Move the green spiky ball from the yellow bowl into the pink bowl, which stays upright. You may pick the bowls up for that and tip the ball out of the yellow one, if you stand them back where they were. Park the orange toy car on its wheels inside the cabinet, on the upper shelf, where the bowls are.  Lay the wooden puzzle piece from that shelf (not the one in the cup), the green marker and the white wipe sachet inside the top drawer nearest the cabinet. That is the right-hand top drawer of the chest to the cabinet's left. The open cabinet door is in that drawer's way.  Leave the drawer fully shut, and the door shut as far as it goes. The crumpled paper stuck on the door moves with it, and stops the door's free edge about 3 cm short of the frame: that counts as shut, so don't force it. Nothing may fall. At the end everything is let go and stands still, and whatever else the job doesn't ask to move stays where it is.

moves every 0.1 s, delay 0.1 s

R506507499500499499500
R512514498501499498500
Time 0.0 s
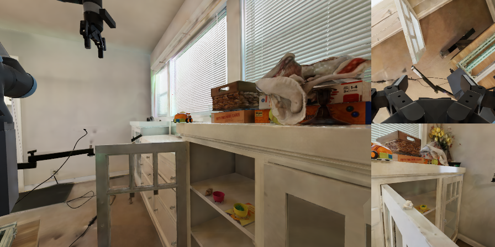C502 R397432416501600499499499400085

R528532495501497495500
R543549493502496492500
R556565491502495489500
R566576489503494487500
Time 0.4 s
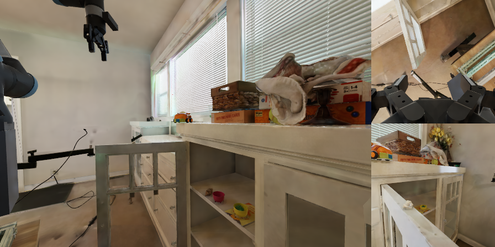C502 R403438416505600500501500400085

R571583488503493486500
R573586487503493486500
R574588486503493486500
R574588486504493486500
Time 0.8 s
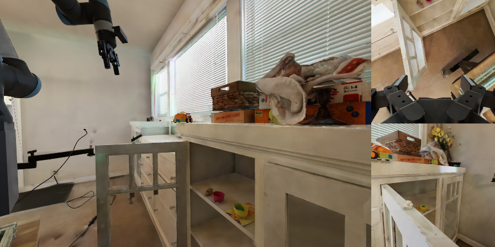C502 R420456414517599503506502400085

R574589486504493486500
R574589486504493486500
R574589487504493486500
R573589487503492485500
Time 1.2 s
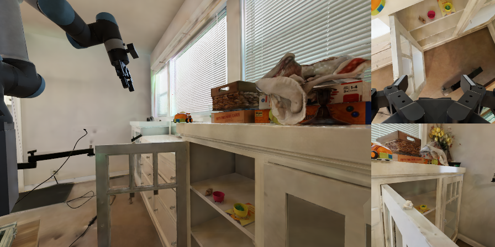C502 R439477411528596508513504401085

R573589487503492485500
R573589487503492485500
R573590487503493486500
R573589487504493486500
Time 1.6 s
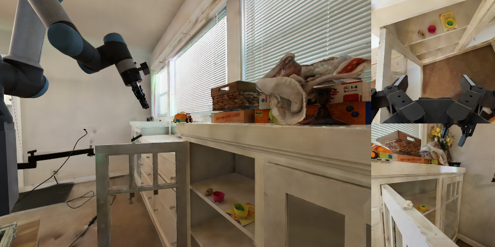C502 R458497408540591513520505402085

R574589487504493486500
R574589487504493485500
R574589487504493485500
R574590487504493485500
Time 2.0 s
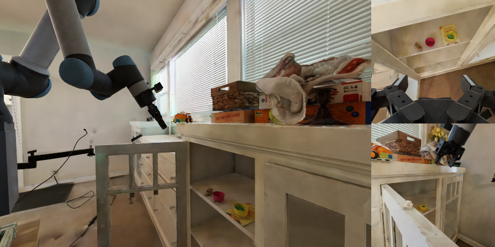C502 R476518406550585518526506404085

R574590487503493485500
R574590488503493485500
R574590488503493485500
R573590488504493485500
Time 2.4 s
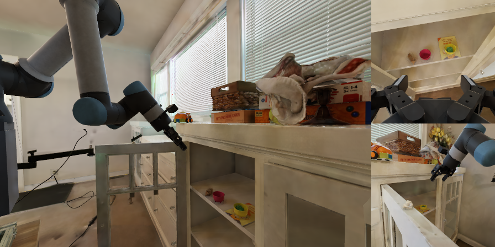C502 R495538403559577524532505405085

R573590488504492486500
R573589488504492486500
R573589488504492486500
R573589488504493485500
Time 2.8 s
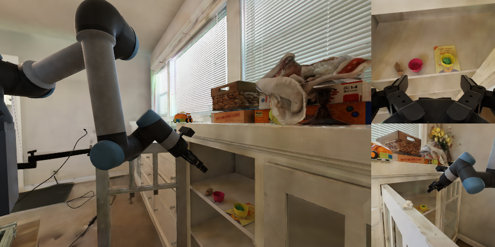C502 R514559400566569530539504408085

R568583489503493486500
R562577489503494487500
R549563491502495490500
R537550493502496493500
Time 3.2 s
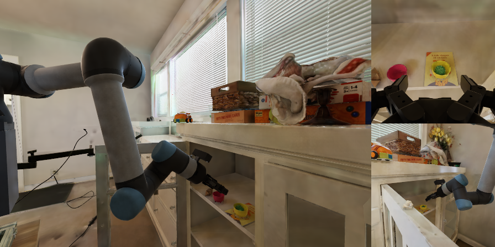C502 R531578398572559536544501410085

R523534496501498496500
R512522497
R505514499
R501509499
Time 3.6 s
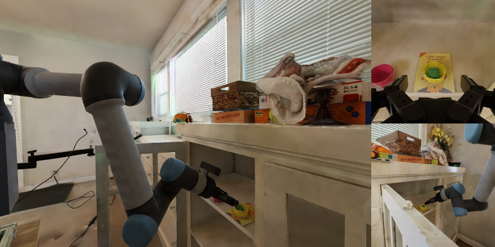C502 R539587397574555538546500411085

R499507499
R498506500
R498505500
R498503500
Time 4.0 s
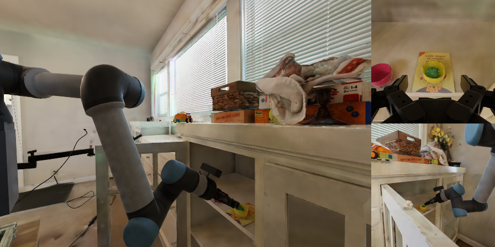C502 R539588397574555538546500411085

R498502500
hold
hold
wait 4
R501498500
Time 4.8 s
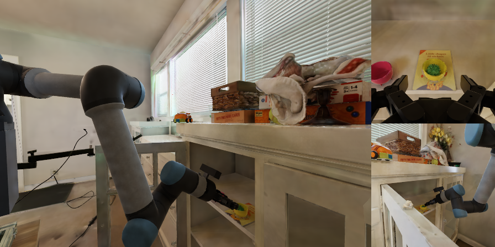C502 R538589397574555539546500411085

R501498500
R509505503
R516511507
R526522513
R534531518500500501500
R536536520
R537537521
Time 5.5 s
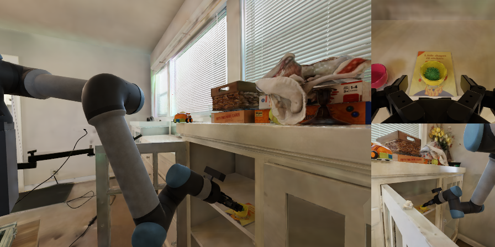C502 R544593399574555539546500411085

R531532518
R525527515
R516519511500501501460
R509513507500501501460
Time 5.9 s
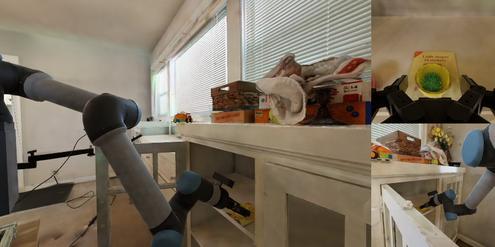C502 R552600403574555539546500411085

R504508505500501501460
R501505503
R500504503500500501460
R499503502500500500460
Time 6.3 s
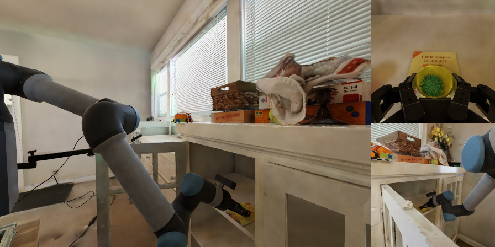C502 R554602404574555538546500411054

R499502501500500500460
R499501501500500500460
R499501500500500500460
hold
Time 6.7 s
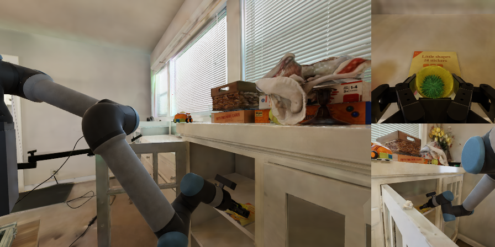C502 R554603404574556538546500411052

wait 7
R499491500
R499482500
R498473504496496498490
R498465508491493496490
R497470516482486491490
R496477522474480486490
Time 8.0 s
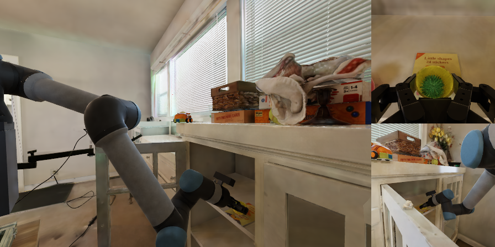C502 R553599405573556538548497412052

R495486528467475482490
R495492531462472480490
R494493533459470479490
R494493533458469478490
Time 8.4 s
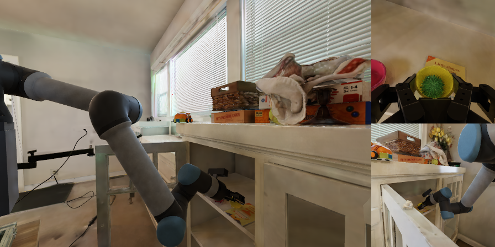C502 R551597412573557538561471426052

R493490533456468477490
R494486532455467477490
R494480530454466476490
R494476528454465476490
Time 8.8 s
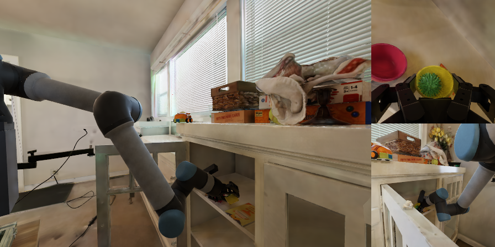C502 R548597420573557537568438460052

R495476525454464476490
R495477522453464476490
R496481519454464476490
R497484517454465476490
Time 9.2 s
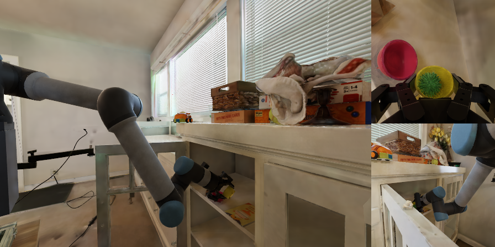C502 R546594426573557537559420507052

R498488515456466477490
R498491513458468478490
R499492511460470479490
R499494509462471480490
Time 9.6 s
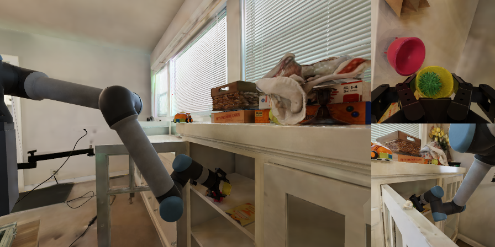C502 R544593430573557537536421551052

R499494508464472481490
R499495508466474482490
R499496507467475482490
R498497506469476483490
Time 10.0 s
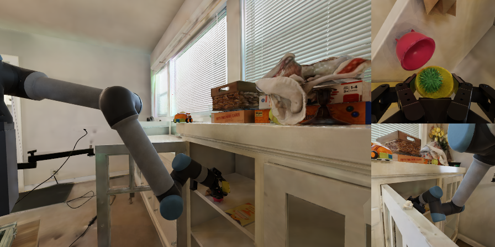C502 R544593432573557537509438578052

R498498505472478485490
R498499505474480486490
R499498503481486490490
R499498502488491493490
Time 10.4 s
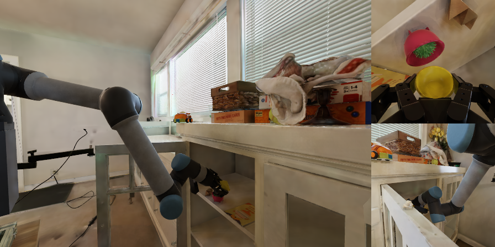C502 R543593434574556537487458590052

R500497501493495496490
R500497500497497498490
R500497500
R501497500
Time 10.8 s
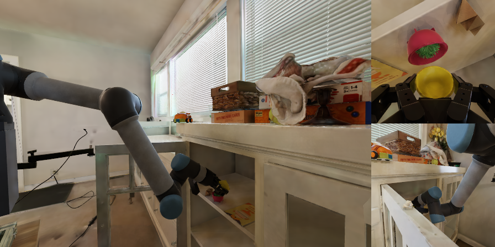C502 R543593434574556537480466592052

R501497499
R501497499
R502497499
R502496499
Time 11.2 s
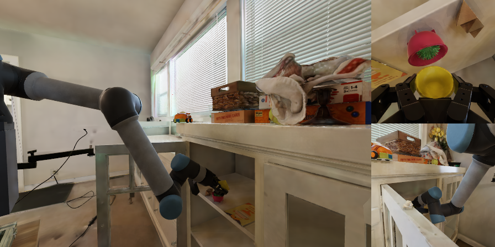C502 R542593434573556538479466592052

R502496499
R502497499
R502498499
hold
hold
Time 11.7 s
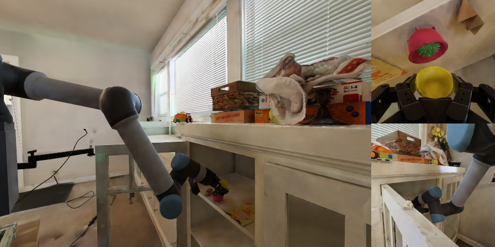C502 R543592434574556538479466592052

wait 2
R501498499506505503490
R501496498512510506490
R504492492527521513490
R506488486540530520490
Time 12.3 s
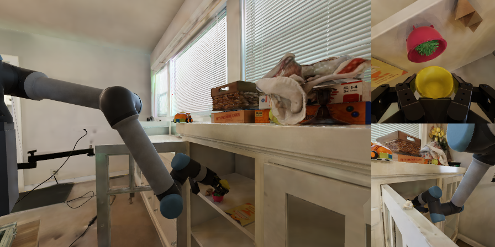C502 R543591434574556538483462591052

R509486477550538525490
R511486470557543528490
R513489464561546530490
R514492460563547531490
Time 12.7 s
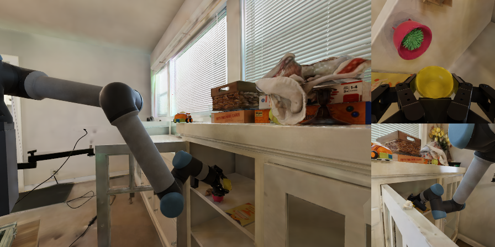C502 R545588429574556537517431570052

R514497459564548532490
R513501459565548532490
R512506462565548532490
R512510465565548532490
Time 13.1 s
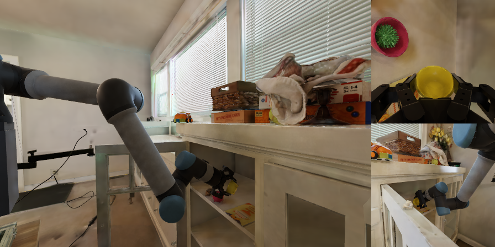C502 R549587419574556537555418513052

R510515467565548532490
R508520470565548532490
R506524471563546532490
R505527473561545531490
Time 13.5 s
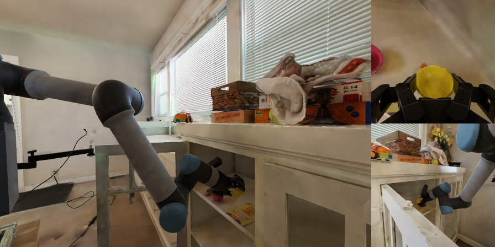C502 R553588411574555538566445449052

R503533478550536525490
R501539483539528520490
R499540489525518513490
R497540494514511508490
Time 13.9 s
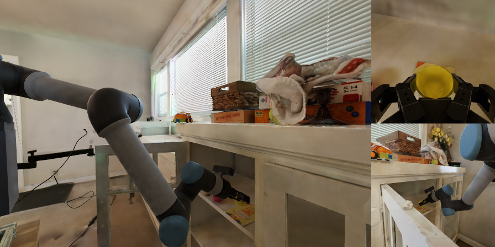C502 R555594406575555538552489415052

R496531497507506505490
R495523499503503503490
R495517500
R495512500
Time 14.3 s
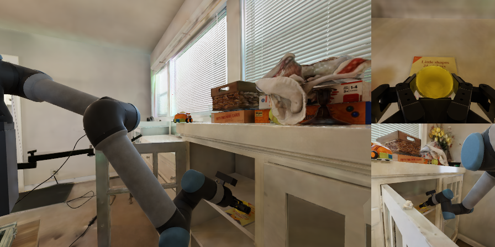C502 R555600404575555538546499411052

R495510500
R495509500
R496508500
R497506500
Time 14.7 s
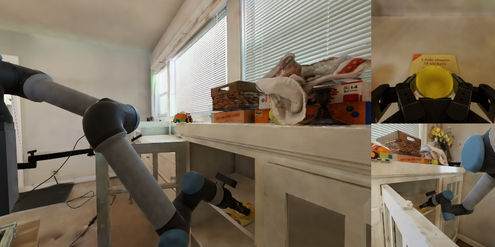C502 R555601404574555538546499411052

R498504500
hold
hold
hold
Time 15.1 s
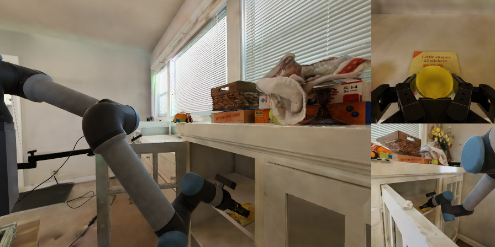C502 R554603404574556538545500411052

R500499500500500500533
R500499500500500500533
R500499500500500500533
R500499500500500500533
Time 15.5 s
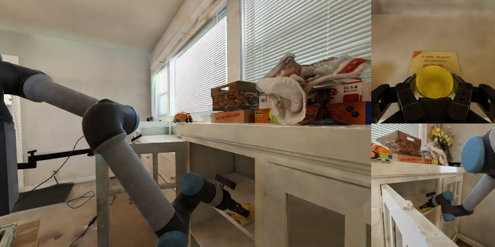C502 R554603404574556537545500411054

R501499500500500500528
R501498500500500500513
R501498500
R501498500
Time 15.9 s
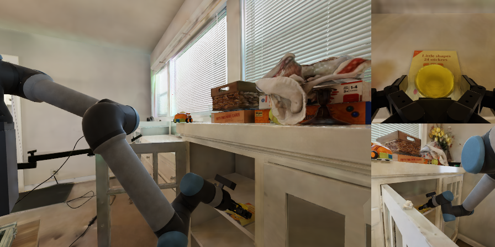C502 R554603404574556537545500411085

R502498500
R502497500
R502497500
R502497500
R502497500
R495492497
R488486494
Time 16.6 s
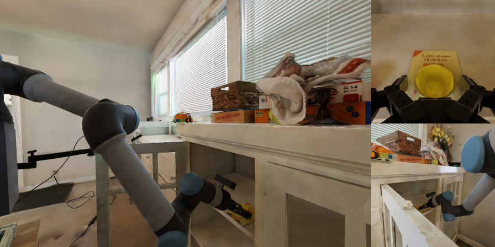C502 R554603404574556537545500411085

R474476489
R463467486
R453466499497497500487
R447468512495494499487
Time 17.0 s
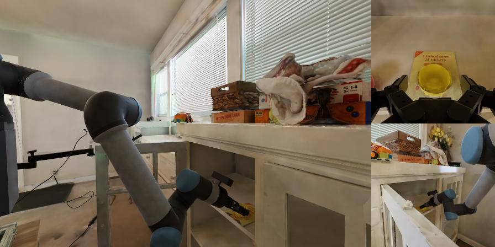C502 R549598402574556537545500411085

R439473536491490500465
R433477556488486501465
R433483575485482503476
R434487588482480506478
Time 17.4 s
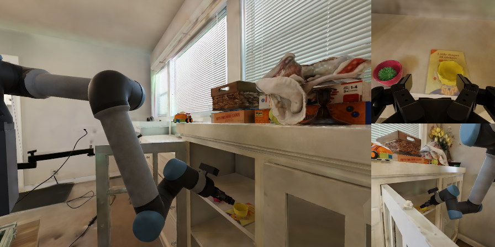C502 R536591408571559539551494414065

R442492590482479507492
R450495588483479509500
R461498573486483508500
R470500558489486507500
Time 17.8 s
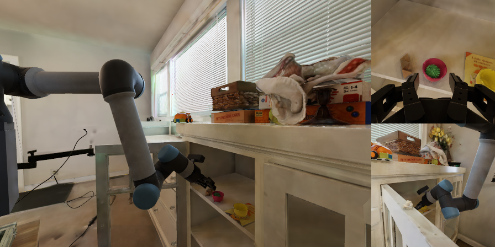C502 R522588429561568541565486426050

R480500539492491505500
R487501524495494503500
R492501513497497502500
R495501507
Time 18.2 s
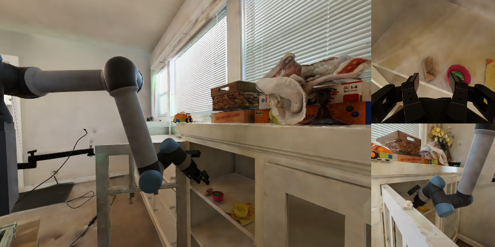C502 R517588440555573541572483433050

R497501503
R498501502
R498502501
R499501501
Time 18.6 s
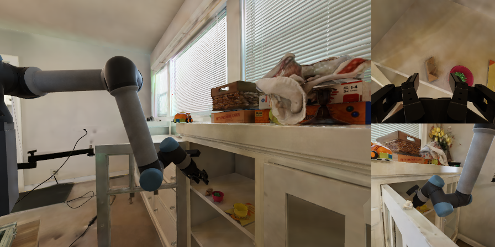C502 R516588441554574540573483434050

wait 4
R504507503500498500500
R508514507499497500500
R514525513498495500500
R518535518498494500500
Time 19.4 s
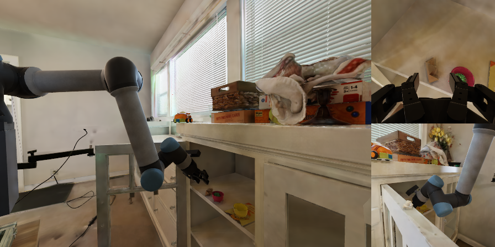C502 R517589442553574541574483435050

R520540520498495500500
R521541521499497500500
R518536518
R515530514
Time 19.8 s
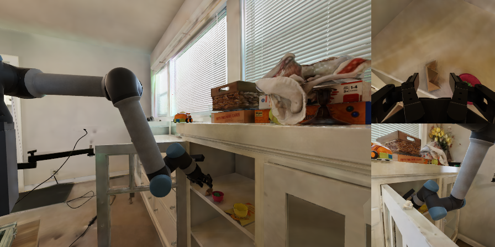C502 R522597446552575542576481438050

R509522509
R504515506
R501511503500500500460
R499508501500500500460
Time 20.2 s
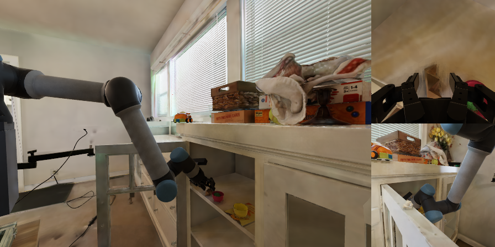C502 R526601449552574542576481438050

R498506500500500501460
R498505500
R498505500500500501463
R498504500500500501478
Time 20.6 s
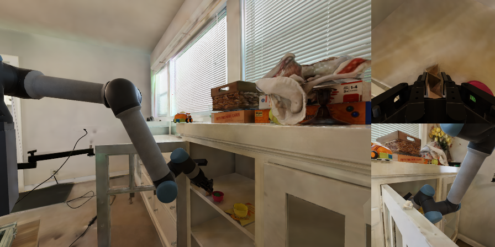C502 R526602449552574542576481438022

R497504500500500500478
R497504500500500501478
R497504499
R497504499
R497504499
R497503499
R497504499
R497504499
R497504499
R497503499
R497503499
R497504499
R497504499
R497503499
R492496496
R487488492
R473468486502501497490
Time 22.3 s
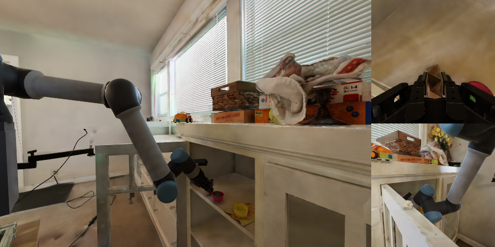C502 R525602449552574542576481438022

R462448480504502494490
R452428476507503489490
R444415474510504485490
R440406473511504484490
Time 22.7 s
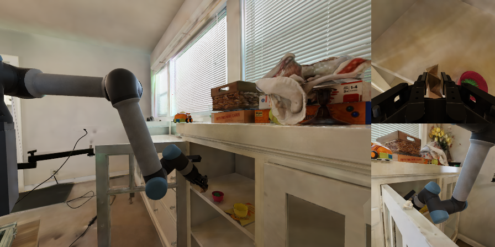C502 R517594445555572543575481437022

R438400473512504483490
R441395474511504484490
R444391475510504486490
R452387477507504489490
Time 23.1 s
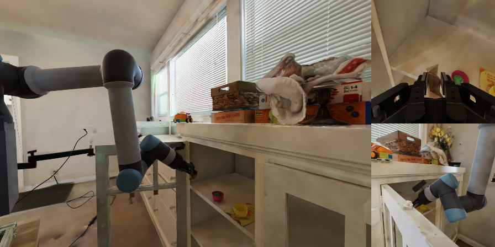C502 R502572439565560547570478432022

R458384479506504492490
R467381482503504496490
R473379484501504499490
R483378488499504502490
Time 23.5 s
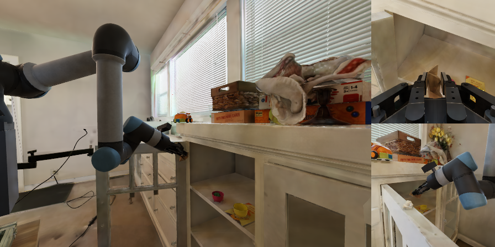C502 R492546434570553548566477429022

R491377491498504505490
R506382497496504508490
R520387504495504510490
R541404515493504512490
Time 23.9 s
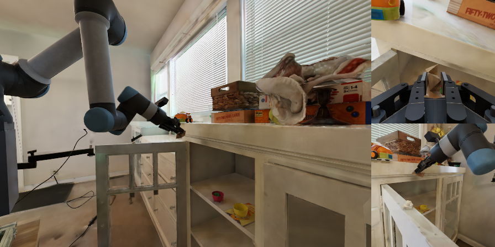C502 R490518432569557545565478427022

R558419524491505513490
R570437530491505513490
R576450533491505513490
R566471529492504510490
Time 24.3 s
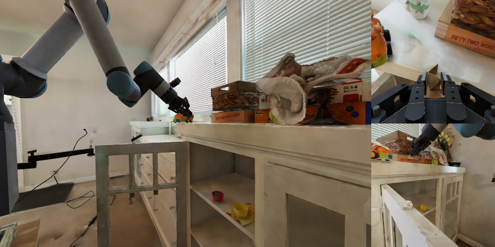C502 R504498438563568537564481426022

R555489525494503508490
R538509518496502505490
R524526512498501503490
R514531507
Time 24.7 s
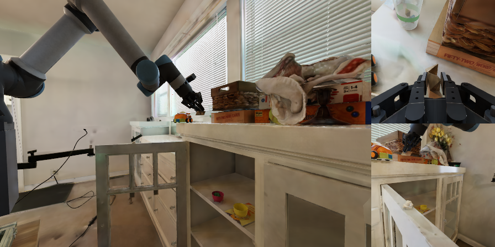C502 R516496443560573533564481425022

R508530504
R504522502
R502513501
R501506500
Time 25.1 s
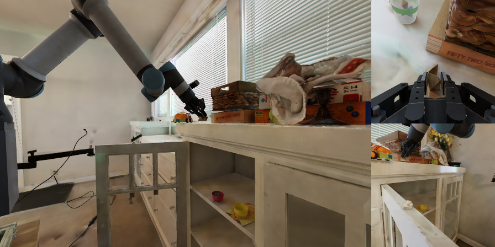C502 R519503444559574532564482425022

R501502500
hold
hold
hold
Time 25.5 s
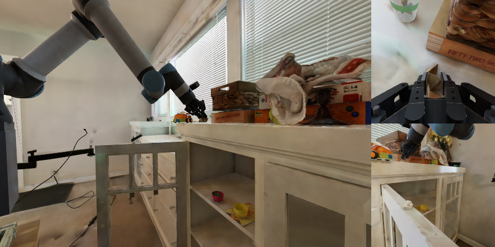C502 R519505444559574532564482425022

hold
R500499500500500500520
R500499500500500500520
R500500500500500500520
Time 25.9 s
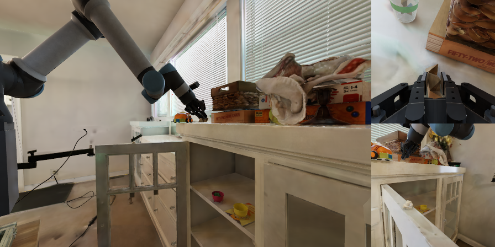C502 R519505444559574532564481425022

R500500500500500500520
R500500500500500500515
hold
hold
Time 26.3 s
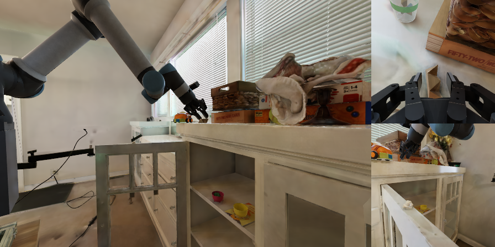C502 R519505444559574532564481425041

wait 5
R495491497
R490482495
R481465494501498501509
R473449495502497501509
R468440507506491503533
R466436520509487505533
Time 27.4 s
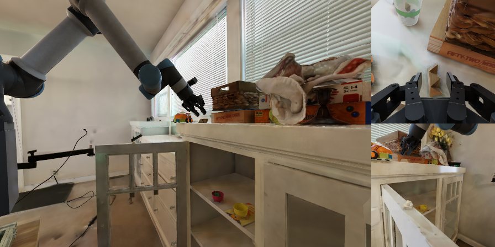C502 R515498444558574533565482426045

R455446540512481506537
R445457556513477507535
R438474563512477506522
R434488567511477505511
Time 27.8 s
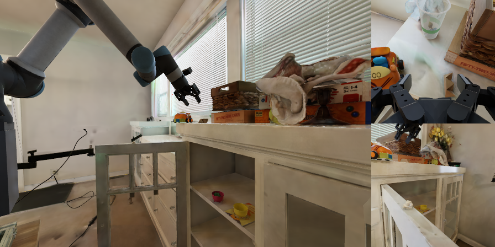C502 R506485451549573547575491434078

R443496557509481503500
R453501547507485502500
R468501531504490501500
R480500519503494500500
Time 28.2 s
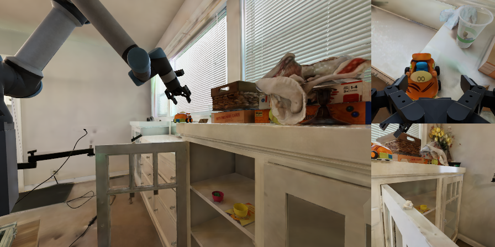C502 R491484466537571560585499448085

R489499511501497500500
R494498505
R497498503
R498498502
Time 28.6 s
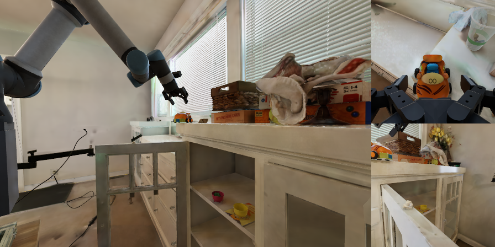C502 R488485469536570562587500450085

R498498501
R499498500
hold
hold
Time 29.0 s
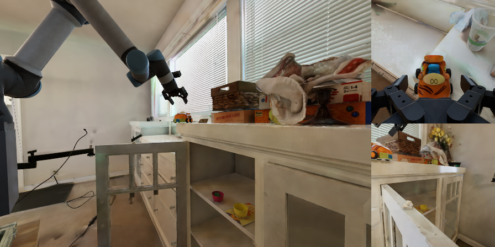C502 R488484469536570562587500450085

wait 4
R504509505
R507517510500499500500
R512529519
R516540526501498500500
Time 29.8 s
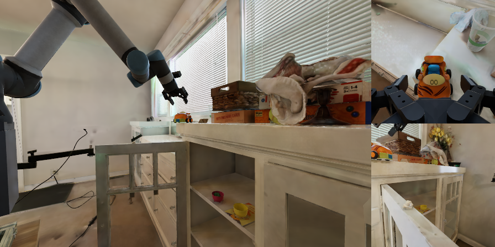C502 R488485470535570562587500451085

R517544528
R517546529
R514540525
R511534521
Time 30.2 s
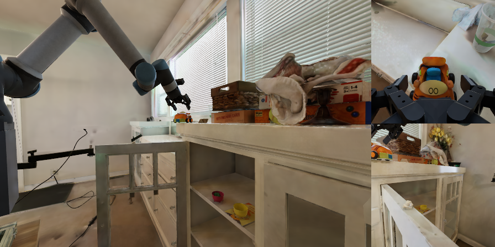C502 R492494476535569563588500452085

R508524514500500500460
R505517509500500500460
R503511505499500500460
R501507503
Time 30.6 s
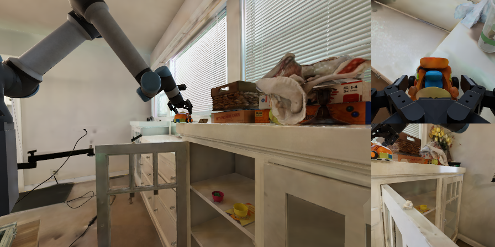C502 R494500480534569563588500452078

R501505502499500500460
R500505501500500500460
R500505501500500501460
R500505500500500501460
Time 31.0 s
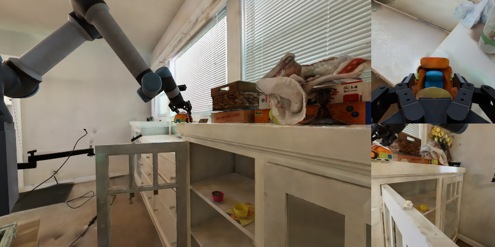C502 R495500480535569563588500452063

R499505499
R499505499
R499505499
R499505499
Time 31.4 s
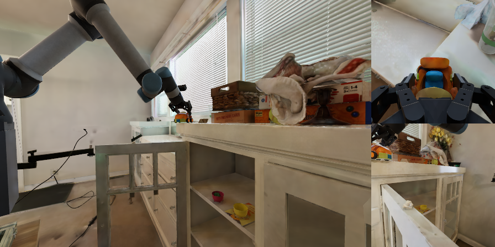C502 R495500481535569564588500452063

R499505499
R499505499
R499505498
R498505498
R498505498
R498505498
R498505498
R498505498
R498495497
R497486496
R493477491500501500490
R490468486501501499490
R479475471505502496490
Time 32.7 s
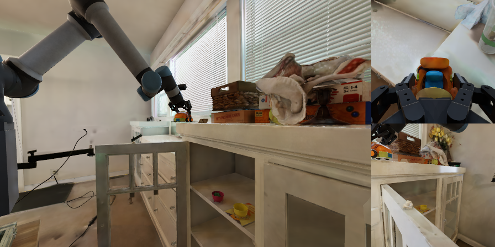C502 R494498480534569563588500452063

R469485458508503494490
R456497441512505491490
R445506428515506489490
R446520423517507487490
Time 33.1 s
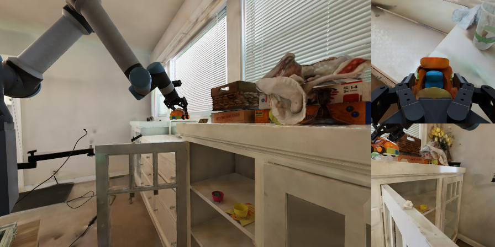C502 R488495471538565566587500450063

R449530422518507487490
R466551430518506488490
R481569437519506489490
R500585450518505490490
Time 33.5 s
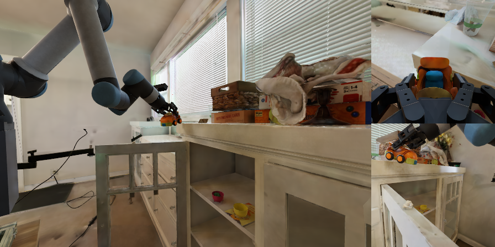C502 R477503453548550572584499445063

R514596460517504491490
R527602471516503493490
R535605479515502494490
R542606486513502496490
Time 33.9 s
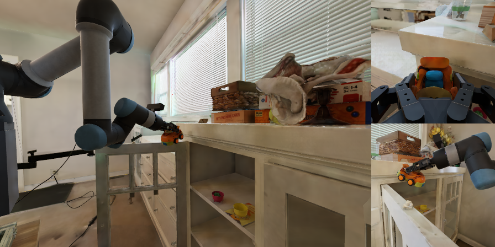C502 R480524443554536576581501442063

R546606491512502496490
R551605496510503498490
R554604499508504499490
R558601506504507502490
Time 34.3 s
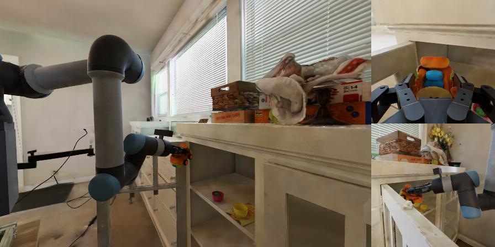C502 R491550440556526578580504441063

R561599512501510505490
R563586523493515511490
R564575533487519516490
R563555545477524522490
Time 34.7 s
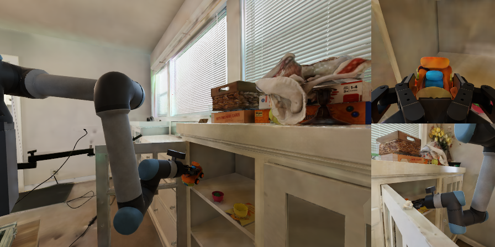C502 R506573443561528574575508435062

R562540554470527527490
R557531554470526527490
R553524552471523525490
R545523542479516517490
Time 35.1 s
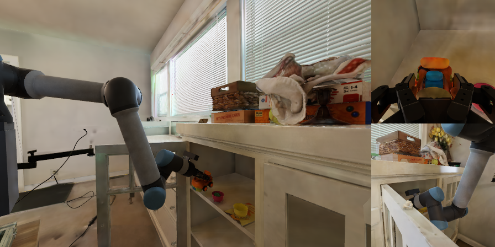C502 R521586455566554552558506419062

R539524533486511511490
R531520523492506505490
R524520516496503502490
R515514510
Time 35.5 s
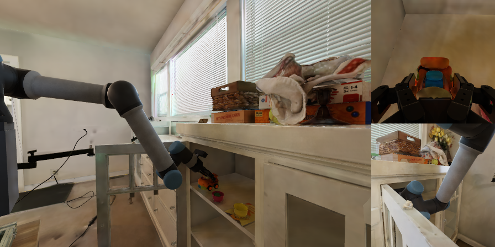C502 R531592463564568536549500413062

R509509506
R504505503
R502503501
hold
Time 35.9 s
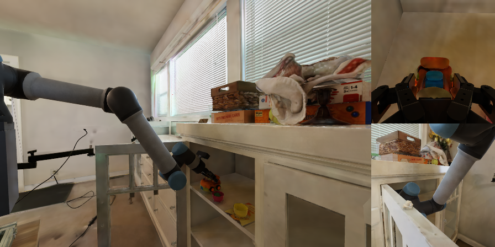C502 R534595465564569534548499412062

hold
hold
hold
hold
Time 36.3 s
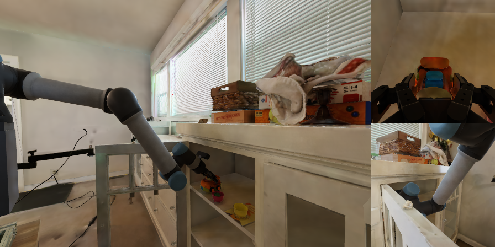C502 R534595465564569534548499412062

hold
R500499500500500500523
R500499500500500500523
R500499500500500500523
R500499500500500500523
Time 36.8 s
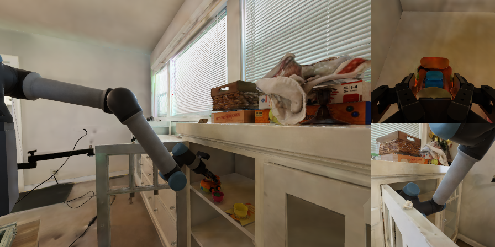C502 R534596465564569534548499412065

R501498500500500500520
R501498500500500500505
R501498500
R502498501
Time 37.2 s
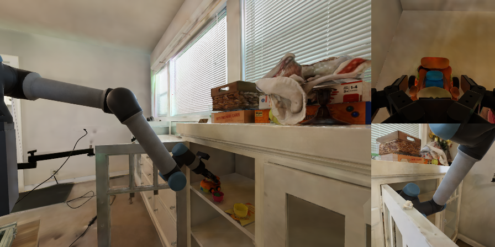C502 R533596465564569534548499412085

R502498501
R501498500
R501498500
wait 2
R495493498
R490486495
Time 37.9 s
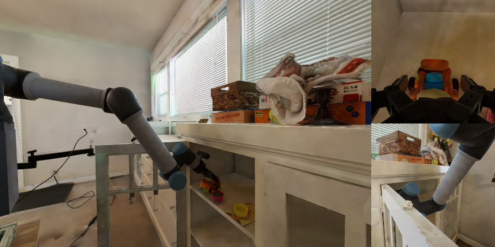C502 R534595465564569534548499412085

R480471490
R472459485
R473460482503499497500
R476466481505498495500
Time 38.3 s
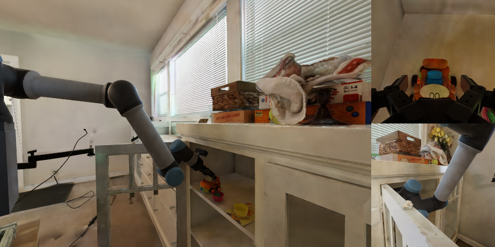C502 R530589464564569534548499412085

R488486479511497489491
R498505479516495484491
R501511478519495482484
R498513478519495482484
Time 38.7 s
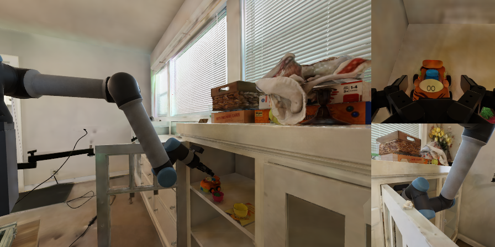C502 R527584459568561541550502414081

R483495477516497487480
R469476476513499491482
R454454476508501497477
R443437477505503502479
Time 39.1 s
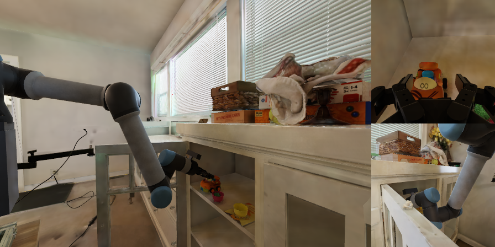C502 R525583454573546551553508416064

R437423479502505506479
R433414481499506509481
R430411485497507511480
R427410488495507513482
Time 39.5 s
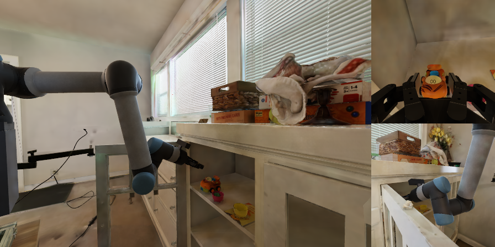C502 R511566449573547549550512414044

R423413495493507516481
R420416501492507518482
R415423512490508521483
R411429520488508524484
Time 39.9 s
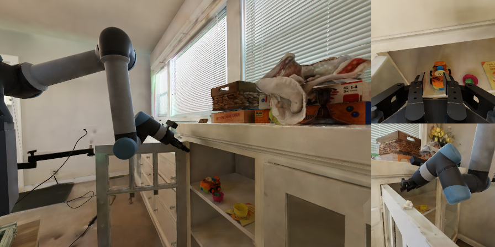C502 R494544447569559543543514411026

R408440532486508527478
R405449541484508529479
R404460550482508531485
R404467556480508533486
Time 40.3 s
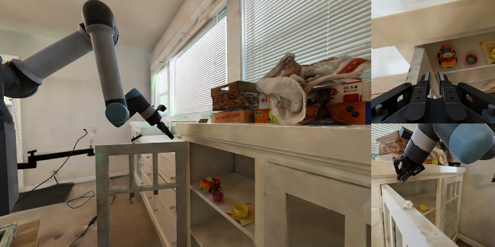C502 R473529454557576531534512407008

R412479555481508531500
R419489551482507529500
R436509539485506523500
R451526528488504519500
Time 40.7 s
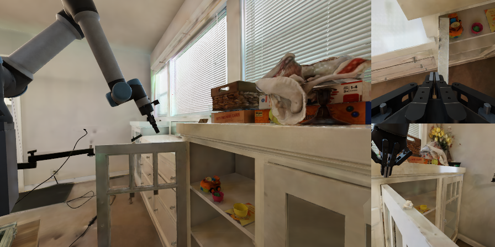C502 R452523467536592515526506404001

R470545514492503512499
R484558503495502508499
R493558497497501504499
R498553494498501503499
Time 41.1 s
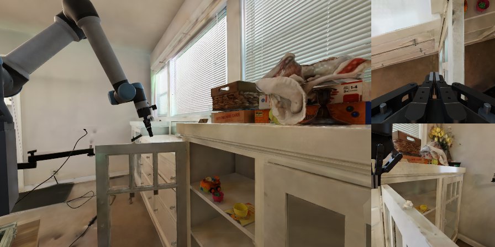C502 R443531472525597507523501403001

R500538494
R500525495
R500516497
R500510498
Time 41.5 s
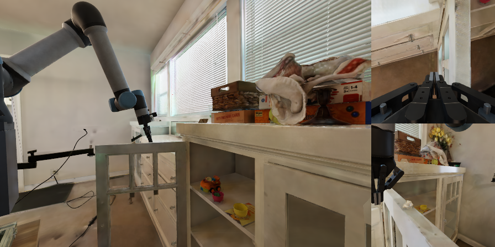C502 R443540471524597506522500402001

R500507499
R500506499
R500504499
R500503499
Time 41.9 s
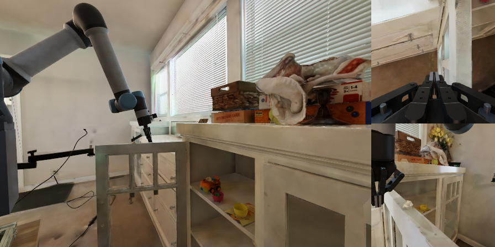C502 R443542471523597505522500402001

hold
hold
hold
hold
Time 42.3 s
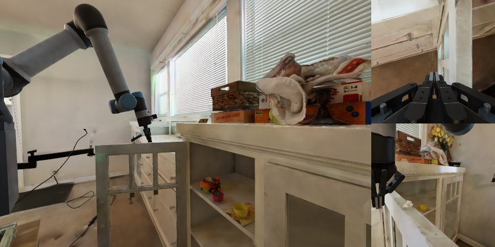C502 R443543470523597505522500402001

hold
R501499496
R501499492500499499499
R501499482500499498499
R502499473501499497499
R503498460501498495499
R505498449502498494499
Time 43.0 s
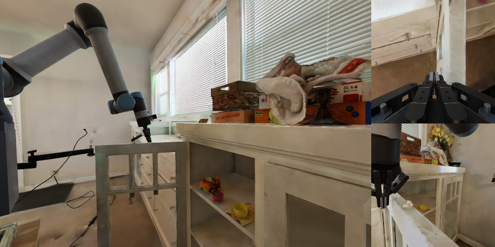C502 R443543467524597506523500403001

R510498437502497492499
R515498429502496491499
R523498425502496490499
R529498423503496490499
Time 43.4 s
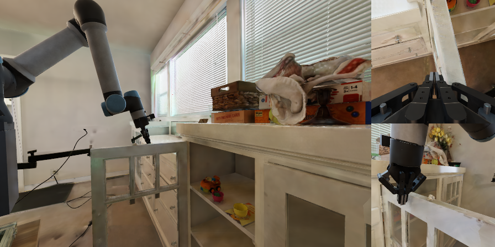C502 R446543453530595508525500403001

R536499425503496490499
R542500427503496490499
R549500432503496490499
R554501436503496490499
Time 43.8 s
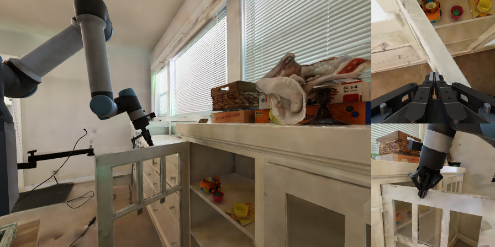C502 R456542433539592512529500404001

R561501442503496490499
R566501448503496490499
R571501455503496490499
R575501460503496490499
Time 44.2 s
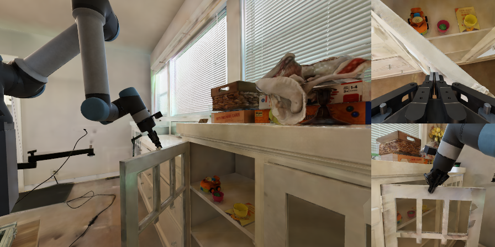C502 R469543421545588515531500405001

R579501468503496490499
R582500474503496490499
R581500483503496490499
R579501489503496491499
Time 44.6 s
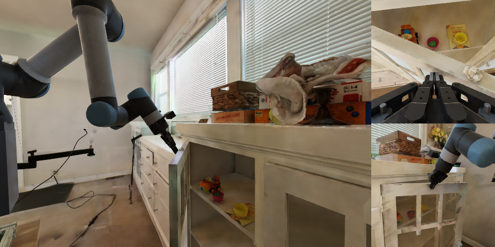C502 R488543413551584519534500406001

R572501496503497492499
R565501500503497493499
R555501503503498495499
R546501505502498496499
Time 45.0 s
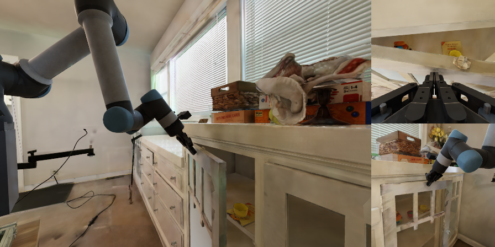C502 R506543412557579522537500407001

R535502505502498497499
R527502504
R517502503
R510502502
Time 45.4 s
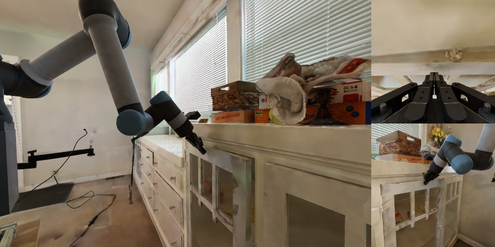C502 R516543413559577525538500408001

R505501502
R502501501
hold
hold
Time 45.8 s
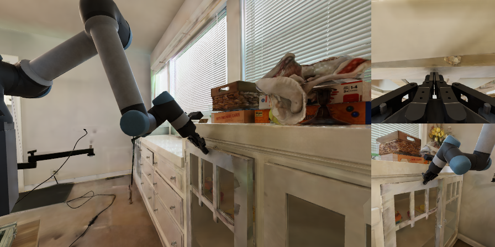C502 R518543413559577525539500408001

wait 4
R500500500
hold
hold
R501500501
hold
hold
R502500501
hold
hold
R501500501
hold
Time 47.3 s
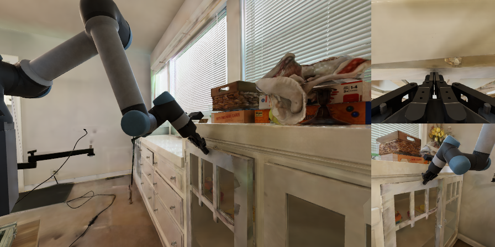C502 R518543414559577525539500408001

R501500501
hold
R500500500
hold
R499499500
R498499499
R498498499
R497498499
R498497499
R499497499
R500496499
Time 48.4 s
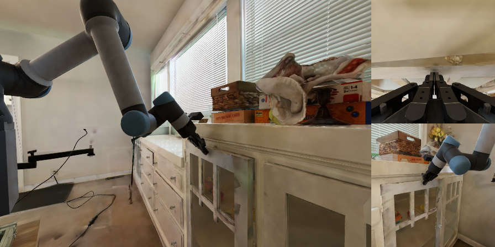C502 R518543414559577525539501408001

R500496499
R500495499
R492494495
R485494491
R473498493501500500514
R463503497503500500500
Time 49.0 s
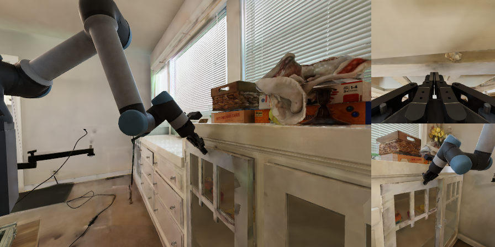C502 R516543413559577525539501408001

R459515516506500501517
R457526534509499502517
R456538554512499503522
R454549569514498504519
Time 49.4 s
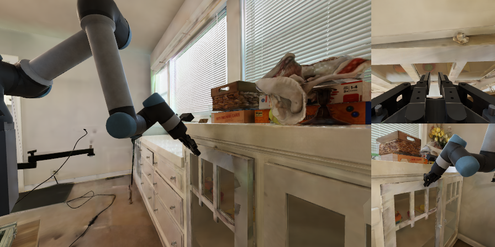C502 R507545415558576528539504408016

R452556578516498505529
R451560584517498506528
R451561586517498506530
R451562587517498506526
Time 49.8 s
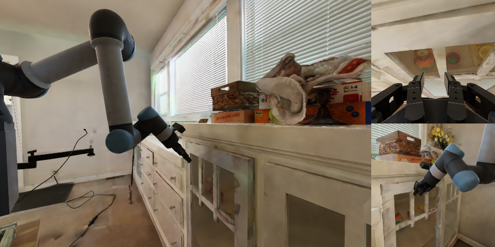C502 R496556433555574539540517410039

R451562588517498506516
R451562588518498506514
R451562589518498506500
R451562589518499506500
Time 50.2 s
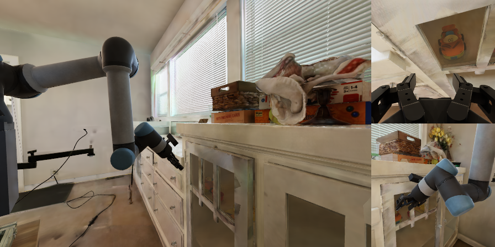C502 R485570453551570550540532414060

R451563588518499506500
R452563588517498506500
R455559582516498505500
R458554576515498505500
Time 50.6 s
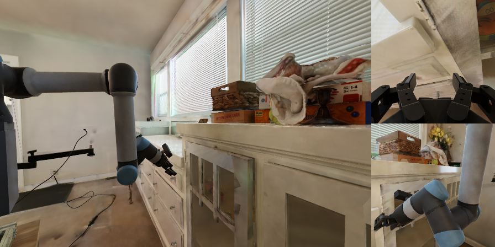C502 R474584474547564560539546420060

R465544560512499504500
R472535547509499503500
R480524530506499502500
R487516518503500501500
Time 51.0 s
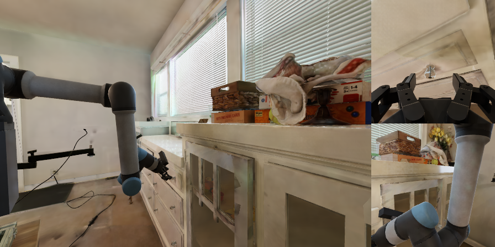C502 R466595490545559567539555426060

R491511509
R494507505
R496506502
R497505501
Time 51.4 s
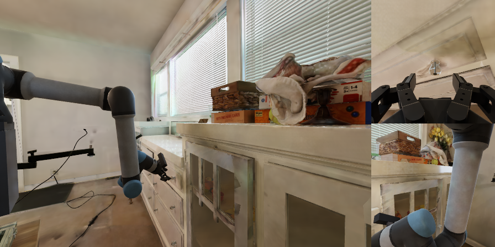C502 R464597493544558569539557427060

R497504500
R498503500
R499502499
hold
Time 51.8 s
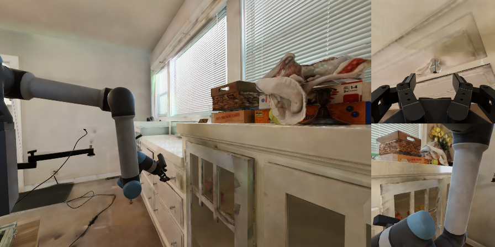C502 R463598493544558568538557427060

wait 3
R504503505
R508508510
R514516519501499501500
R518524526
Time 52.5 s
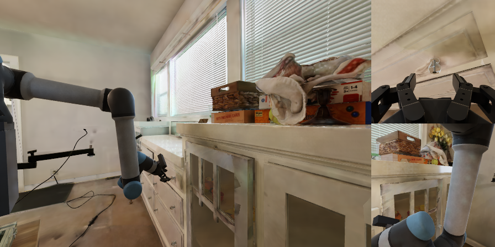C502 R464599494545558569538557427060

R519526528
R518525528
R514521524
R511517519
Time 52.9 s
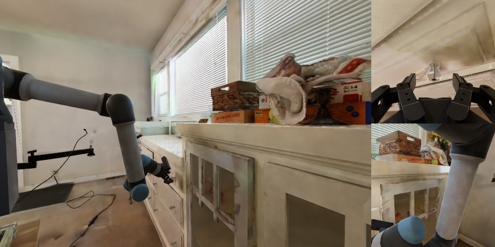C502 R468604500544557569539558428060

R507512513
R504508508
R501505505499500500460
R500503503499500500460
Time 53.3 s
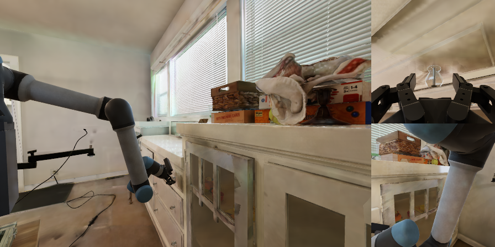C502 R471607504544557569539558428060

R499502502500500500460
hold
R499501500500500500460
R500500500500500500469
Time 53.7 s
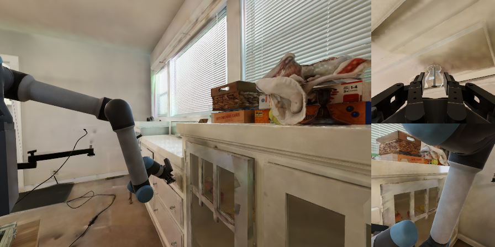C502 R471608504544558569539557428029

R498498498500500500473
R499498499500500501473
R499498499500500501473
R499498499
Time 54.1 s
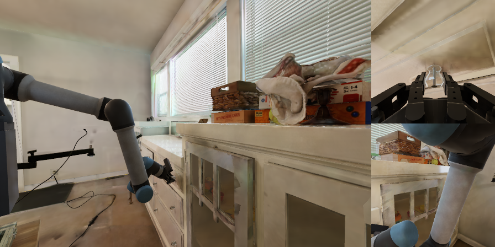C502 R470608504544557569539557428027

R500498499
R500498499
R500498499
R500498499
R500498499
R501498499
R501498500
R501498500
R501498500
R501498499
R501498499
R495498497
R489498494
R476498487
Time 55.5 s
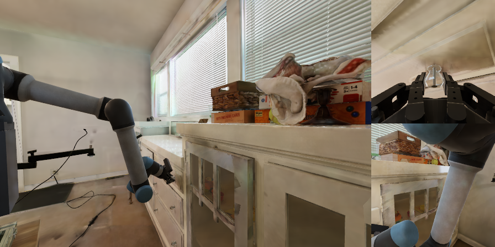C502 R470608504543558569538558428027

R464498481
R453498475
R446497471
R441497469
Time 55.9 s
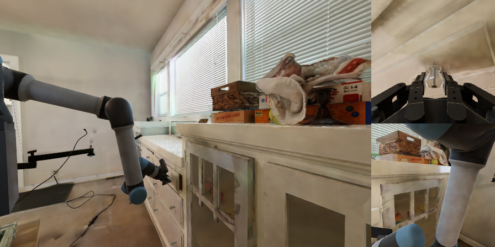C502 R462608500543558569538558428027

R439497468
R437497467
R437498467
R437498467
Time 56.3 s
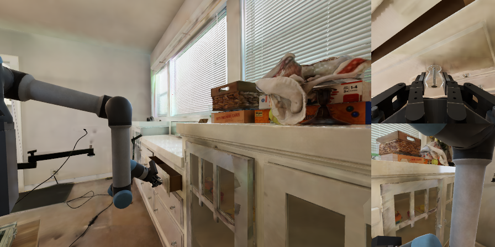C502 R448608493543558569538558428027

R437498466
R436498466
R436498466
R439498468
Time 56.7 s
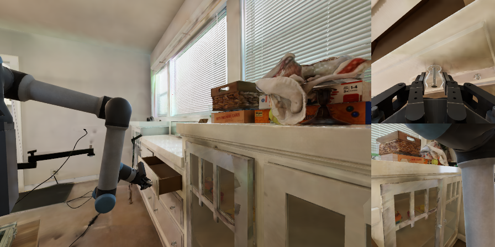C502 R433608485543558569538558428027

R443498470
R453498475
R463498480
R475498486
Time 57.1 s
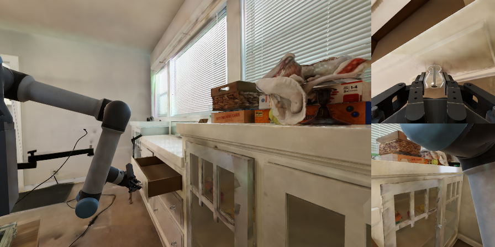C502 R420607478543558569538558428027

R485498491
R492498495
R496498497
R498499498
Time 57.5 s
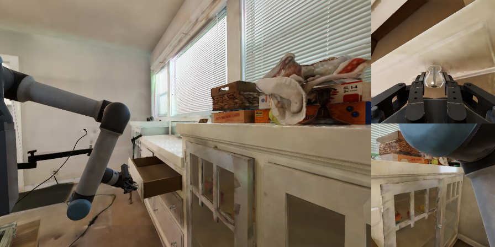C502 R416607475543558569538558428027

R499499499
R499499499
R499498499
R499499499
R499499499500500500533
R500499499500500499533
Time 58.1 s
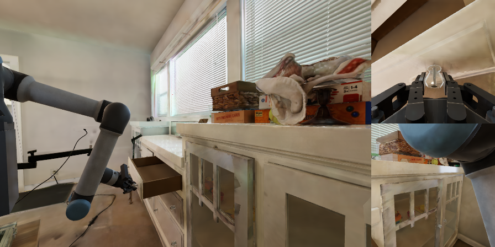C502 R415607475543558569538558428027

R500499499500500499533
R500499499500500499533
R501499500500500500527
R501499500500500500512
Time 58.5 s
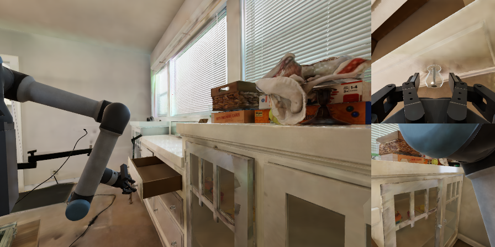C502 R415607475543558569538558428054

hold
hold
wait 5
R496493494500500500490
R492487487500500500490
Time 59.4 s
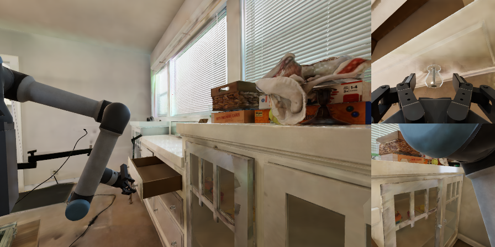C502 R415607475543558569538558428060

R488475476499500500490
R485465467
R499449465496498499500
R512437465493497498500
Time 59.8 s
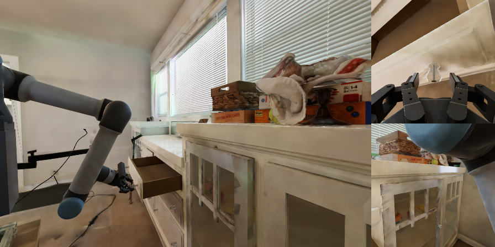C502 R413602470543559569538557427050

R529423466489496498500
R540413467487495498500
R548406466485494498500
R551402466484494498500
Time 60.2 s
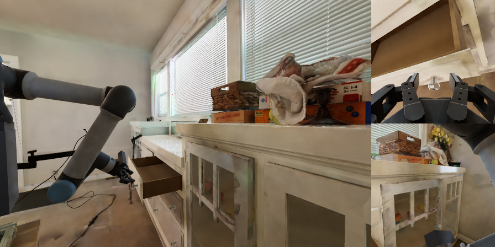C502 R418586462542563565541551424050

R555402466483494498500
R558402467483493498500
R562405469483493498500
R566407471484492499500
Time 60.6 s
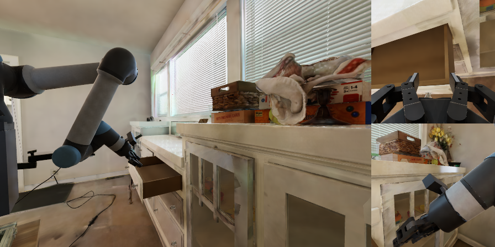C502 R432562454540571558546539420050

R571409473484492499500
R574412475484491499500
R579414477485491499500
R582416478485490498500
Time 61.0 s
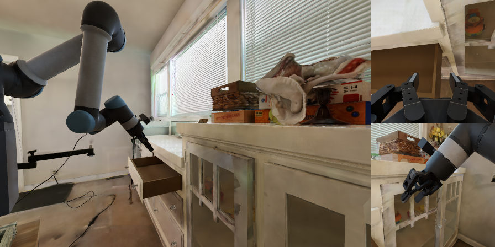C502 R449541448537578551552528419050

R586418480485490498500
R589420482485490498500
R592422484486490498500
R594424486486489499500
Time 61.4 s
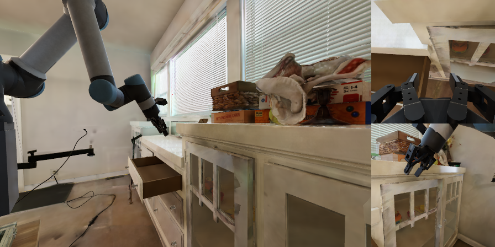C502 R470522444534583544559518421050

R595425487486489499500
R596426487486489499500
R591431488487490499500
R585435489488490499500
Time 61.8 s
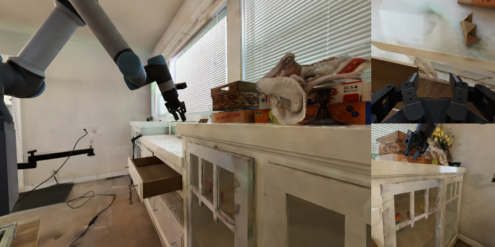C502 R492505441531587537566508425050

R569447491490492499500
R554459493492494499500
R536475495495496499500
R522487497497498500500
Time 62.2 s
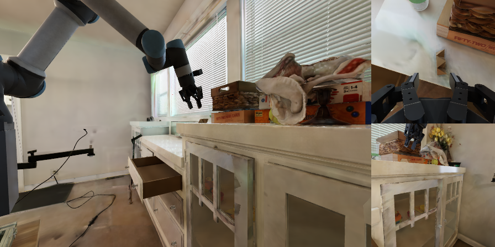C502 R510491439530590532571501430050

R512495498
R506500499
R503502499
R502503500
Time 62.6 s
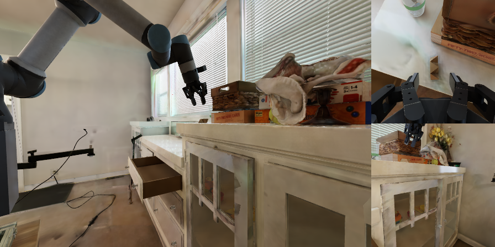C502 R514487438530590531572500431050

R501504500
R501503500
R500502500
hold
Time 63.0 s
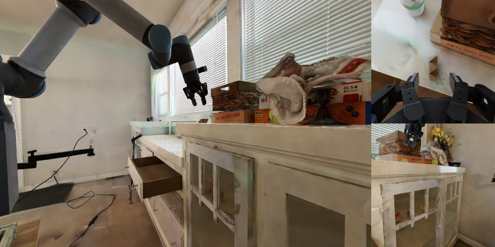C502 R514488438529591530572500431050

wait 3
R502509503
R504518505
R508532509
R511543513
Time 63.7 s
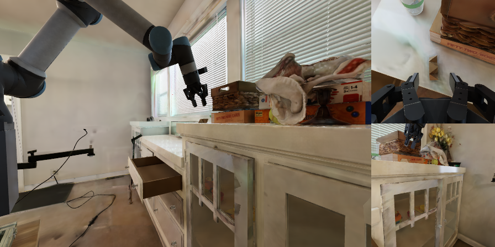C502 R514490439529591530572500431050

R513547514
R513549515
R512541513
R510534511
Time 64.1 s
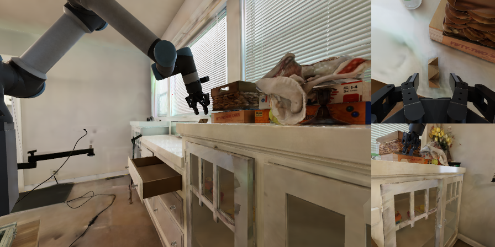C502 R517501442529591530572500431050

R507523508
R504514505
R503507503500499499460
R501503502500499499460
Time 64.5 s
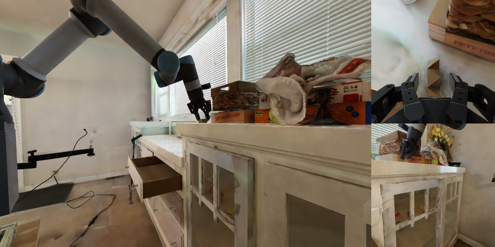C502 R519507443529591530572500431050

R501501502500499499460
hold
R500500502500500500463
R500500501500500500479
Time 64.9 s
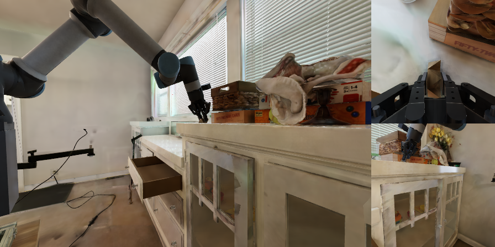C502 R519508444529591530572500431021

R500500501500500500480
R500500500500500500480
R500500500500500500480
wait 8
R498490497
R496481495
R491464491
R487448487
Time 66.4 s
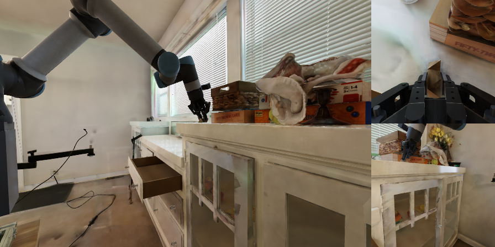C502 R519507444529591530573500431020

R478448491
R469452496
R451471512
R434489526
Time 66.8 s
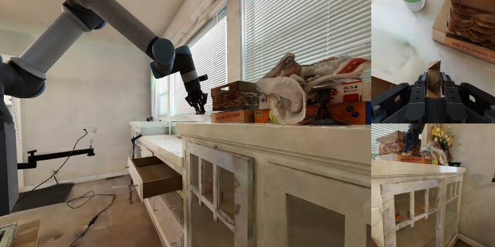C502 R514496442529591530572500431020

R420505539501499500490
R410515548
R408525555
R408531560
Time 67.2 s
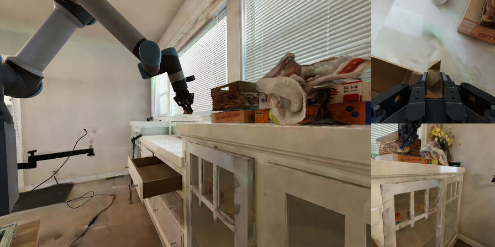C502 R497497450529591531573500431020

R413539566
R418545569
R426552573
R432559576
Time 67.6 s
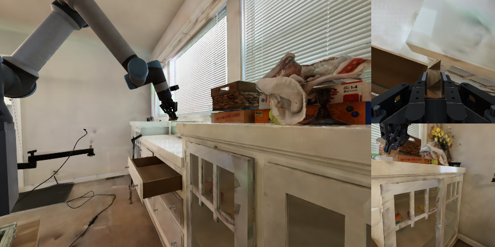C502 R476506465529590531573500432020

R440565578
R445569580
R450572581
R454574581
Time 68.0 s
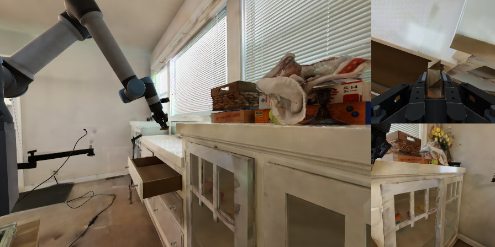C502 R461521483529590531573500432020

R458576582
R460578582
R463580582
R466581582
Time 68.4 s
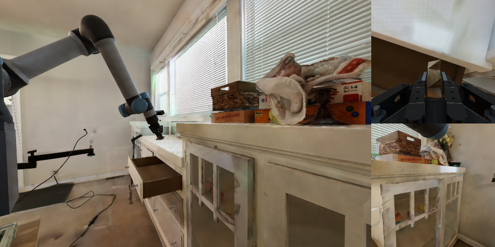C502 R450539503529591531573500432020

R468582582
R471583581500501499490
R473585579
R474588577
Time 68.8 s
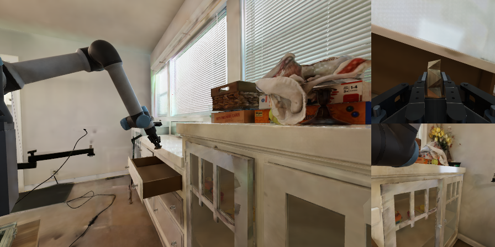C502 R443558522529590531573500432020

R477595566
R480601556
R486605539
R490607524
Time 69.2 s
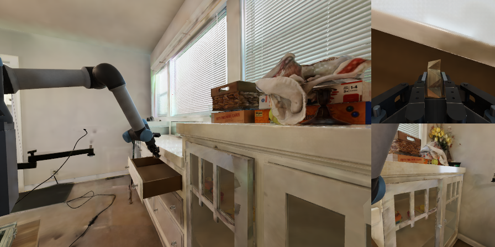C502 R437580539530590531573500431020

R494595513
R496582505
R497563502
R498548500
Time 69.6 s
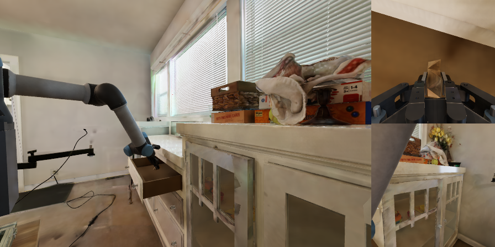C502 R436603544530590531573500431020

R499531500
R499519499
R499510499
R499505499
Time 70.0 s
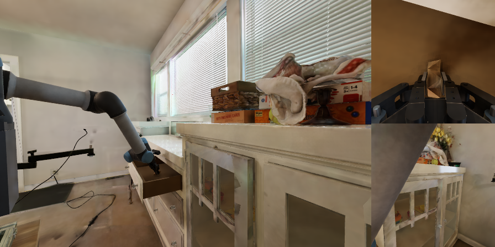C502 R435612544530590531573500431020

R499503500
hold
hold
hold
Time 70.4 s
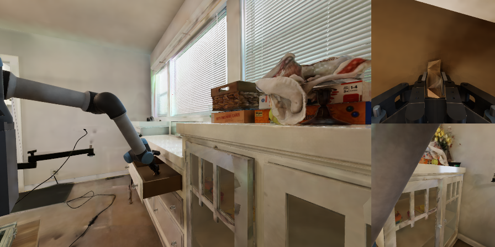C502 R435613544530590531573500431020

hold
hold
hold
R501499500499500500521
R501499500499500500521
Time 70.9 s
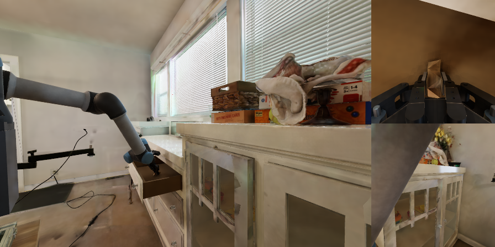C502 R435613544530590531573500431020

R501499500499500500521
R501499500500500500521
R501499501500500500515
R501498501
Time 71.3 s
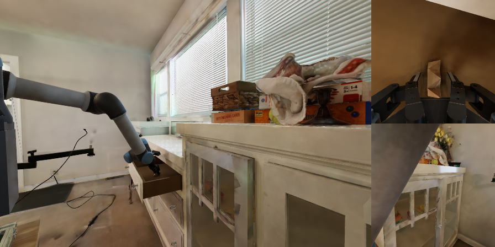C502 R435614543530591530572499431041

R501498501
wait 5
R500489501
R500480500
R501458496
R503438493
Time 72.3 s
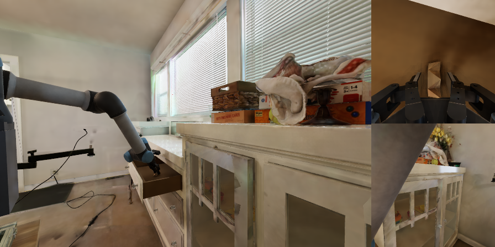C502 R435611544530591530572499431041

R509426476501503500509
R516420460502504500509
R523420443502506501518
R528422430503507501518
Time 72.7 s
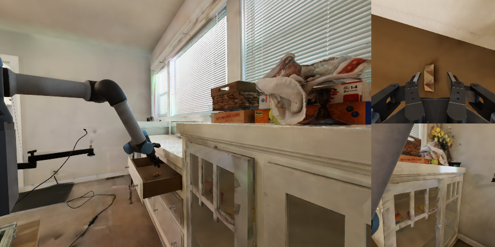C502 R437595539530590530571500430045

R531424421503508501519
R532425416503509501518
R534427414503509501527
R535427413503509501526
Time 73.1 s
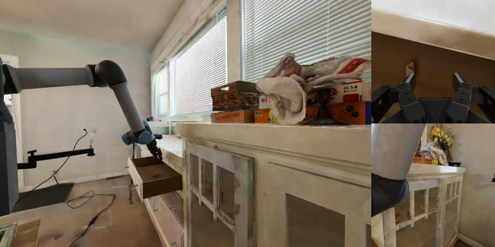C502 R445577522531590530567502426063

R536429413503509501519
R537429412503510502517
R538430412502510502500
R539431412502510502500
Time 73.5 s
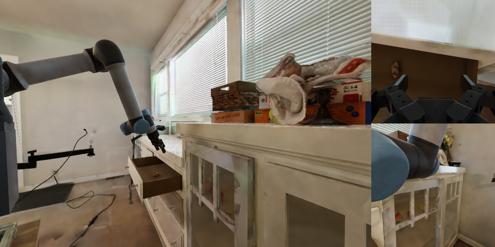C502 R454559502532590530561505421085

R540432412502510501500
R541433412502510501500
R542435412502511501500
R544436412502511502500
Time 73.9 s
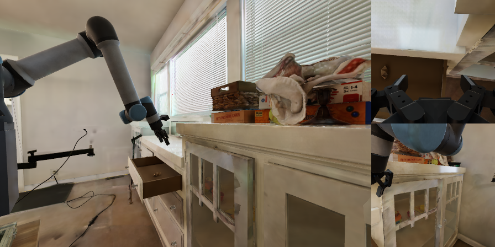C502 R464543481534590529554507416085

R547438412501512502500
R549440412501512502500
R553442412500513502500
R556444413499513502500
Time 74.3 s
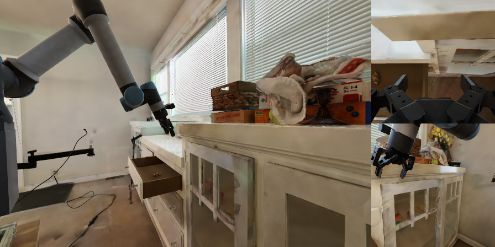C502 R476527461535590527546508412085

R560447414499514501500
R564450414498515501500
R568453416498516501500
R572455417497517501500
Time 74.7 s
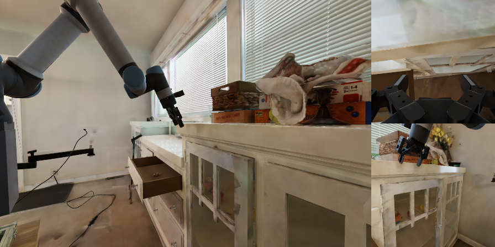C502 R490514440537590522535508407085

R576458418496517501500
R578460419496518501500
R581462420495518501500
R582463420495518501500
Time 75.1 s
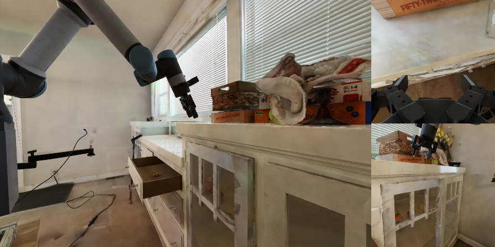C502 R508504421539591514522506403085

R577469426495517502500
R572473431496517502500
R558480444497514502500
R545486456497511502500
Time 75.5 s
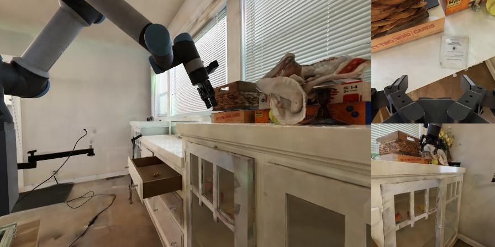C502 R527495404540591505508502400085

R529493471498507501500
R517499482499504501500
R509503490
R504505494
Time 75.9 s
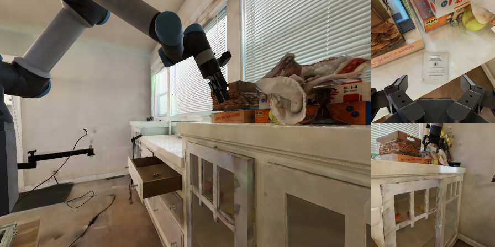C502 R536491396540592501502500400085

R502506496
R501506497
R500506498
R500505499
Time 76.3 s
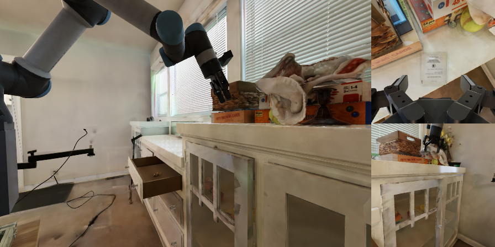C502 R537491395540592501501500400085

R500503500
hold
hold
hold
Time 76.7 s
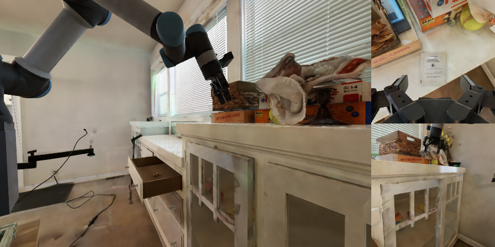C502 R537492395539592501501500400085

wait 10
R502506500
R505513500
R511527500
R515541500
R517547500
R517549500
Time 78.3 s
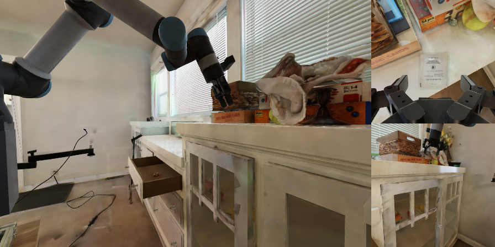C502 R539497395539592501501500400085

R515542500
R512535500
R508525500
R505517500
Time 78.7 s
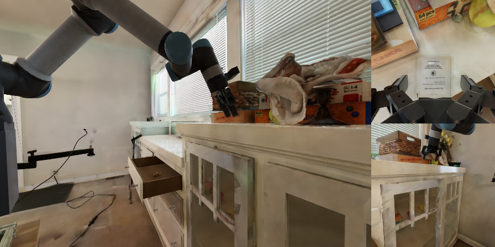C502 R542506395539592501501500400085

R502511500
R501508500
R500505500
R500503500
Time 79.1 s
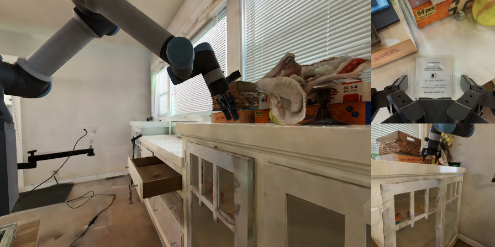C502 R543509395539592501501500400085

hold
hold
hold
hold
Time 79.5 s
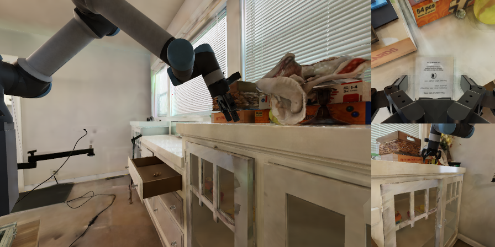C502 R543510395539592501501500400085

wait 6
R500499500500500500460
R500499500500500500460
R500499500500500500460
hold
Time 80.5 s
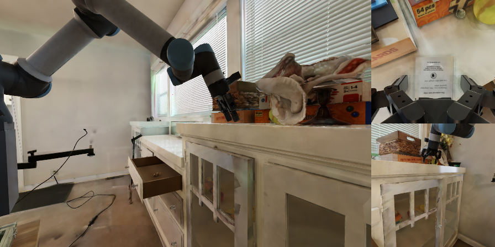C502 R543510395539592501501500400078

R500499500500500500460
R500500500500500500460
R500500500500500500460
R500500500500500500460
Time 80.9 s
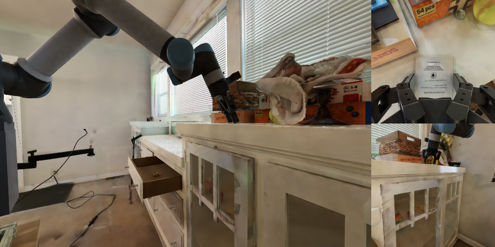C502 R543510395539592501501500400060

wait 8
R497491500
R494481500
R487465501
R480451502
R466453510
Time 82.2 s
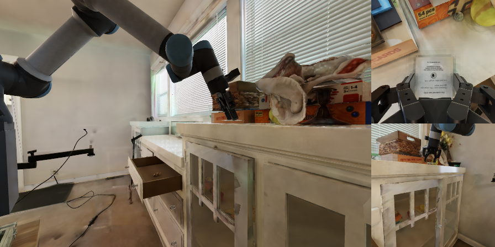C502 R542506395539592501501500400060

R454460518
R436478531500500501490
R422493542
R411505550500499502490
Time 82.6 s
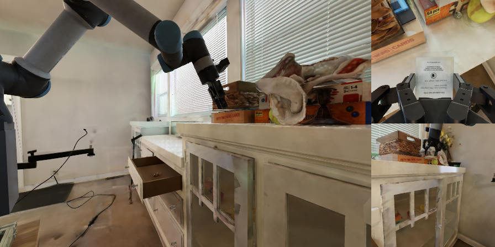C502 R532496399539592501501500400060

R405513555
R403518559
R402522561500499502490
R404527563
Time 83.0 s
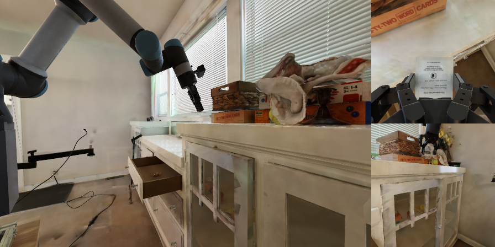C502 R510498412537593501501500400060

R406532565500499503490
R410538566499499503490
R413542568499499504490
R417548569498499504490
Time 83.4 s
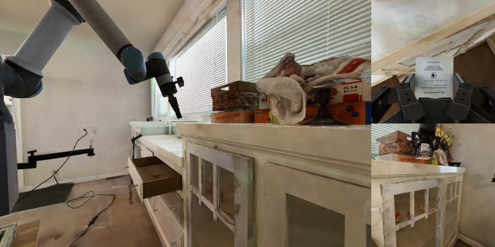C502 R487506427535594501502500400060

R420552570498500504490
R424558571497500505490
R427563572497500505490
R431567573497500505490
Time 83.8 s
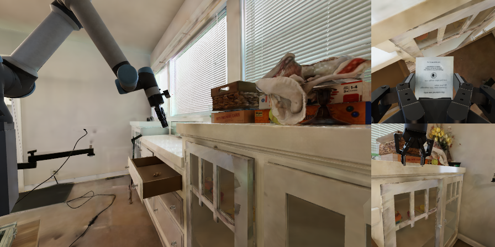C502 R468517444532595499503499400060

R435570574497500505490
R441572577497500504490
R446574579497500504490
R453575582498501502490
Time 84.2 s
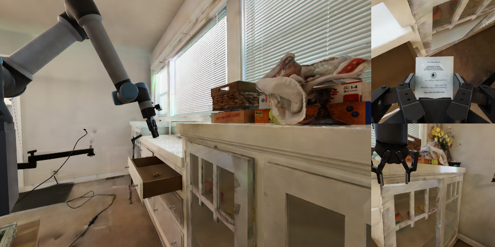C502 R452532462528596497503496400060

R460576585
R470577588500501499490
R479577590500501497490
R492577592501501495490
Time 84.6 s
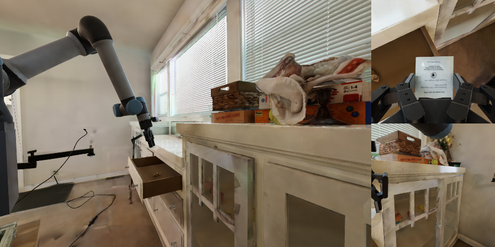C502 R442549482528596496502495400060

R503576593502502493490
R511577591503502492490
R517579589503502491490
R516588577503502492490
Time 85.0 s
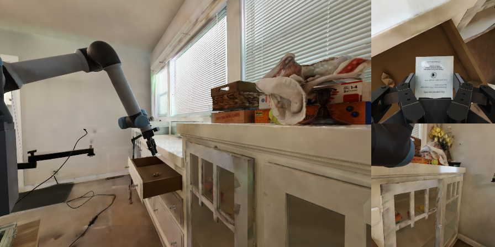C502 R442566505533594497501497400060

R515597566503501493490
R510604545502501495490
R505608528501500497490
R501597514
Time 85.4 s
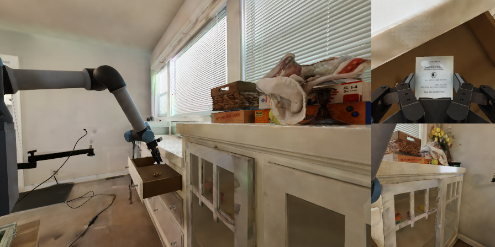C502 R446587522539592500499500400060

R499585505
R498567500
R498552498
R498536497
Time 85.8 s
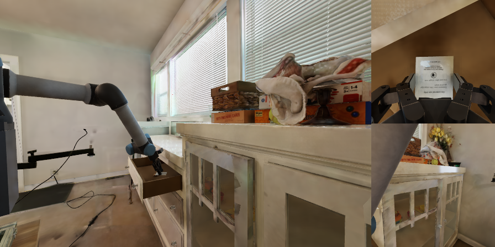C502 R447607525540592500499500400060

R498524497
R497516497
R497511497
R498507497
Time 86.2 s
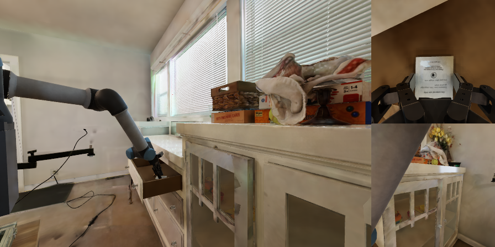C502 R447613525540592500499500400060

R498504497
R499501498
hold
hold
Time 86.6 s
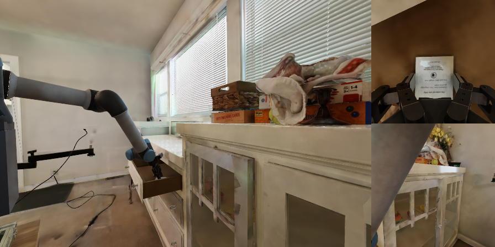C502 R446615524539592500500500400060

R501498500
R501497501
R502497502
R502496502
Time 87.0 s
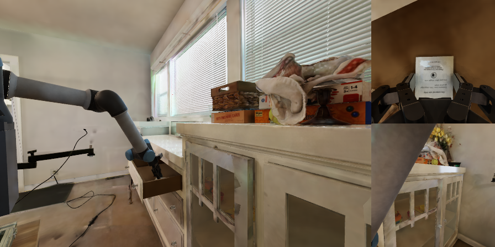C502 R446615524539592499500499400060

R502496502
R502496502
R502497502
R501498501
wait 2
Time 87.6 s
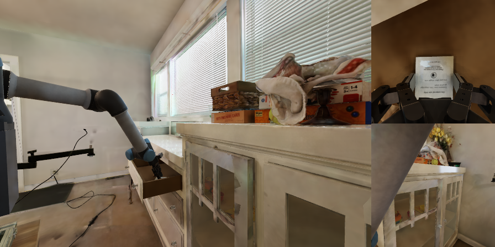C502 R446615524539592500500500400060

hold
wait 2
R500501500500500500525
R500501500500500500525
R500501500500500500525
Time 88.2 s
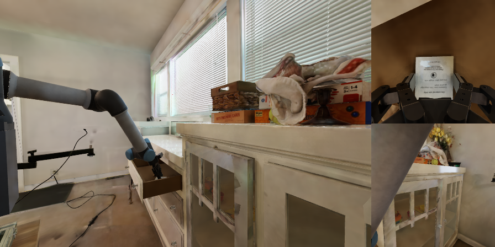C502 R446614524539592500500500400060

R500501500500500500525
R500501500500500500522
R500501499500500500507
hold
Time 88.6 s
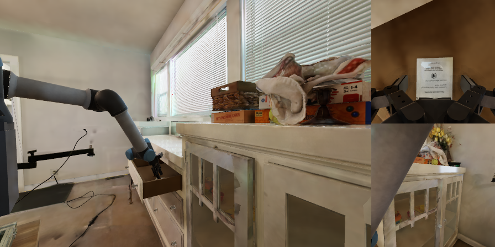C502 R447614524539592500500500400085

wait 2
R499502499
R499502499
R499502499
R499502499
R499491499
R499481500
R501458496
R504437493
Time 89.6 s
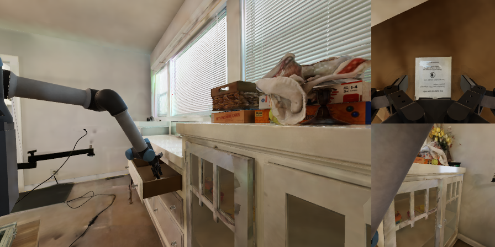C502 R446614524539592499500499400085

R511428475502498497492
R518425458503496495492
R525428437504494492484
R530432422504493491484
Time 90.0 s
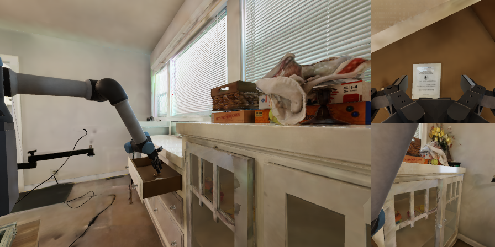C502 R448599518541591500501500400082

R533435411505492490482
R535437405505491489484
R537439403505491489484
R538440402504491489485
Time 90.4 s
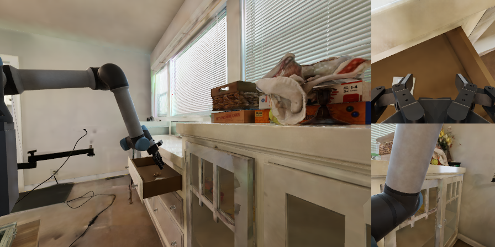C502 R456585498547588506507503400066

R540440401504491490478
R541441401503491491479
R544442401503492491485
R545443402502492492486
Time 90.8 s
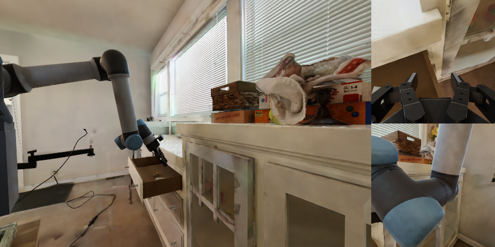C502 R465572474553584513515505401048

R548444402502492493500
R549445403501492494500
R551445403501492495500
R553446403500492495500
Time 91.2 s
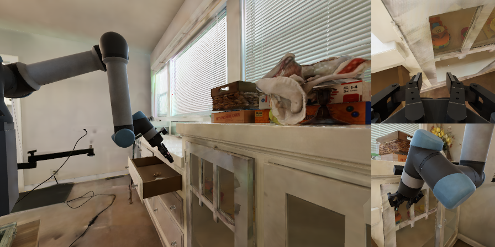C502 R476560450556581517522506403040

R554447403500493496500
R556448403499493496500
R557449403499493497500
R557450404499493497500
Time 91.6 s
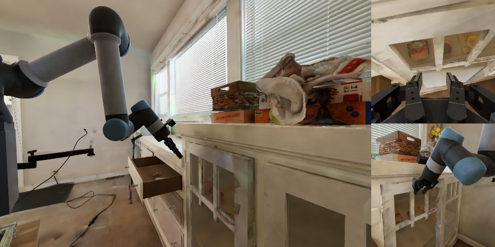C502 R489549427557579521528505404040

R558450404498493498500
R558450404498493498500
R559450404498493498500
R560449403498494498500
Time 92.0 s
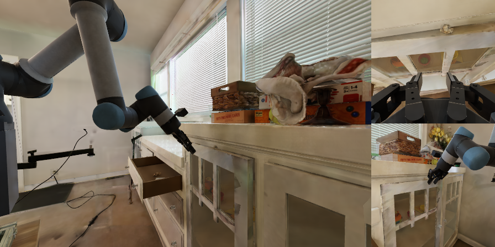C502 R505537402557579523534503406040

R560449403498494499500
R560449403498494499500
R560449403498494499500
R560449403497493499500
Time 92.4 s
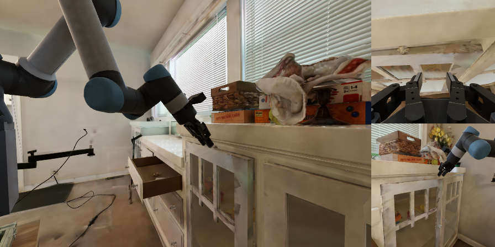C502 R518528382556579525538501408040

R561449403497493499500
R561449404497493499500
R561449404497494499500
R561448404497494499500
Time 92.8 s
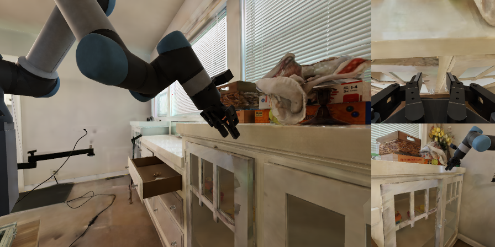C502 R532517359555579526543499410040

R560449404497494499500
R560451404497494499500
R559453404497493499500
R559454405497493500500
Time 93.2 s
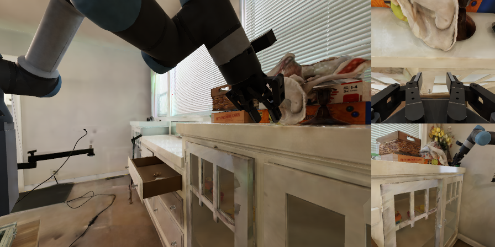C502 R547506336554580526548496412040

R555457410498494500500
R551460416498494500500
R541467433499496500500
R532474447499497500500
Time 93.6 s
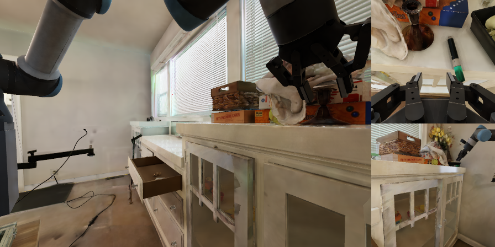C502 R561495314553580527552494415040

R521483466
R512489480
R506494490
R503497495
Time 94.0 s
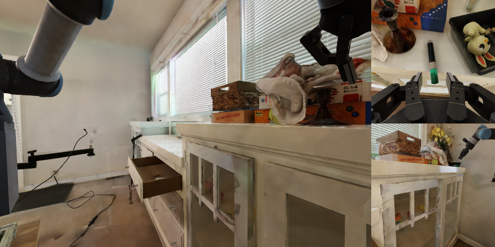C502 R568491304553580528554494416040

R501498498
hold
hold
hold
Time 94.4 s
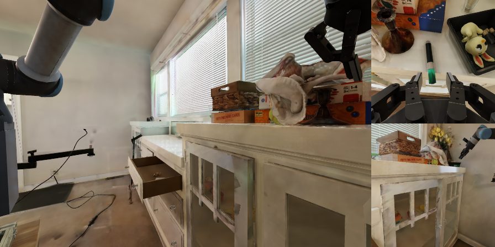C502 R568490303553580528554494416040

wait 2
R504508504
R508516508
R515529513499500501500
R520539517
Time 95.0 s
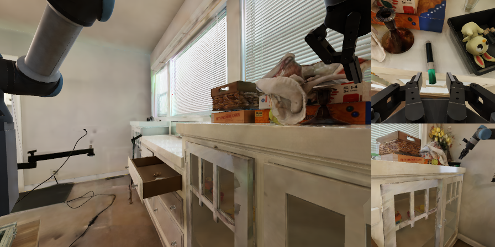C502 R569492304552580528554494416040

R523543518
R524544517
R521537514
R517531512
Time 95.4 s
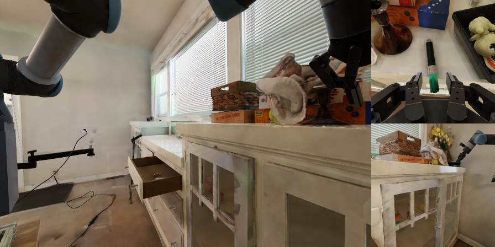C502 R573501307552581528554494416040

R512521508
R508513506
R505507504500501500460
R503503503500501500460
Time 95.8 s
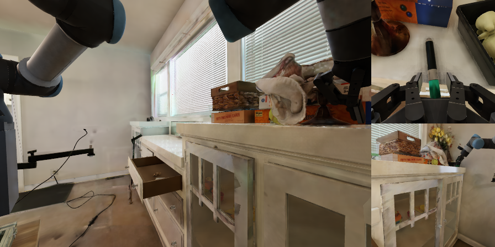C502 R577507309552581528554494416040

R502501502500501500460
R501500502
R501500501500500500473
R500500501500500500483
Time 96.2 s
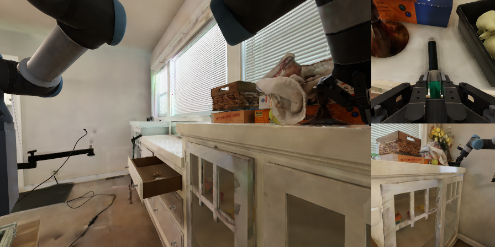C502 R577508310552581527554494416017

R500500500500500500483
R499500500500500500483
hold
hold
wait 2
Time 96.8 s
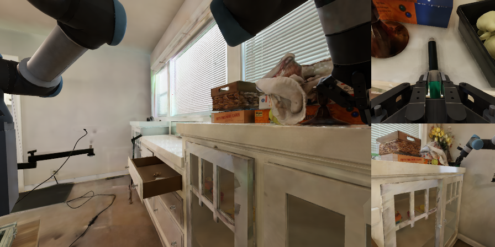C502 R577508310552581527553494416017

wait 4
R495490497
R490480495
R482464491
R475449487
R464450494500501501490
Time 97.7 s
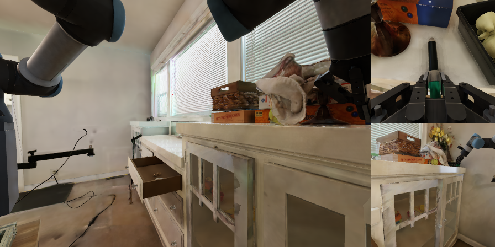C502 R575505309552581527553494416017

R455456503500503501490
R439474524499507502490
R426491541499510502490
R415504555498513502490
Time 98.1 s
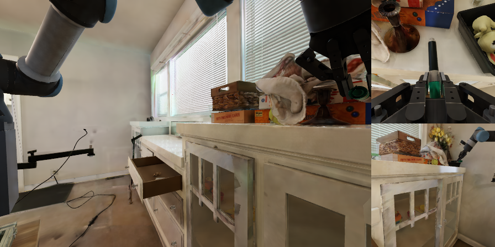C502 R565496310551582526552495415017

R408512566498514503490
R405516571498515503490
R403518574498516503490
R404521576498516503490
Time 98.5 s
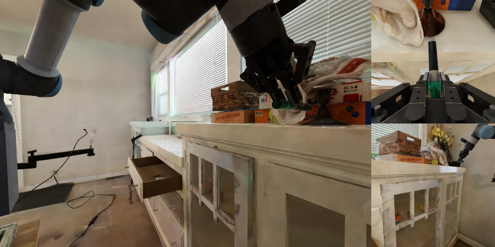C502 R544500324551584519542495409017

R405523578498516503490
R408526580498516503490
R410528581499515504490
R413531583499515504490
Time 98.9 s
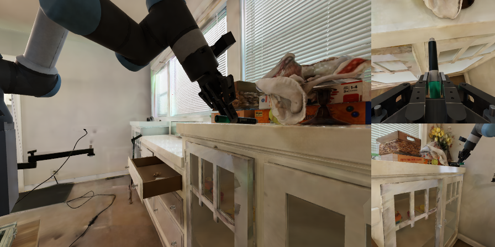C502 R522507343550586511530495405017

R416533584498515504490
R420536586498514504490
R423538587498514505490
R426540589498514505490
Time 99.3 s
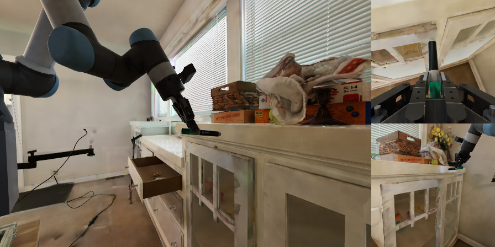C502 R501516363548588504518495402017

R429543590498514505490
R431547592498514505490
R433549593498513505490
R437551594498513505490
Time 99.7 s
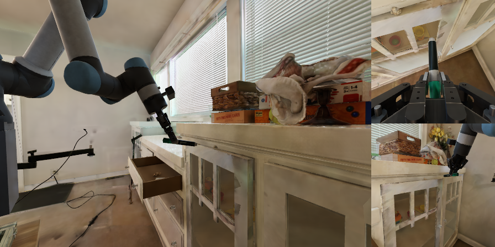C502 R484526385544590497507494400017

R440552596498512505490
R444553598498511504490
R448554600499510503490
R454553602499509501490
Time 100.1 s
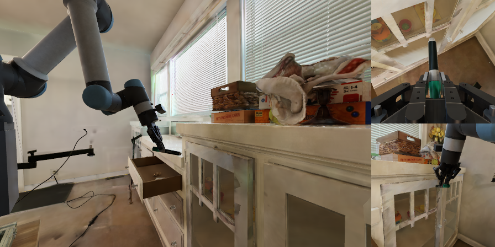C502 R469538408539592492497492400017

R458553605499508500490
R464553607499507498490
R469553610499505496490
R477552612499503494490
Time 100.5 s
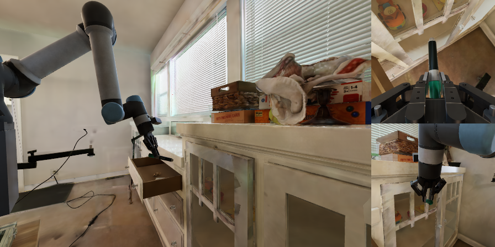C502 R459551433538592488490492401017

R483551614499502492490
R490549615500500491490
R495548616500499489490
R498549616500498488490
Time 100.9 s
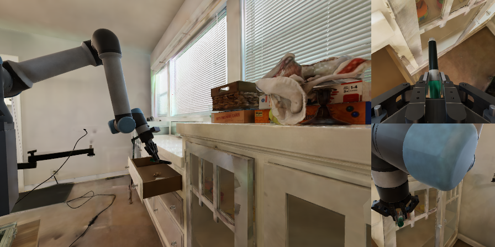C502 R454563459543589487487492401017

R500550615500497488490
R500561604500498489490
R500572592500498490490
R500586567500498493490
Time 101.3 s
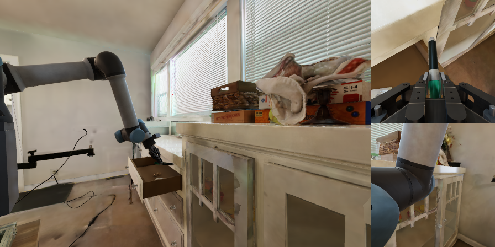C502 R454576486552584488489493401017

R500598545500499495490
R499593525
R499585512
R499566505
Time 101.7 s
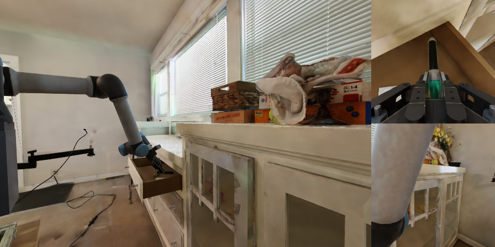C502 R454597500557582489489494401017

R499551502
R500533501
R500520500
R500511500
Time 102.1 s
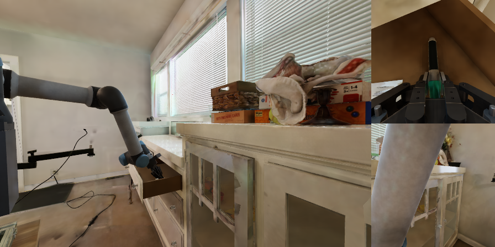C502 R454610501557581489489494401017

R500505500
R500503500
hold
hold
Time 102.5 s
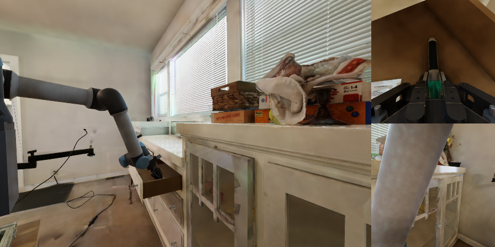C502 R454612501557581489489494401017

hold
hold
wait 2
R500499500500500500520
R500499500500500500520
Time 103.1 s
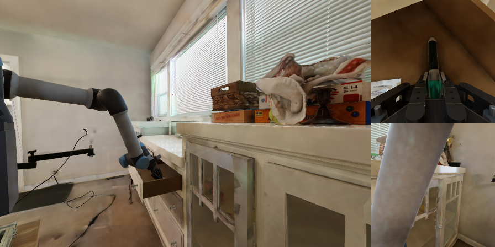C502 R454612501557581489489494401017

R500499500500500500520
R500499500500500500520
R500499500500500500514
hold
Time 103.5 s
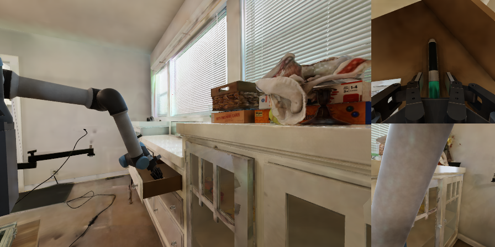C502 R454613500557582489489493401037

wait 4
R501499501
R501499501
R501489501
R501479501
R499459498501498500500
R497442495502496499500
R490436483508487497500
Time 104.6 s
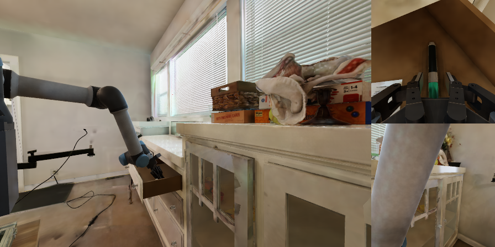C502 R454608500557582489490494401037

R483436471514478496500
R474442457521466493500
R467447446526458491500
R461450439529451489500
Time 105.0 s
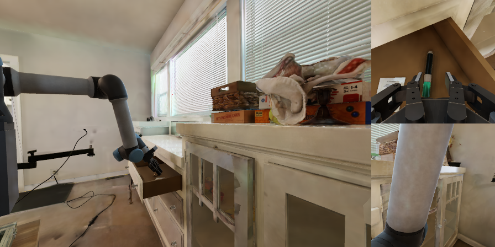C502 R450594495559581506505504400037

R457450435531448488500
R450450430530447487500
R443451426528447486500
R439460429518458487490
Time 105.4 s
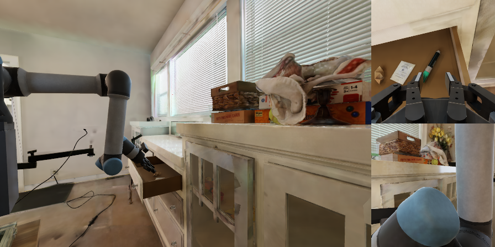C502 R442583479553569549545526415037

R437468434508469487490
R439484447492489489474
R442500459479505490474
R454521472473515492471
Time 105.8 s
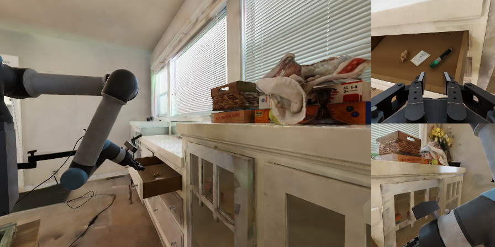C502 R428575464543559568569526433028

R465537481471520493473
R482551490477517495485
R495559497484513496489
R503556501490508498500
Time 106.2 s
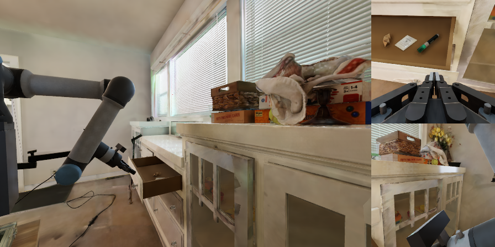C502 R420582459555569547561506421002

R507550503495504499500
R506537502497502500500
R503525501
R500516500
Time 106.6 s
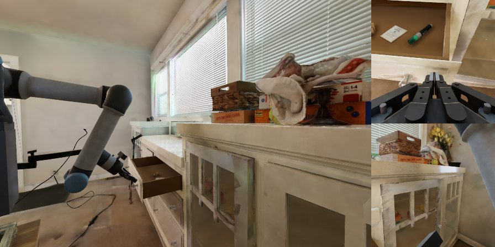C502 R422593460558570541557500418001

R498510499
R498507499
R497505498
R497504498
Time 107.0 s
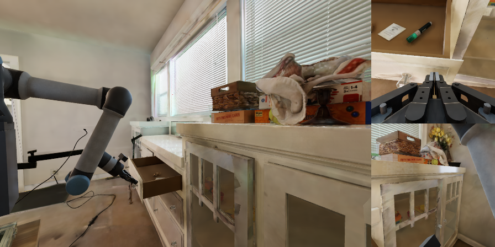C502 R422595460559570540556500417001

R498503498
R499502499
hold
hold
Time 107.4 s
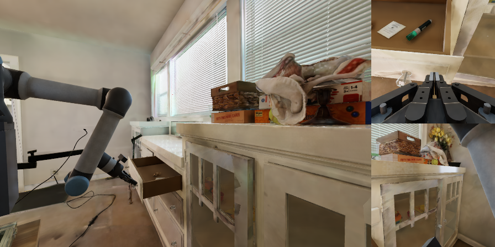C502 R421596459558571540556500417001

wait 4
R505499503
R510499505
R518499509
R525498513
R531497516
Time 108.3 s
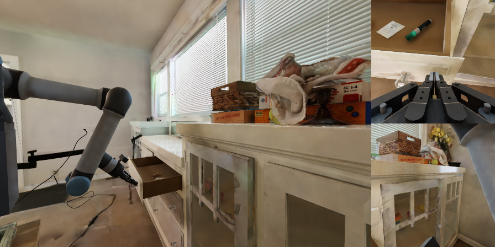C502 R423597460558571540556500417001

R536497519
R540497521
R544497523
R547497524
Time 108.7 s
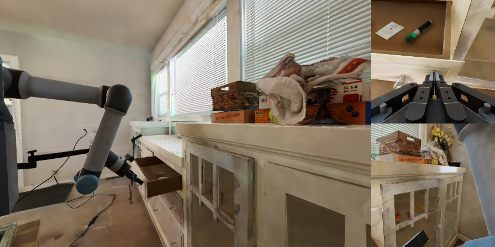C502 R430597464558571539556500417001

R549497526
R552496527
R554496528
R556496529500500500499
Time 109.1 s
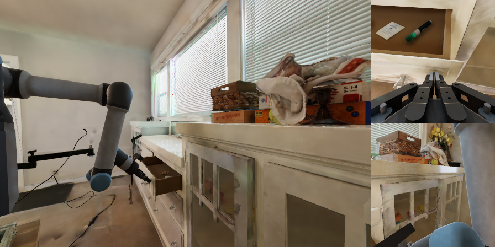C502 R441597470558571539556500417001

R558496530
R560496531
R562496532
R563495532
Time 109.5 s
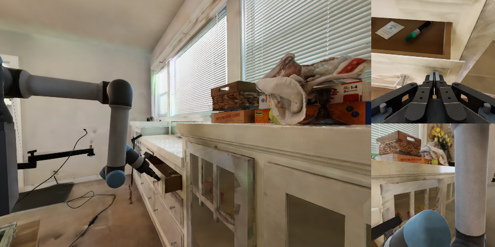C502 R454597477557572539556500417001

R563495533500500500499
R559495531
R556495529
R546495524
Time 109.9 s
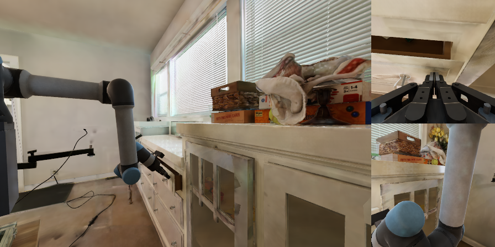C502 R468597484557572539556500417001

R537496519
R524497512
R514498507
R508499504
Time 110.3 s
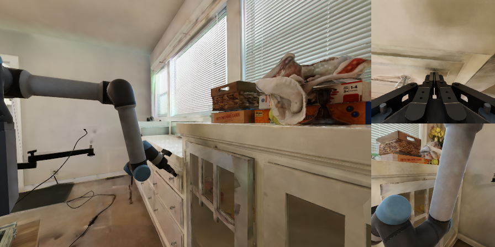C502 R477596489557572539556500417001

R504500502
R502500501
hold
hold
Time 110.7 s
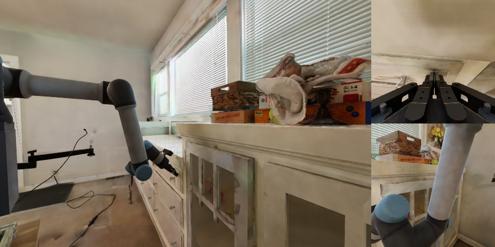C502 R479596490557572539556500417001

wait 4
R501500500
hold
hold
hold
R501500501
hold
hold
R501500501
hold
R501500500
hold
R501500500
hold
R501500501
hold
R501500501
R500500500
hold
R499499500
R499499499
R498498499
R498498499
R498498499
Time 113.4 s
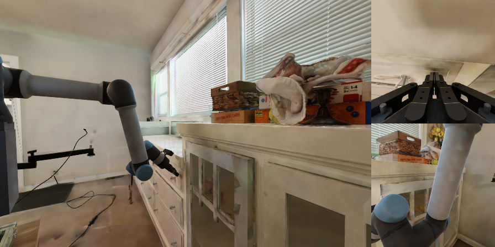C502 R479596490557572539556500417001

R499498500
R500497500
R501497500
R492493496
R483490491
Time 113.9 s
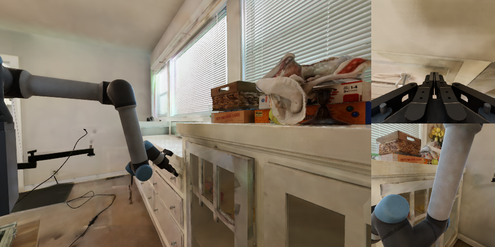C502 R479597490557572539556500417001

R472475481500500500521
R463463472500500500521
R460450466500500500540
R460442463500500500540
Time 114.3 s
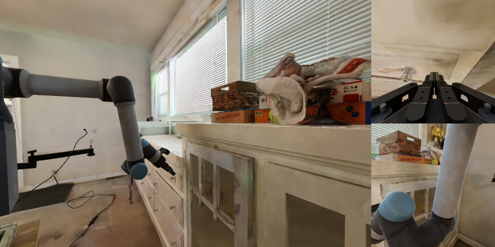C502 R473592486557572539556500417007

R461437462500500499540
R463436461500500499540
R468444467501500499540
R474452472501500500540
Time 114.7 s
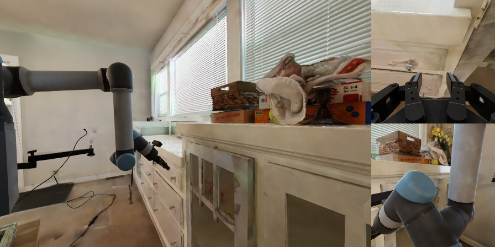C502 R463579476557572539556500417046

R482466481501499500534
R489478489500499500525
R494487494500499500513
R498493498500500500505
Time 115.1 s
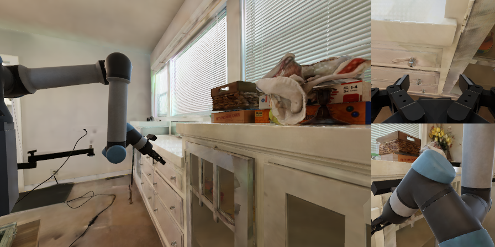C502 R458570471557572539556500417082

R499496499
R500497500
R501498500
hold
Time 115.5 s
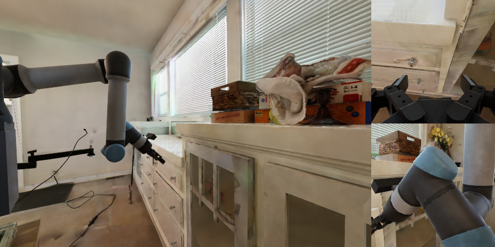C502 R458569470557572539556500417085

hold
hold
hold
hold
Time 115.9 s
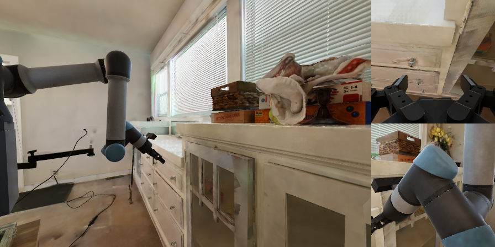C502 R458568470557572539556500417085

hold
hold
hold
hold
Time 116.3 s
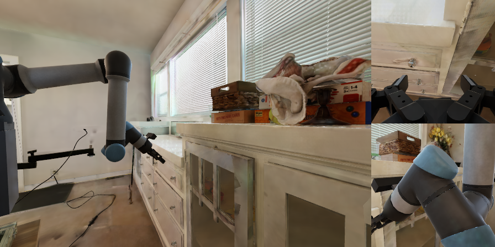C502 R458568470557572539556500417085

hold
hold
hold
hold
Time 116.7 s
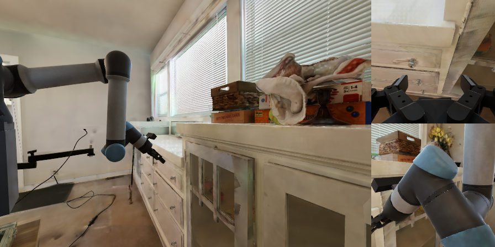C502 R458568470557572539556500417085

done
